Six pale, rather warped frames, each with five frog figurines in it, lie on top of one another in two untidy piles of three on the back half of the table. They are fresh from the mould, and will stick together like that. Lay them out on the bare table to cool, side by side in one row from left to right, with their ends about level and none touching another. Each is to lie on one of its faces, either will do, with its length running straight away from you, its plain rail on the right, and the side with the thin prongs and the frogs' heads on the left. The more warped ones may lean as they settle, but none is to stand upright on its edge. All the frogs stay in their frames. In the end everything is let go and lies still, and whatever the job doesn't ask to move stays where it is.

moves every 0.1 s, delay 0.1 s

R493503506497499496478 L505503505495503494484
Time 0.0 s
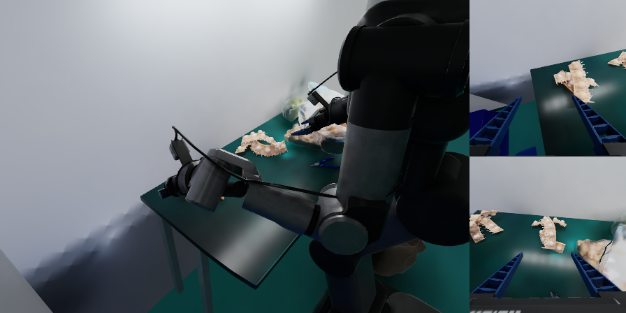C535 R559626486433560544555499584101e667566457 L454628402456560567583498556101e543589335

R486506512494497493478 L510506510491506487484
R477505521493496491487 L512504518490507487491e461492496
R474507525492496490500 L514506520491506488500e463490496
R476503522495496493500 L512507515492506492500
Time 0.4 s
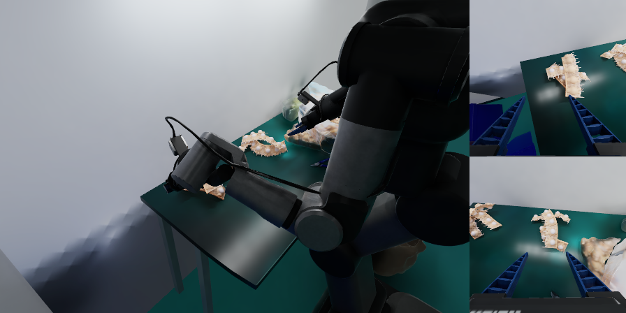C535 R553631491441574533551503586079e658564470 L460631408475575561586488550086e533587336

R477503523494496492500 L512507515492505492500
R476509522491496490500 L515508518491505489500e468488507
R477502524495497493500 L512505516494505491500e469487502
R480502520495497494500 L509505512494505493500
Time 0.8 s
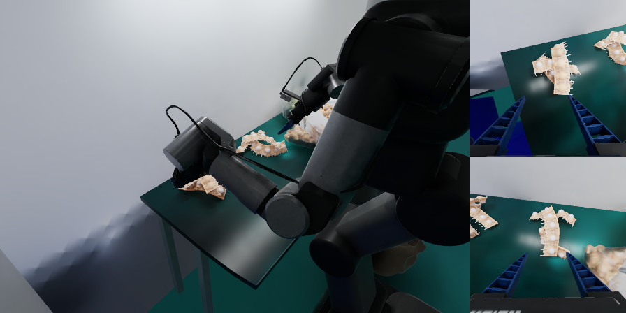C535 R544634499448583522547507588079e643560482 L465634414489583554587482546086e522584338

R482506516494497493500 L511506512494504492500
R483504517496498494500 L509503513495503493500e477488508
R485503512496499495500 L507503510496502495500e478486502
R490502508497499497500 L504503505496503497500
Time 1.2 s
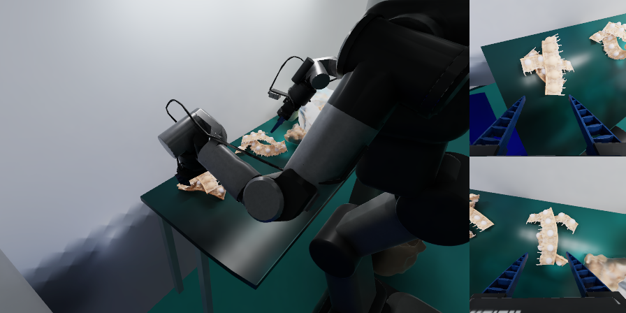C535 R538636504456589513545509589079e632558487 L469636418500588548587476544086e514580342

R491501507497499497500 L504502505496503496500
R494503505497499497500 L503501505496502495500
R493501505498499498500 L503500505497502495500e481485502
R496502504498499498500 L503501504497502496500e480484498
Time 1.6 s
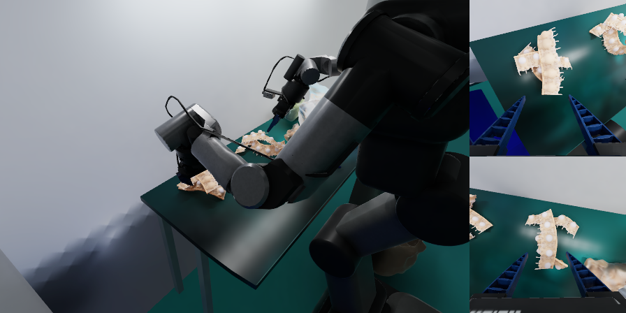C535 R536637507459591509543511589079e626558488 L471637421508590544586472542086e509576344

R496502504498500498500 L500502501496502498500
R496502503498500498500 L502501503497502497500
R495502502498499498500 L503500503498501496500
R496501502 L503500504499501497500e487487501
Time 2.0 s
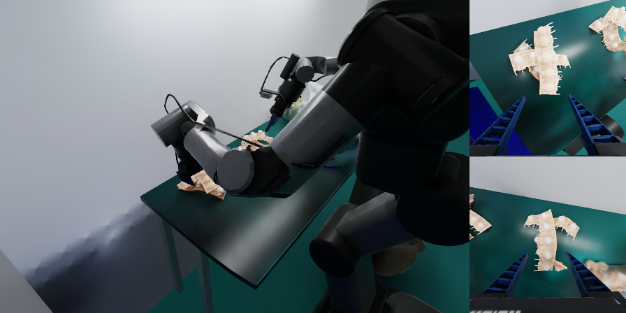C535 R534638508461592506543513589079e623557488 L472637421512591539586471542086e504572345

R498500501 L502500503e489489497
L497501498
hold
hold
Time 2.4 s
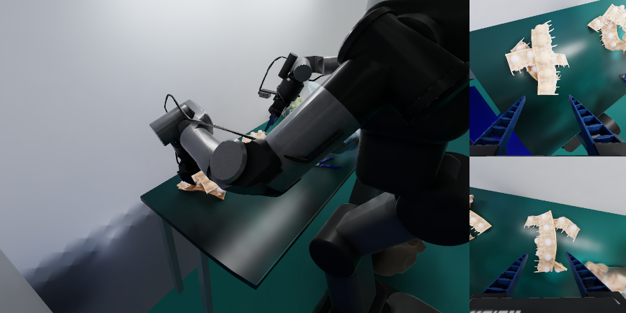C535 R534638508461592506543513589079e621558488 L472638421514591539586470541086e501570346

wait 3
R498510500500500499500 L501509503
R496519500 L503519506501500499500
R493526500500500499500 L506527509
R491527501 L505528510501499498500e501501513
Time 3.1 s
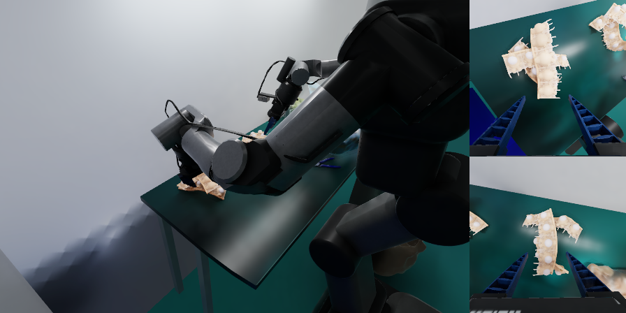C535 R532644508463593505543512589079e617560486 L473644424514591540586469541086e502570348

R491524501 L505524510e500499512
R492520501 L504520507
R494514502501501499494 L504513507500500500494
R496509501500501499494 L503509505500500500494
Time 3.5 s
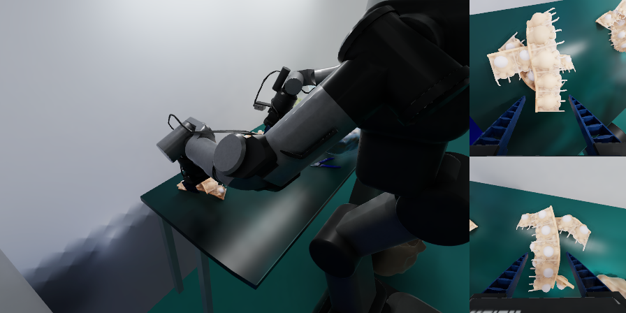C535 R529653508464593506544512589076e611563483 L474652427515590541585467541083e503571352

R497504501500500500489 L501505503499501500489
R498502501500500501492 L501503501499501500492
R498500501500500501488 L501501501500500500488
R499500500500500500488 L501501500500500500488
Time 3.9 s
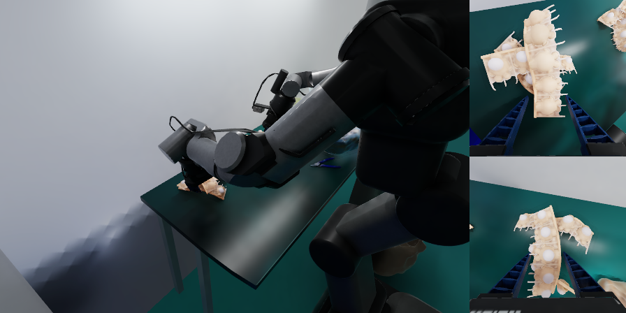C535 R529654509463593505543512589063e609563482 L474653428515590540585468541070e503571354

R500499500500500500488 L502501500500500500488
R499499501500500500488 L501501500500500500488
R500500501500500500488 L501501500500500500488
R500500501500500500494 L500501500500500500488
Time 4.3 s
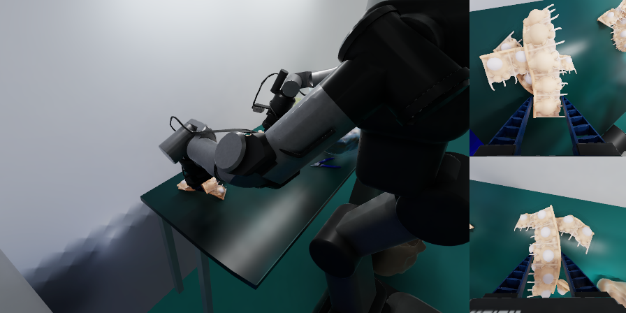C535 R529654509464593505543512589056e609563482 L474653428515590540585468541051e503571354

R500500500500500500494 L500501500500500500488
R500500500500500500494 L500500500500500500488
R500500500500500500504 L500500500500500500494
L500500500500500500494
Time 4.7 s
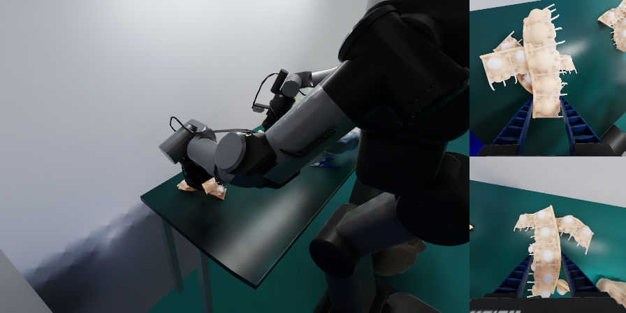C535 R529654509464593505543512589056e609563482 L474654428515590540585468541049e503571354

R500496500 L500495500500500500494
R500492500 L500491500500500500504
R500483501 L499481499
R500476501 L499473499
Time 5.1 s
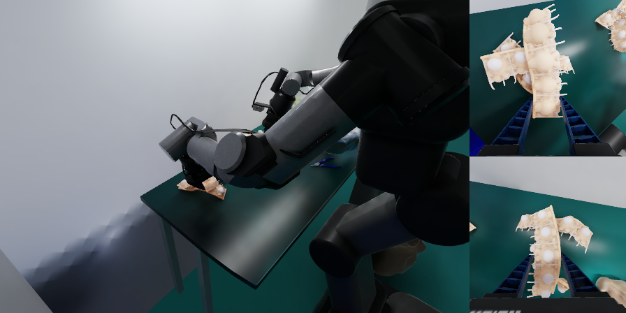C535 R529651508464593505544512589056e610562483 L475650428516590540585467541049e502570353

R499473501 L498470500
R499473501 L498470499
R499484502 L499482499e491490492
R499494502 L499494500e494493495
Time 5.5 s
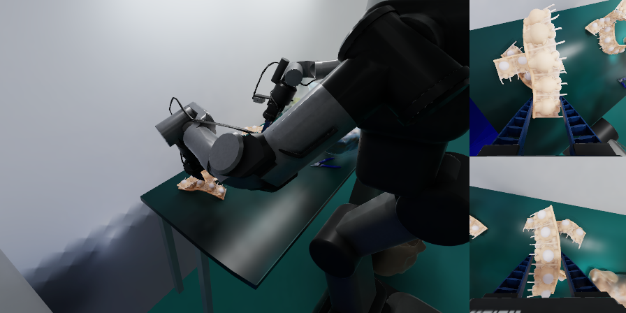C535 R528642509463593505543512589056e613560485 L475640428515590540585467541049e500569349

hold
L499498501
L499498501
L499498501
L499498501
hold
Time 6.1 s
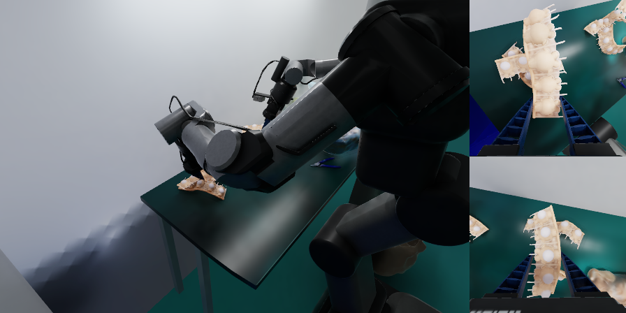C535 R528641509464593505543512589056e614559486 L475639428515590540585468541049e499567348

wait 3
R503500493500501501500 L500500500503517507500
R506501486499502501500 L500500500506534515500
R511503477498502501500 L500501500507542519500
R513502473497503501500 L500501500507547521500
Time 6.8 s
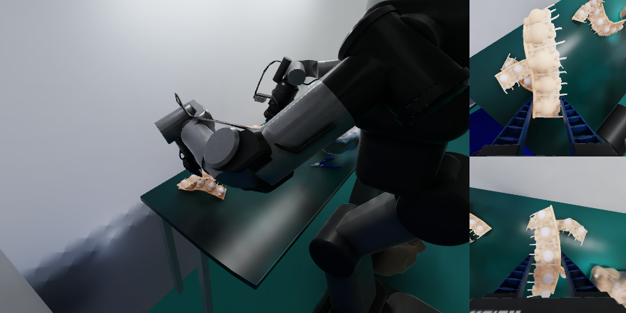C535 R530641504462592505546514588056e617560485 L474639428515590540599484499049e498566348

R514502469497503501500 L500500500507548522500
R513502470497503501500 L500500499508547521500
R513503469497503501500 L501500499508548521500
R514503470497503501500 L500501499507548521500
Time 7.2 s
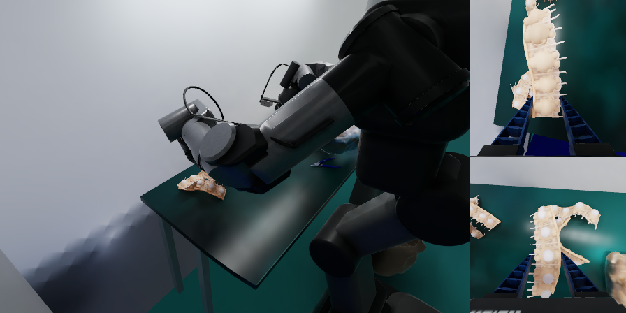C535 R535641491461592503550518585056e625563484 L474639428515590540572518433049e496564346

R514502469497503502500 L501501499508548521500
R514502470497503502500 L500500499508547521500
R514502469497503501500 L500501498507547521500
R513502470497503501500 L501502498507548522500
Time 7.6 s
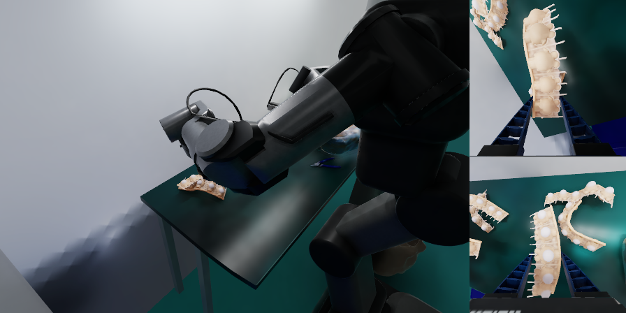C535 R540642479459591501553523582056e632566481 L474639428515591540501540408049e495562344

R513502469497503501500 L500501499508544520500
R514503468497503501500 L501501499507540517500
R513503467496503501500 L508504489500528505500
R513503467496503501500 L515505480493517495500
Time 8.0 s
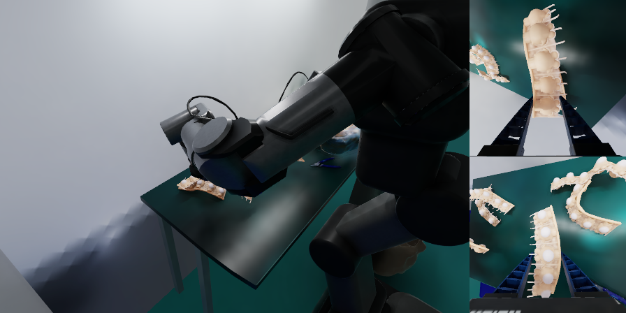C535 R545642467457590499556527578056e638569477 L476639427518591538443541429049e494560342

R511504471497503501500 L519505475493513492500
R511505474497502501500 L522507474494512492500
R509505478497502501500 L521508473495510494500
R508510481498502500500 L518515475495510494500
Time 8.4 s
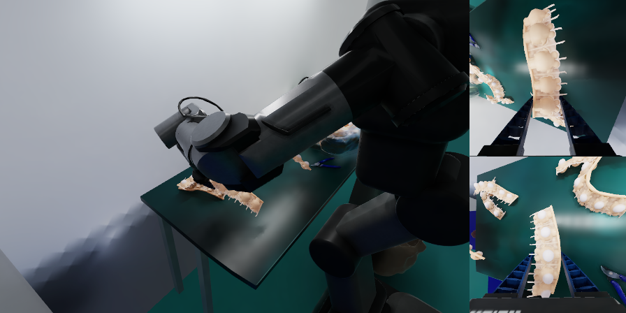C535 R549644457456590498559531575056e642572472 L484641417533591525435542436049e494560344

R506515482498502500500 L519522476495511492500
R506516484 L517522481495510493500
R505519491 L510521490497505496500e501502513
R502521496 L504520497e501501511
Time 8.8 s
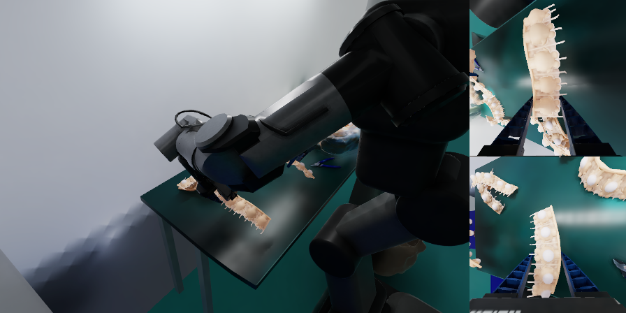C535 R551649452455589497559532574056e644574468 L490650410544589516431544443049e495562347

R502520498 L501519498
R502514498 L502513499
R501511499 L502510500
R500510500 L501510500
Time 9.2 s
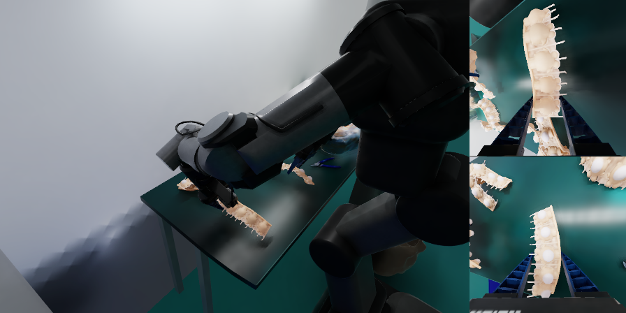C535 R551655451456590497560532573056e644576465 L490655409544589515431544442049e496563350

R501510500 L501509500
R501508500 L500508499
R501507499 L500507500
R500506500 L501505500e498497503
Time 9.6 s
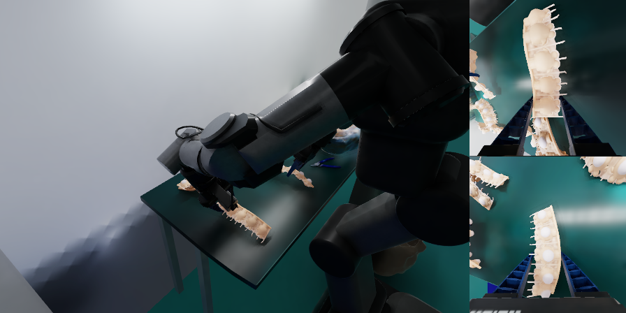C535 R551658451456590497560532573056e643577465 L490658409544589515431544442049e496563352

R500506499 L501505500e498497503
R500506500 L499505497
R500506500 L500505498
R501504500500500500522 L501503501500500500535
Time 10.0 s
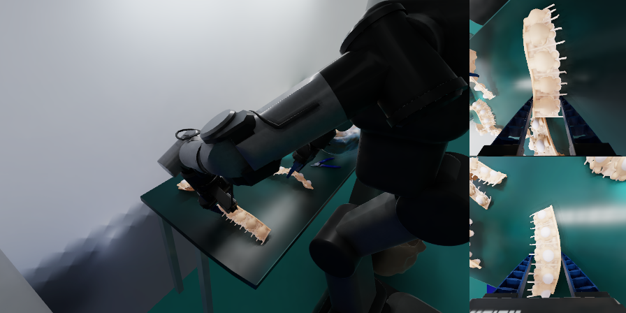C535 R551660451456590497560532573056e643577464 L490660409544589515431544442049e496563353

R500502499500500501522 L501502501500500500535
R500501500500500500514 L501501500500500500524
R502502500 L501501500500500500505
hold
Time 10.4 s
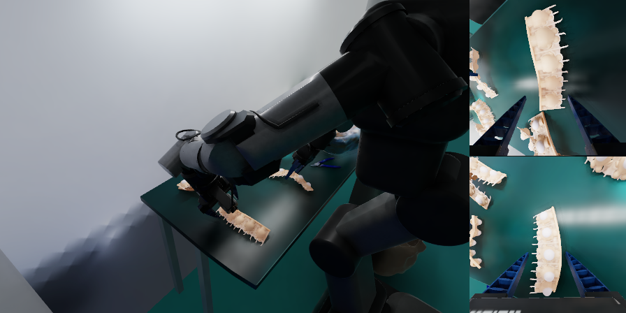C535 R551660451455589497560533573077e643577464 L490660410543589515431544442083e496563354

L501501499
L501501499
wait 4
R503493500 L497494498
R506487500 L494488497
R510476502 L488477496
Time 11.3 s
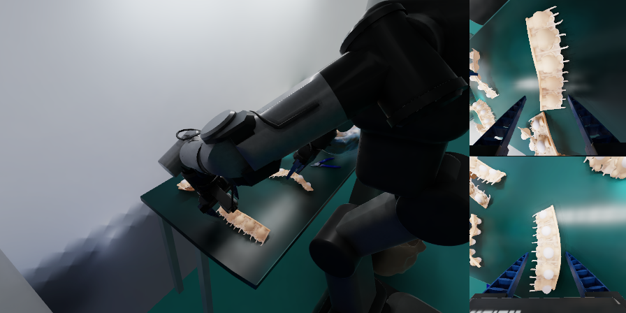C535 R552658451456590497560532574077e645576465 L489658408543589515431543442083e495562352

R514469502 L485469496
R511469509505494500500 L484473499500496501500
R507473514510487500500 L487482501498491502500
R497479522513485499479 L489487503498487502489
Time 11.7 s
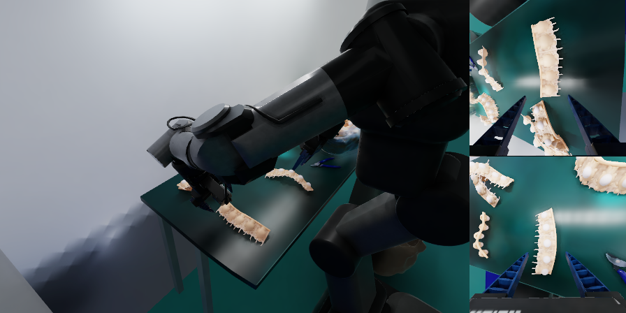C535 R557647454456590499553527581077e648571470 L484649408542589516435542437083e492558347

R491486525512485499479 L487489502498484503489
R486491528512484499488 L487491503497483503494
R486496530513484498500 L487491504497483502500e495489491
R484497530512485497500 L486492506498483502500e495490493
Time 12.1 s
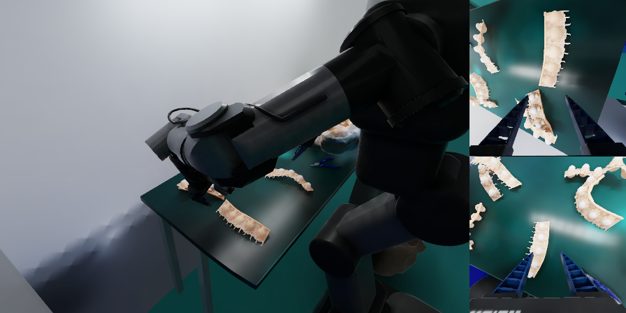C535 R553644464458590505533510594056e643566477 L479645409534592522452537421073e491555343

R484498529512485497500 L485493507499483502500
R484497530512485497500 L486495508499484502500
R485497529512485496500 L486496508499483502500
R484497530512485496500 L486496509499483502500
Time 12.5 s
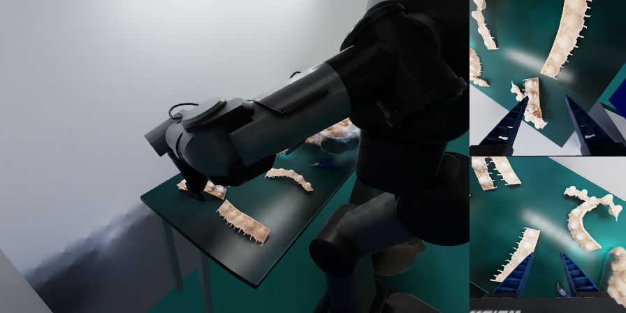C535 R547643476461591511510492599056e635563482 L474643412525593528473534410073e490552341

R484497529512485496500 L486496508500483501500
R483497529511485496500 L485497508500483501500
R483497528511485496500 L485497509500482501500
R483497529511485496500 L486497510501483501500
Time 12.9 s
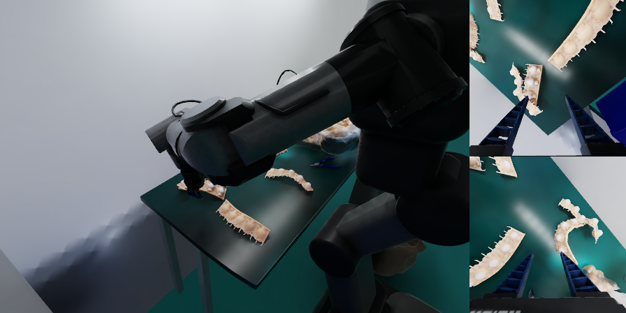C535 R541643487463591518487475596056e627560486 L468643416516593532498533406073e490552341

R483497528510485495500 L486496510502483501500
R483497529511485494500 L486497509502483500500
R483497528511485495500 L486497508502483500500
R483497527510485494500 L486498509502483500500
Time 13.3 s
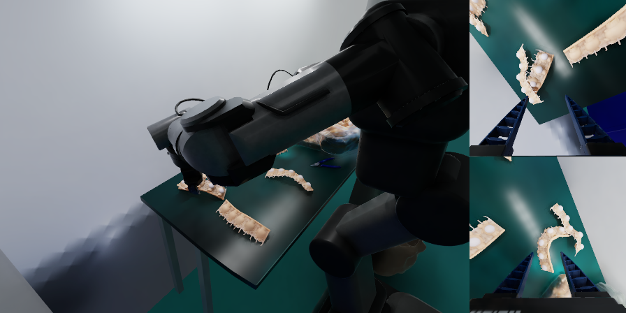C535 R535642499466591524463463585056e619556488 L462641419506592538522536409073e490552341

R484497528510485494500 L488498510503483500500e503507501
R483496528510485494500 L487497510503483499500e504508501
R486497526509487494500 L489498509503485499500
R489497517506492496500 L492499506502490499500
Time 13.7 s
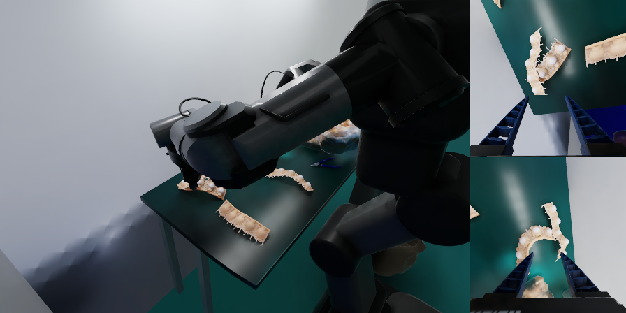C535 R529642510469590530442457569056e612554489 L457640423497591542544539419073e491554341

R491498514505494497500 L494499504502492499500
R491498513505493496500 L493499505502491499500
R492498513504493496500 L493499505502492500500
R492498510503494497500 L495499504502494500500
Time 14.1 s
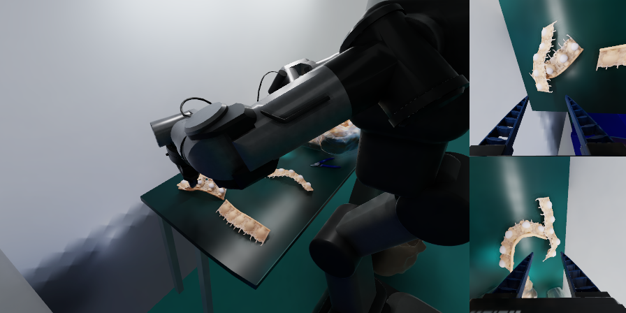C535 R526642515470590533432456559056e607552488 L454640425493590543554540426073e491555342

R495498508502496499500 L496499503502496500500
R496498506503496498500 L498499503501496500500
R497499506503496497500 L498499502501496499500
R496499505503495497500 L498499502501497499500
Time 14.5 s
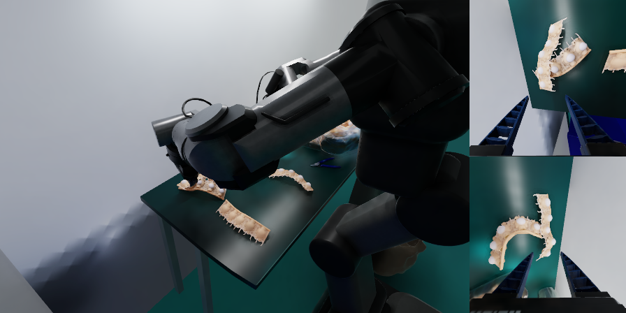C535 R525642518471589535427456553056e604552488 L453640426491589545558541430073e491555342

R496498505503495498500 L497500502501496499500
R497498504503496498500 L497500502501496500500
R497499505503496498500 L497499502501497500500
R497499503502497498500 L499499502
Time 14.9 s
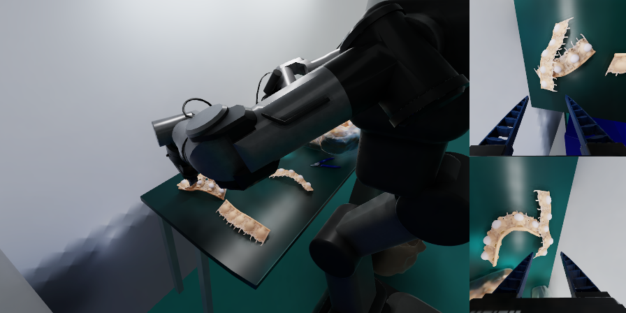C535 R524642520472589536422457546056e602551488 L452640426489589545562542433073e491556342

R498499502
hold
hold
hold
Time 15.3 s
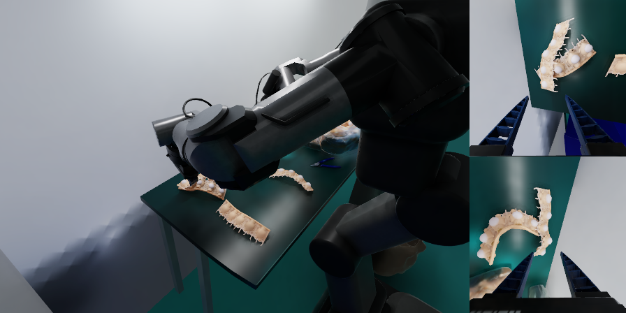C535 R523641520472589537421457545056e601552487 L452640427489588545562542433073e492557343

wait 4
R498509503499499501500 L498510503501499500500
R496519507498499501500 L496519507502499500500
R496527509497499500500 L497526510502499499500
R494530510497499501500 L497528512502499499500
R494525509 L498524512
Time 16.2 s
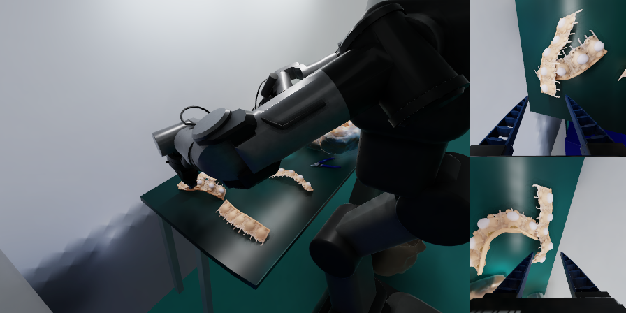C535 R520650523470590533421457543056e596555483 L450649430489587548563544435073e494560349

R496521507 L498519510
R496514505500501500494e479502486 L498512508501500500494
R496509504500501500494e482499489 L499508506501500500494
R497502505501499499489 L499504503500500500489
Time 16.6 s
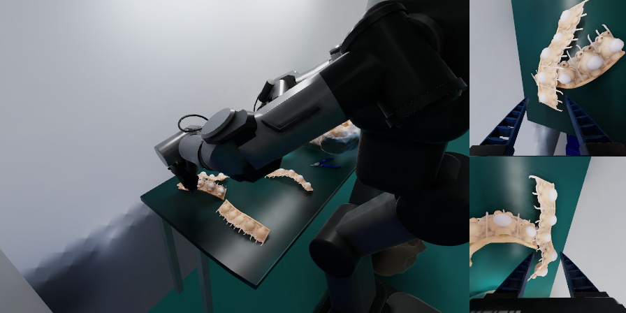C535 R519657526470590532421458545051e590557477 L449655433489587548563544436068e497563356

R499501502500500500492 L499502502500500500492
R499500501500500500488 L499500501500500500488
R500500501500500500488 L500500500500499500488
R499499501501499500488 L500499500500500500488
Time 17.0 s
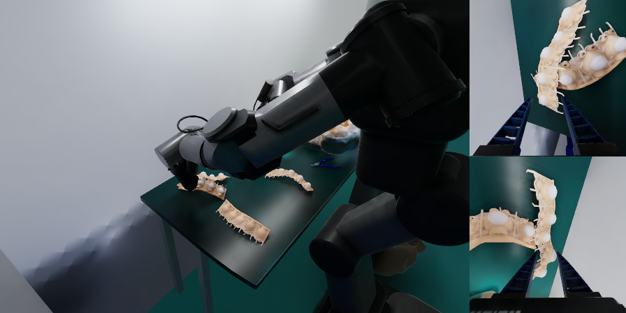C535 R519658526471590532421458545035e587557475 L449656434489587548564544436051e497563358

R500500501500500500488 L500500499500501500488
R499500500500500501494 L499501498500499500488
R499500500500500500494 L500500499500499500488
R500500500500499500494 L500500500500501500488
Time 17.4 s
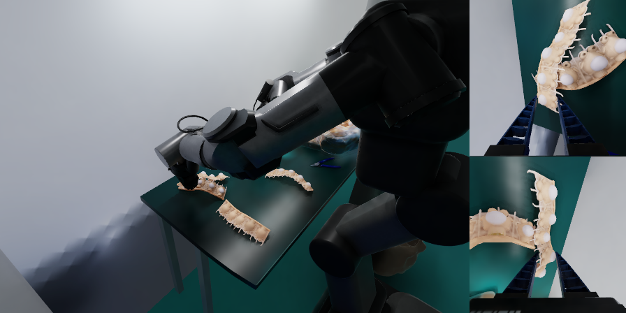C535 R519658526470590532421458544035e587557476 L449655434489587549563544436036e497563358

R500499500500500500504 L500501499500500500488
L500501500500499500494
L501500501500500500494
R500495500 L500494500500500500494
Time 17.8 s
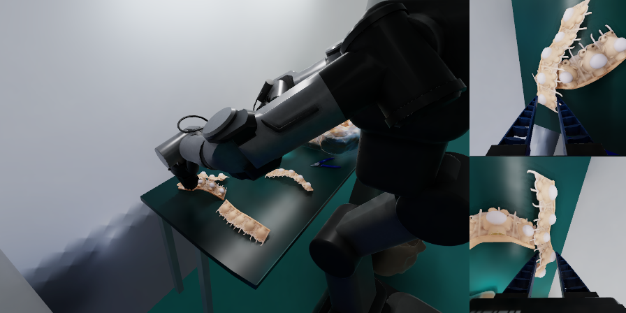C535 R519657526470590532421458544035e588556477 L449656434489587548563544436035e497563357

R500490500 L500488500500500500504
R500479501 L499476500
R500471500 L500467499
R499466501 L499462500
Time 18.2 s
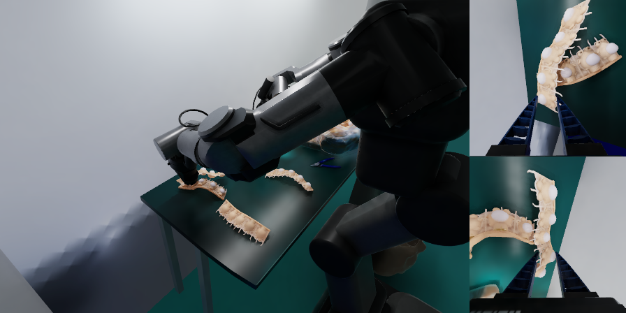C535 R519650526471590532421458545035e591551482 L449647434489587548564544437035e494560353

R499466501 L499462500
R499480501 L499476501
R498493501 L498490502e500501498
Le502504500
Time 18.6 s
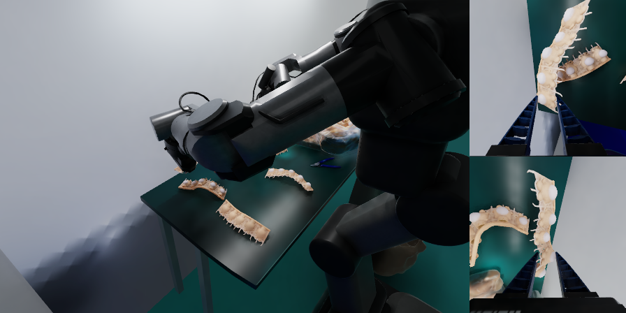C535 R519642526470590532421458544035e594545487 L449637434488587548563544436035e491556348

hold
hold
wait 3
R506498494499506500500 L506500500499504500500
R512496488498511499500 L511501500498508500500
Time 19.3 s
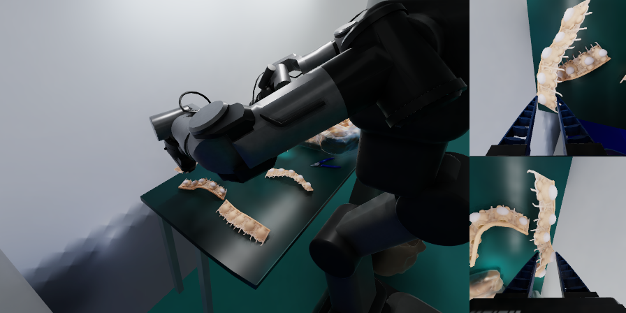C535 R520642525472590533423458548035e595545487 L450637434489587548562544435035e492557348

R517492480498513499500 L517502498497512499500
R522490476498516499500 L520501497497514499500
R514494483499509499500 L512500498498508500500
R512493484499510499500 L512500497498509500500
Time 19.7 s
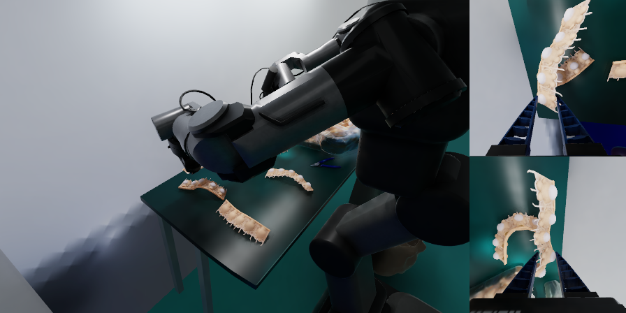C535 R527639517480592535433461563035e598543489 L457638434498589546551541424035e491556348

R520491480499516500500 L518501496497513499500
R512493483500509500500 L512501497498508499500
R514494483500510499500 L512500499499509500500
R520492479500516499500 L519501498499513499500
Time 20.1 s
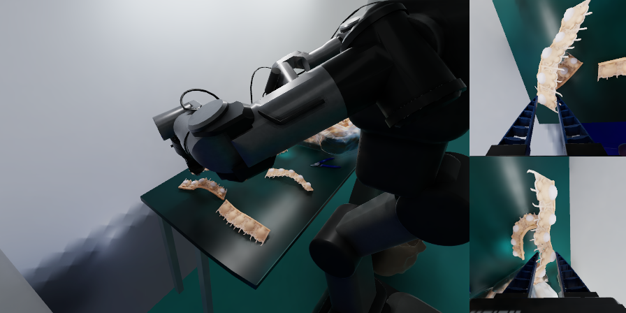C535 R534637511488592538447462576035e599542490 L463638433505590544539539416035e491556348

R512494483499509500500 L514501497499509499500
R514495484500510500500 L513501497499509499500
R522493479501517500500 L519502496498513499500
R513495482500510500500 L513502497499508499500
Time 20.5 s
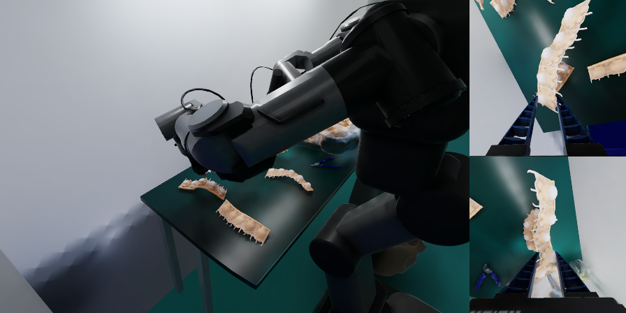C535 R542634503497592540465462585035e600542490 L470639431514590541525536410035e491556348

R513497482501510500500 L514500500500509499500
R521497478502516500500 L519501498500513499500
R513499480500509500500e501510497 L515501499499509499500
R514500482501510500500e501511496 L515501499500509498500
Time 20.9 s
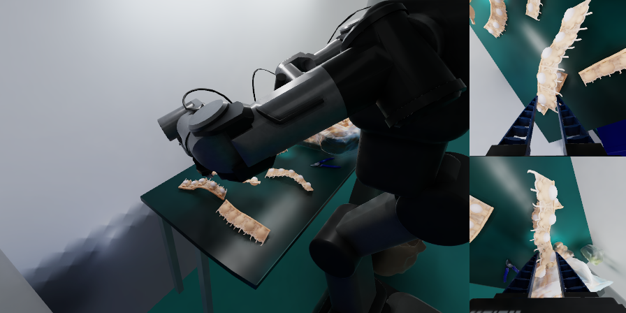C535 R548632496504591541478461589035e599544489 L476640431520590538514536408035e492556349

R521501477502516500500 L519501498500513498500
R514503481501509500500 L513501497500508498500
R514503482502510500500 L514501498500509499500
R521504478503516500500 L518502497501513498500
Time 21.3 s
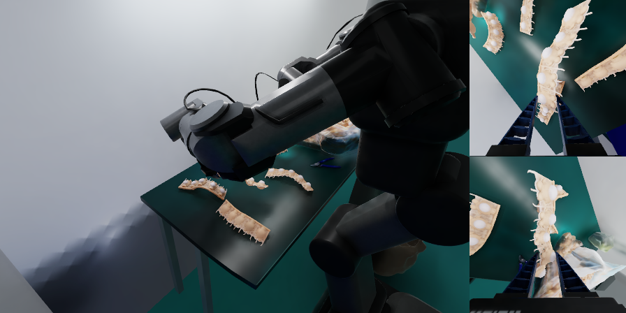C535 R555633490512589543497457590035e599548488 L482640430527589535501536407035e492557350

R514505481501509500500e493500497 L515502498500509498500
R515505482502510500500e491498497 L513501498500508498500
R520503480505515500500 L519501498501512498500
R514503482502509499500 L514501499501508498500
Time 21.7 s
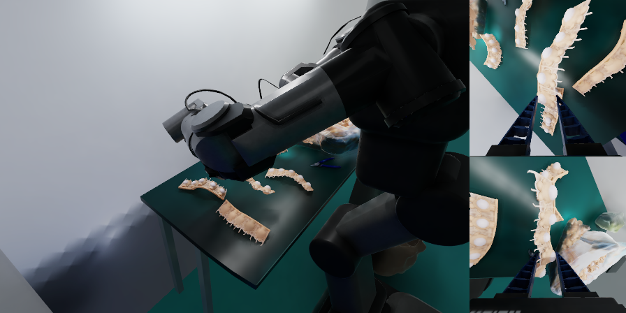C535 R563635482520588544516453587035e596550485 L489640430536588531487538408035e492558351

R516505481502510500500 L514502498501509498500
R522506478505516501500e489503492 L518503496502513498500
R516506481503509500500e487496495 L514502498501508498500
R512508486504508499500 L513505498501508498500
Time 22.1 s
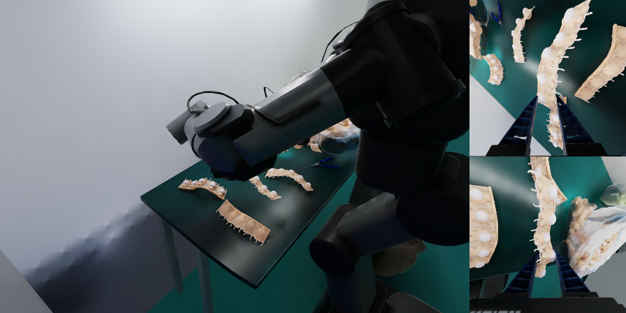C535 R570637474527586544530449581035e593553482 L495641429542586528476541412035e493559353

R517513482506515500500 L518509497502513497500
R515512485504510499500 L514506498502509497500
R510519490503507499500e489503490 L509509498501506498500
R508526493504509500500e486503488 L509514498501506498500
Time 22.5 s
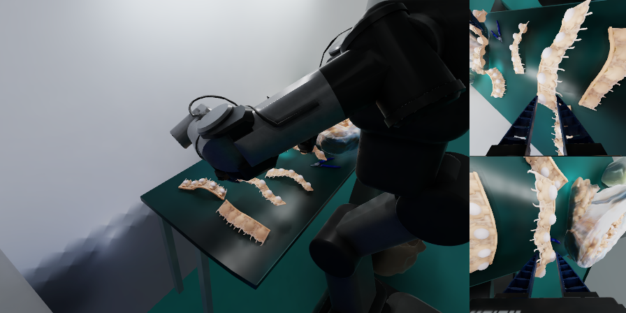C535 R575643468534583544543445571035e590556478 L500644428548584525465544417035e495561355

R506518497503505500500 L509511498501505498500
R502516499 L505513499
R501519499e493503492 L502518498
R502519499e493503492 L502519498
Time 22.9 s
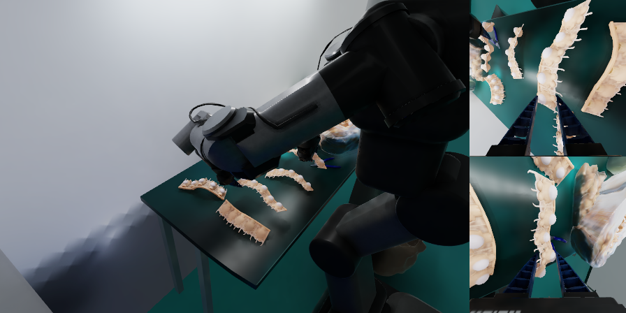C535 R576651467536582544546443568035e587558475 L503650428550583524462546420035e497563358

R500511502 L501514498
R499509501 L501511499
R500510500 L500510499
R501510500 L499509498
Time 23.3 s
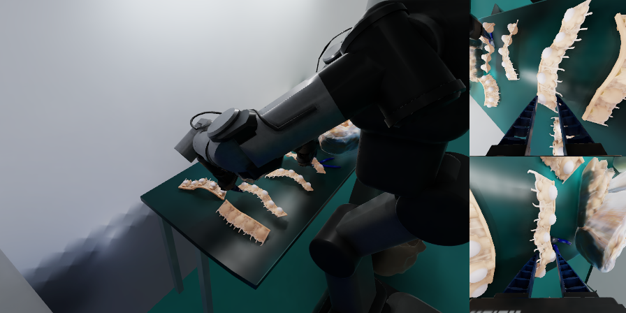C535 R576655467536582544546443568035e586559473 L503655428551583524463546420035e499565361

R501508500 L499507499
R501506500 L499506500
R500504500 L499505500
R500505500 L499504500
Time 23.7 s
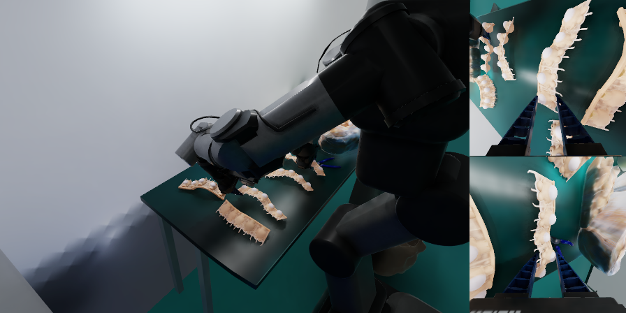C535 R576657467537582544546443568035e586560471 L503657428551583524463546419035e500566362

R500506500 L500505500e499497504
R501506500 L500505500e499497504
R501503500500500500514 L497503498499500501536
R501502500500500500514 L498501499499500501536
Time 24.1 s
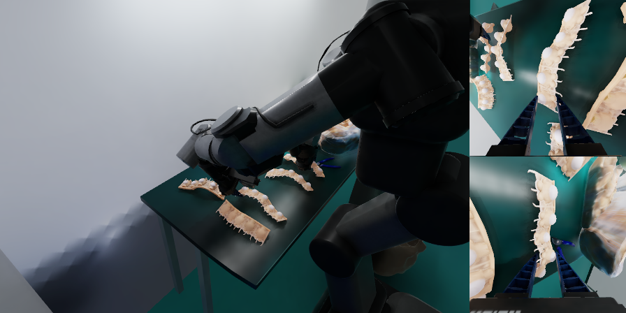C535 R576659467537582544546443568039e586561471 L503659428550583524463546419046e500566364

R500501500500499500510 L499500500500500500524
L499500500500500500505
hold
hold
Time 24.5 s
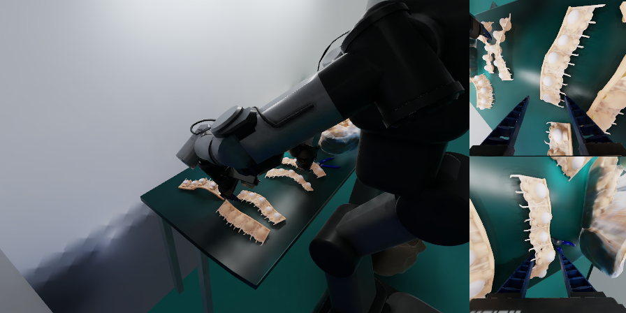C535 R576659467536582544546443568048e586561471 L503659428550583524463546419070e500565363

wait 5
R498494497 L496494498
R495489494 L493488496
R489479489 L485478494
R486472485 L481472493
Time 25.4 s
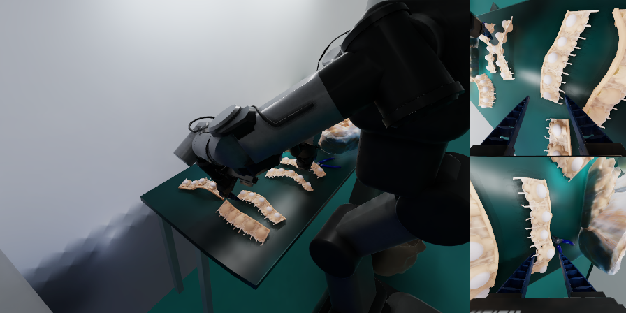C535 R575655465537582544545442568048e584559471 L501654426551583523463545419070e498563361

R477472492498497501500 L479475496499499504500
R472474502496493501500 L481481499498497508500
R476480506497494501500e486476505 L487488500498498508500
R477488514496492501511e490478506 L485491501497498510509
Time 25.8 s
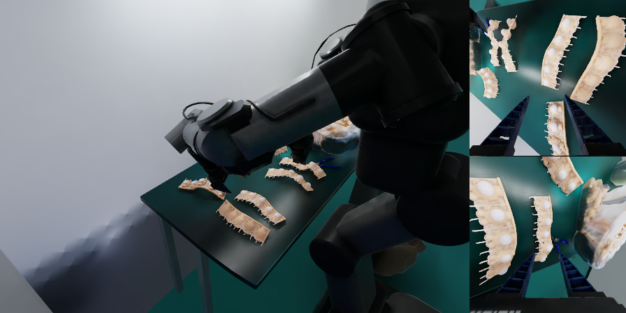C535 R566645463533584543541446574048e581554472 L494646425543587522462540417070e493558357

R473494524495488501511 L482492504496497512509
R477495524496491501506 L483492505497498511505
R477496524497491501500 L483494506496497512500
R474498526496489501500 L480496508495496514500
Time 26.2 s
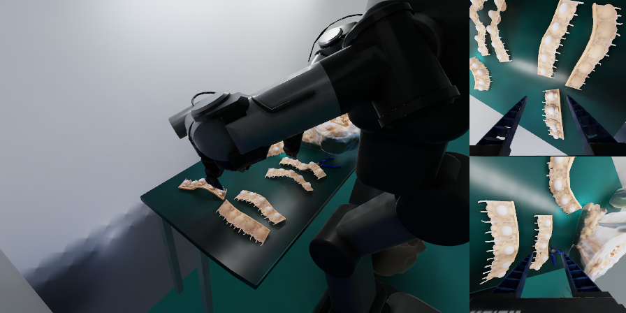C535 R557644471526587541527453584059e579547475 L487644427527594518461528412078e491554356

R477498525496491501500 L483496509497498512500
R477497525496491502500 L484497510497498511500
R475497526496489502500 L483498511497496513500
R477497525497491501500 L485498510497497512500
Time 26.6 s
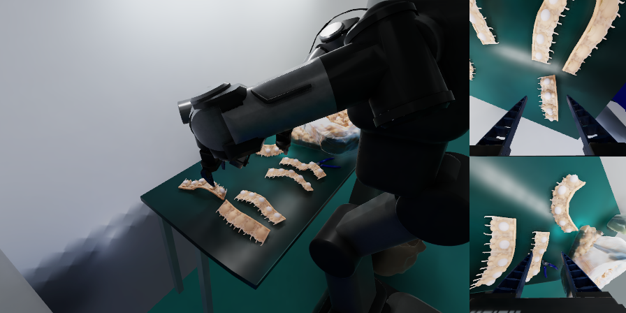C535 R547644480518590539512459590059e580544477 L479643430508599514463516409078e491552361

R479498522497492501500 L487499509497498510500
R481498520497492502500 L487499508497497509500
R484497519498493502500 L488499507498498508500
R486498515499494501500e503502502 L490499505498499507500
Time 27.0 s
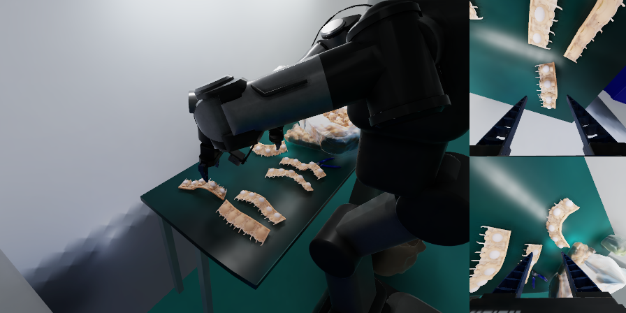C535 R539644488511592537500463593059e581543479 L474642434495599510464508407078e491551366

R490498511499497501500e502503500 L493499503499499505500
R493500508499498500500 L495499503499499504500
R494499507499497500500 L495500503499499504500
R494499506499498501500 L496500503499499504500
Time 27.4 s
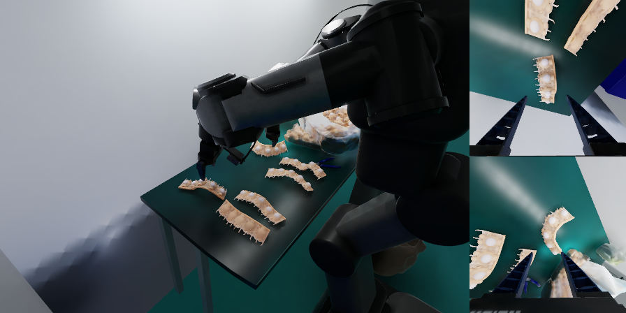C535 R536643491509593536494464593059e581543479 L471642435488599508465504406078e492551368

R494498506499498501500 L496500501499499503500
R495498506 L497500502499499503500
R495498505499499501500 L497499502500499503500
R495499505499498501500 L497500502500499502500
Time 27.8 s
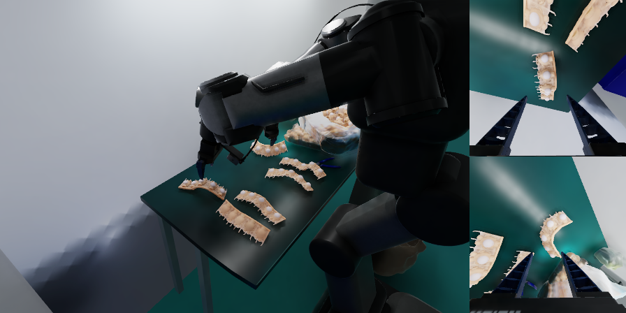C535 R534643493507593535491465593059e581543479 L470642436484598507467501406078e493551370

R496499506 L497500501499499502500
R498499504 L498500501
R498499501 Le498495502
R499499500 Le498495500
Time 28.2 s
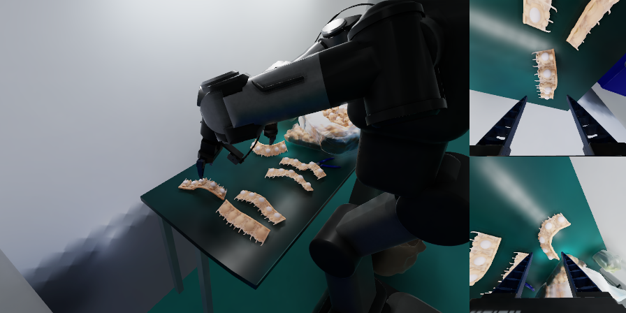C535 R533643494506593535490465593059e581543479 L470642436482598506468500405078e493550371

L498499499
L498499499
hold
hold
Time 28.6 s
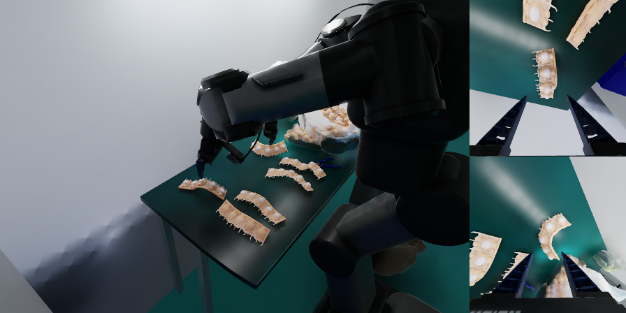C535 R533643494506593535490466593059e581543479 L469642436482598506468500405078e493550372

hold
hold
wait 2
R500509502500499500500 L499510501
R500519504 L499520501499500500500
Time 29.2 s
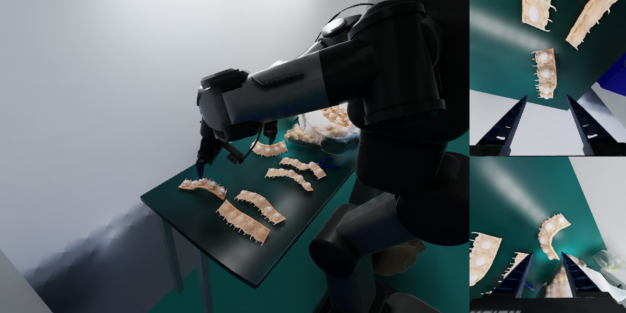C535 R532644495505594535491466593059e581544478 L469643437482598506468500405078e494551373

R503528507501499498500 L499528500497500500500
R504530509 L498531500497500500500
R504526509 L497527499
R505522508 L498523498
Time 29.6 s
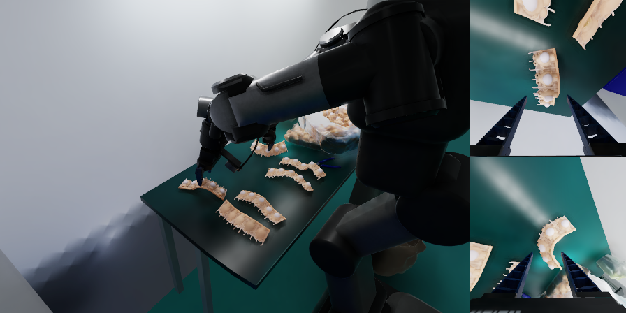C535 R533654498506593535489465593059e580550474 L467654437482598504467497405078e499555378

R503516505501500500494 L499516499499500499494
R503512504501500500494 L501512499499500499494
R502507502500500499490 L501507500500500500490
R502503501500500499493 L501504500500500500493
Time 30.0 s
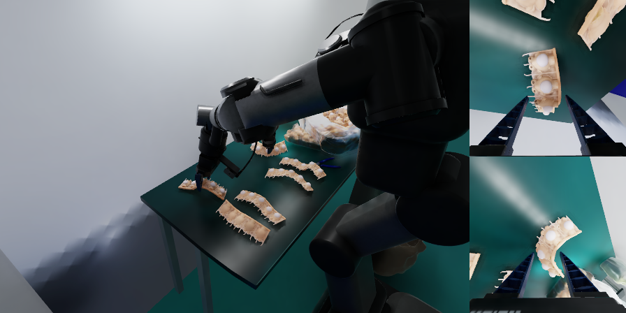C535 R533659500506593536489465593051e579553471 L467658437482598503467497406070e502557381

R501502499500500500488 L501503499500500500488
R501501499500499500488 L501502499500500500488
R501501500500499500488 L501501499500500500488
R501501501501500500488 L500501499500500500488
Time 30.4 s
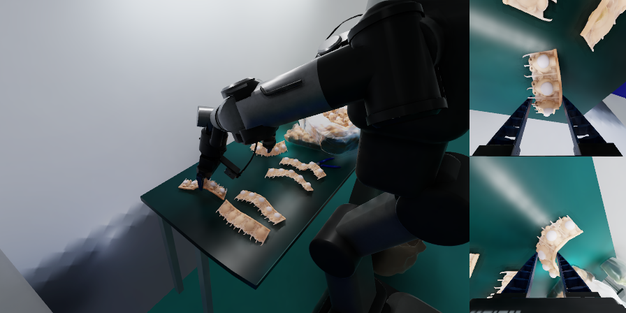C535 R533659499506593536489465593036e579554471 L467659437482598504468498405057e503557381

R501501501501500499488 L500501499499500500488
R501501500500500499494 L500501499499500500494
R501500500500500500494 L500501499500500500494
R501496499500500500494 L500496499500500500494
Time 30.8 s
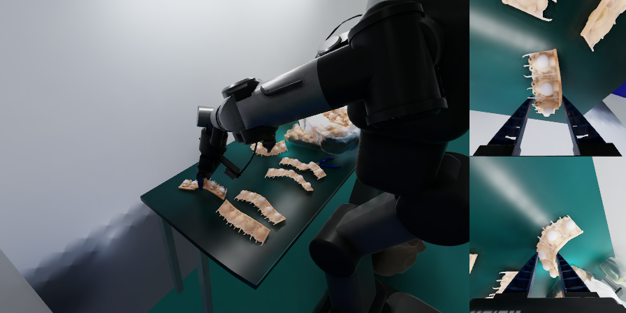C535 R534659500506593536489464593036e579553471 L467659437482598503467497406056e502557381

R501493499500500500504 L500492499500500500504
R499483501 L500484500
R498475502 L499476501
R496471502 L498472503
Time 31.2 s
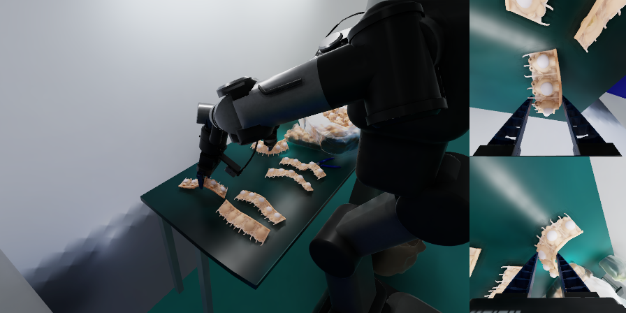C535 R535654500507593536489465593036e580550475 L467653436482598503468497405056e499555378

R497472500 L498472503
R497483500 L500483503
R497493500e503500502 L500493503
R499498500e502503500 L501499502
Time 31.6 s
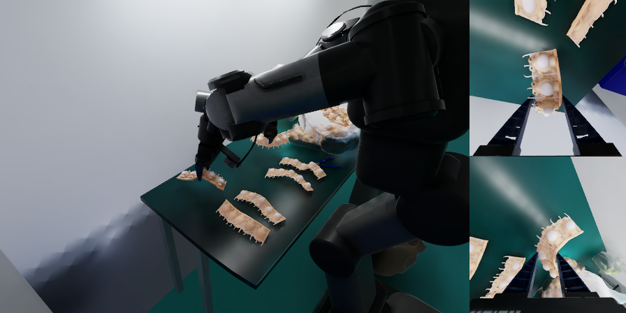C535 R534647500506593537489464593036e582545479 L467647436482598503467497406056e496552376

L500499502
L500499502
L501499502
hold
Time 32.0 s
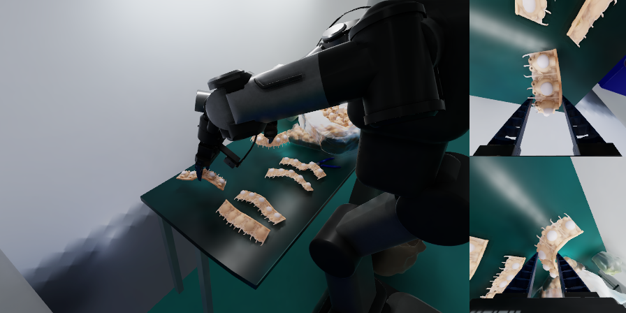C535 R534647500506593536489464593036e583546479 L467646437482598503467497405056e496552376

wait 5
R499496493497501502500 L500500500503483499500
R499492487495503505500 L500500500506466499500
R499487480492505507500 L499501499508456499500
R499485475490505509500 L499502498508452498500
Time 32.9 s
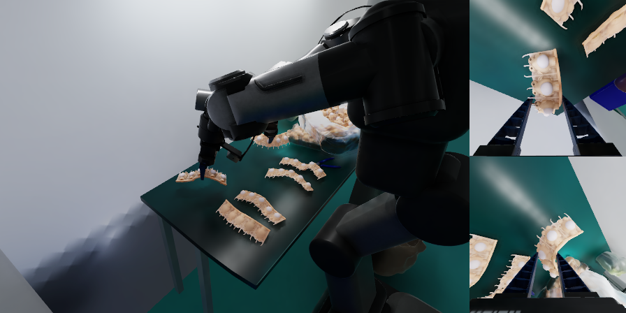C535 R534644495503595530495470595036e586543482 L467646437482598504510506401056e497552377

R498483472489505509500 L499502498508451498500
R500483472489505509500 L499501499509451498500
R499483472488506508500 L500501498509452498500
R500484472488506508500 L499502497508451498500
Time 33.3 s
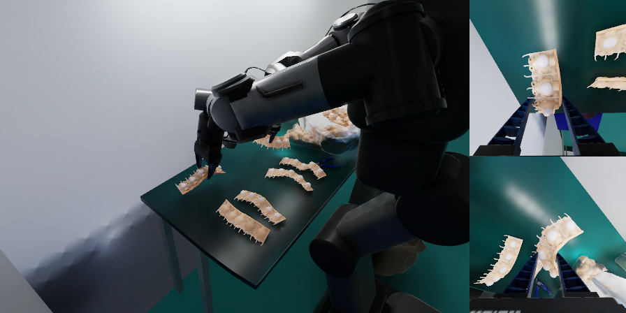C535 R533637483492599514506486599036e594539489 L467646437483598504575516435056e498554378

R499484472488506508500 L500502498507456499500
R501485471488506507500 L500502498507459499500
R500487470488506507500 L503501489503470496500
R500489469488506507500 L505499479500480493500
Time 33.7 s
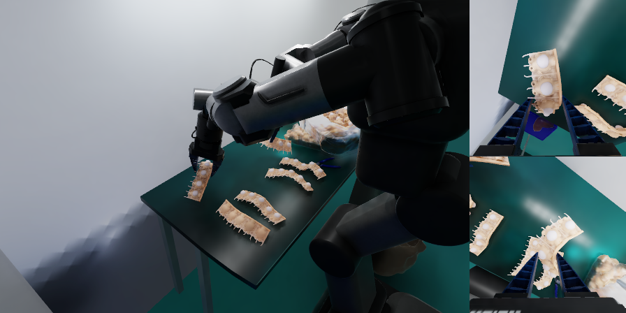C535 R532630471481598499515504599036e601538492 L468646436484599503598516489056e499556376

R501493470488506505500 L506497469498483493500
R501495472489505505500e515511502 L508497464498484494500
R501498479492503504500e513510501 L507499471499489496500
R501501479491504503500 L507499471498489496500
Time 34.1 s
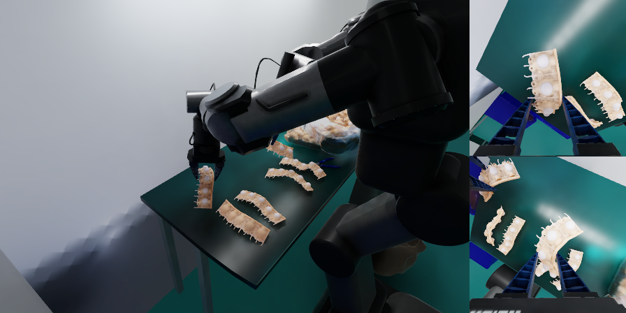C535 R532628460474596486521519596036e606540493 L471645424492600498599508510056e495556368

R500501475490505504500 L510497467497486495500
R501501479492504503500 L506498471498488496500e488490478
R502503479492503503500 L507499471498488496500e488487478
R500504476490504504500 L506496466496487496500
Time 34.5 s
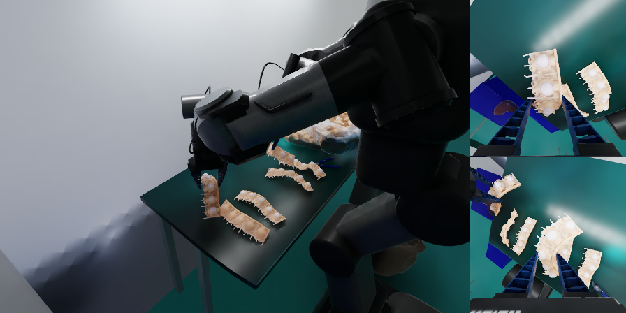C535 R531628452468592477525532591036e610543493 L475643413500600495596502529056e492555359

R502504479491503502500 L506497471496490497500
R501505480491503502500 L507498471497489497500
R499505475489504503500 L510497467497486495500e492487476
R502506479491504502500 L506498469496488496500e491484481
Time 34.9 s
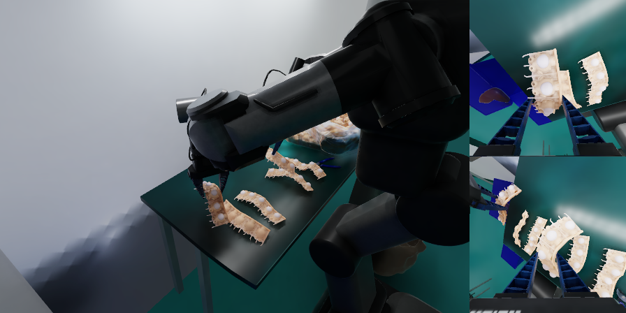C535 R531630442463586466527545585036e613547492 L479642401508599491589497546056e489552351

R502510481491504502500 L505498470495489498500
R500513478489504503500 L509497469496487497500
R502513482491503501500 L507499470496489497500
R502518488492503501500 L506508472495488497500e497491488
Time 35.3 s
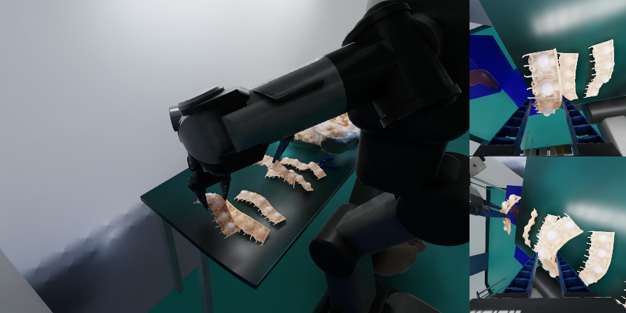C535 R531634435458580457530557577036e616553490 L482641389513598487580497560056e488548343

R500523491492503501500e507520489 L508515472494486496500e498493492
R504522494494503499500 L503513474495489498500
R501520496497502500500 L501516487498495499500
R500520499 L501519494
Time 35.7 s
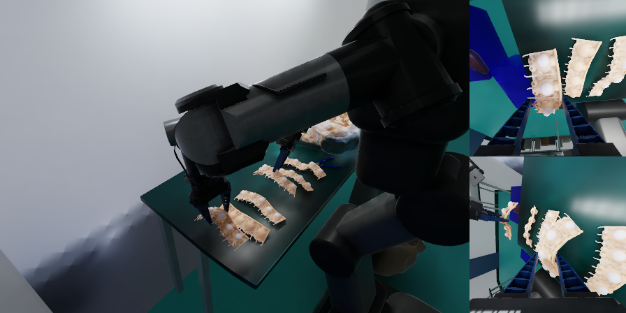C535 R531641432456576452530563572036e617559486 L484646382519597484570498571056e488547341

R502520499 L502519496
R502514499 L500514497e500500505
R501511499 L500512497e499499506
R501510499 L498509499
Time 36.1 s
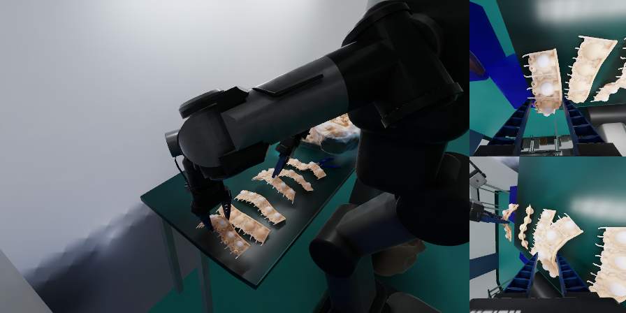C535 R531647432456576452530563572036e616562484 L485652381520597484570497571056e488549342

R501510499 L499508499
R501508499 L500507499
R501507500 L500507498
R501505500 L500506497
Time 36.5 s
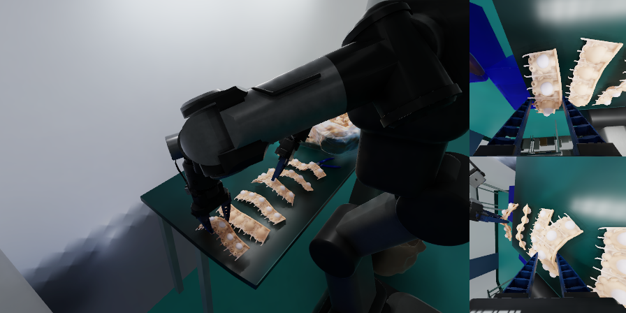C535 R531650432456576452530563572036e616563483 L485654381520597484570497571056e489550344

R502506499 L499506497
R501506499 L499507498
R502506499 L500507498
R501504500500501500514 L500504498500500500522e499497502
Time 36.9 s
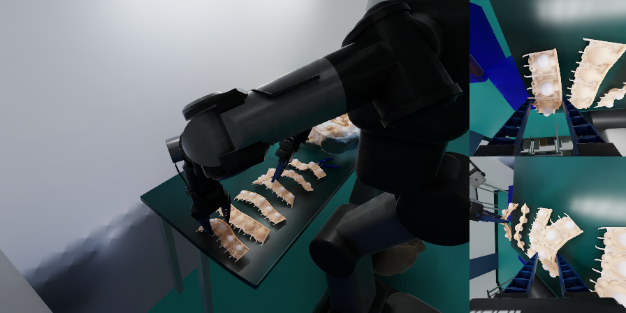C535 R531652432456576452530563572036e615564482 L485656381520597484570497571056e489551344

R501503499500500499510 L499502497500500501522e498496501
R501502499500500499506 L497500497499500501514
L498500498
hold
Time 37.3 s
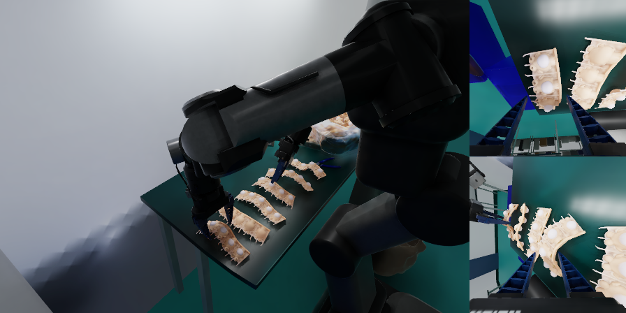C535 R531652432456576452531563572046e615564482 L485657381520597484570498571077e489550345

hold
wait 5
R503495504 L498494501
R506489507 L497487502
R511479512 L496475504
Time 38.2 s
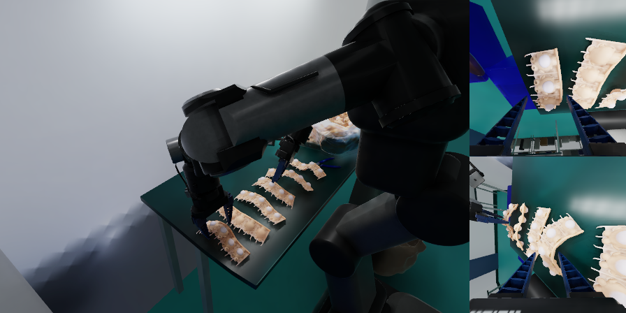C535 R533651433456576453531562572046e617562484 L484655381519597483570498571077e488548344

R513472515 L495467506
R511462515500500501540 L494456506501500500524
R509454511500500501540 L495450505501500500524
R504458506500499501540 L496457503500500500513
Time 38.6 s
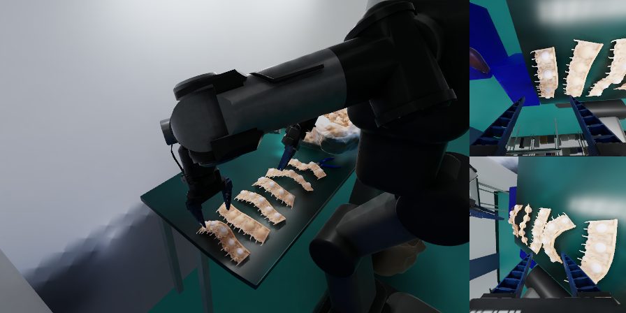C535 R538637439456576452532563571079e623555489 L482638383519597484570498571100e485541342

R500466502500499501522 L499467502
R498482500500500500509 L500483501e497483498
R498493500 L500494501e498489500
hold
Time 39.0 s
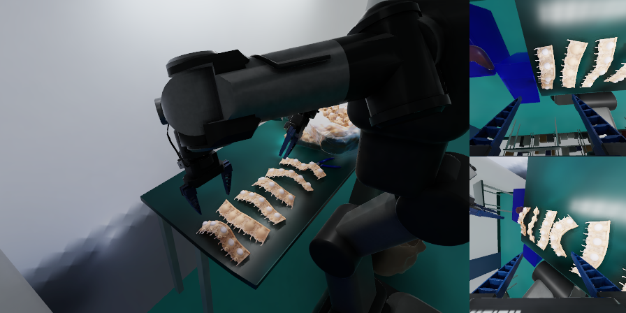C535 R538629439456576452532563571100e625549492 L482630383519597484570498571101e484535341

Re502504498
Re502504498
R500499498
hold
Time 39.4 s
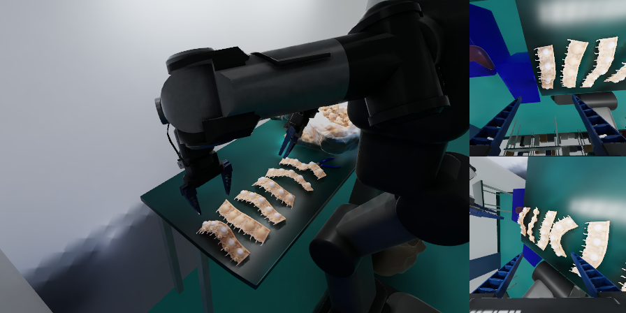C535 R538628439456576452532563571100e626550492 L482630383520597484570498571101e484534341

hold
hold
hold
hold
hold
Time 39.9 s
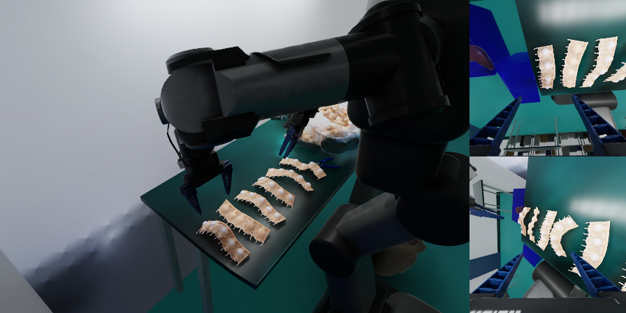C535 R538628439456576452531563571100e626550492 L482630383520597484570498571101e484534341

hold
hold
hold
hold
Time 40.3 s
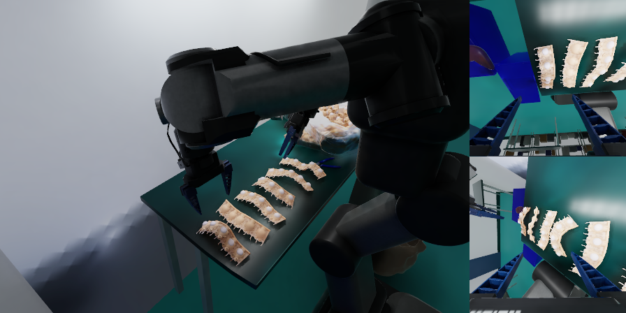C535 R538628439456576452531563571100e626550492 L482630383520597484570498571101e484534341

hold
hold
hold
hold
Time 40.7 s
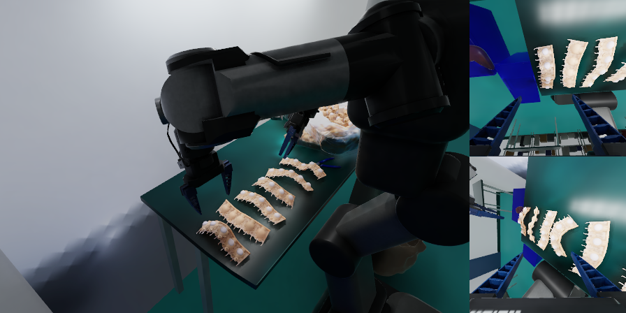C535 R538628439456576452531563571100e626550492 L482630383520597484570498571101e484534341

hold
hold
hold
hold
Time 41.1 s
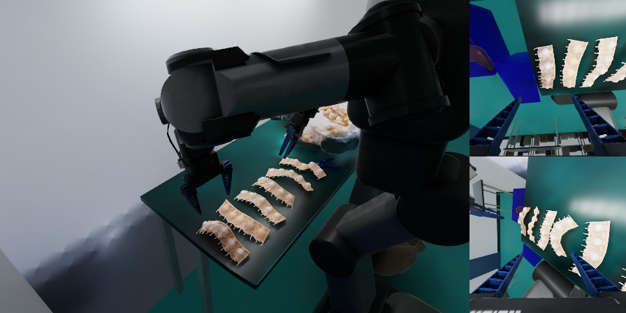C535 R538628439456576452531563571100e626550492 L482630383520597484570498571101e484534341

done
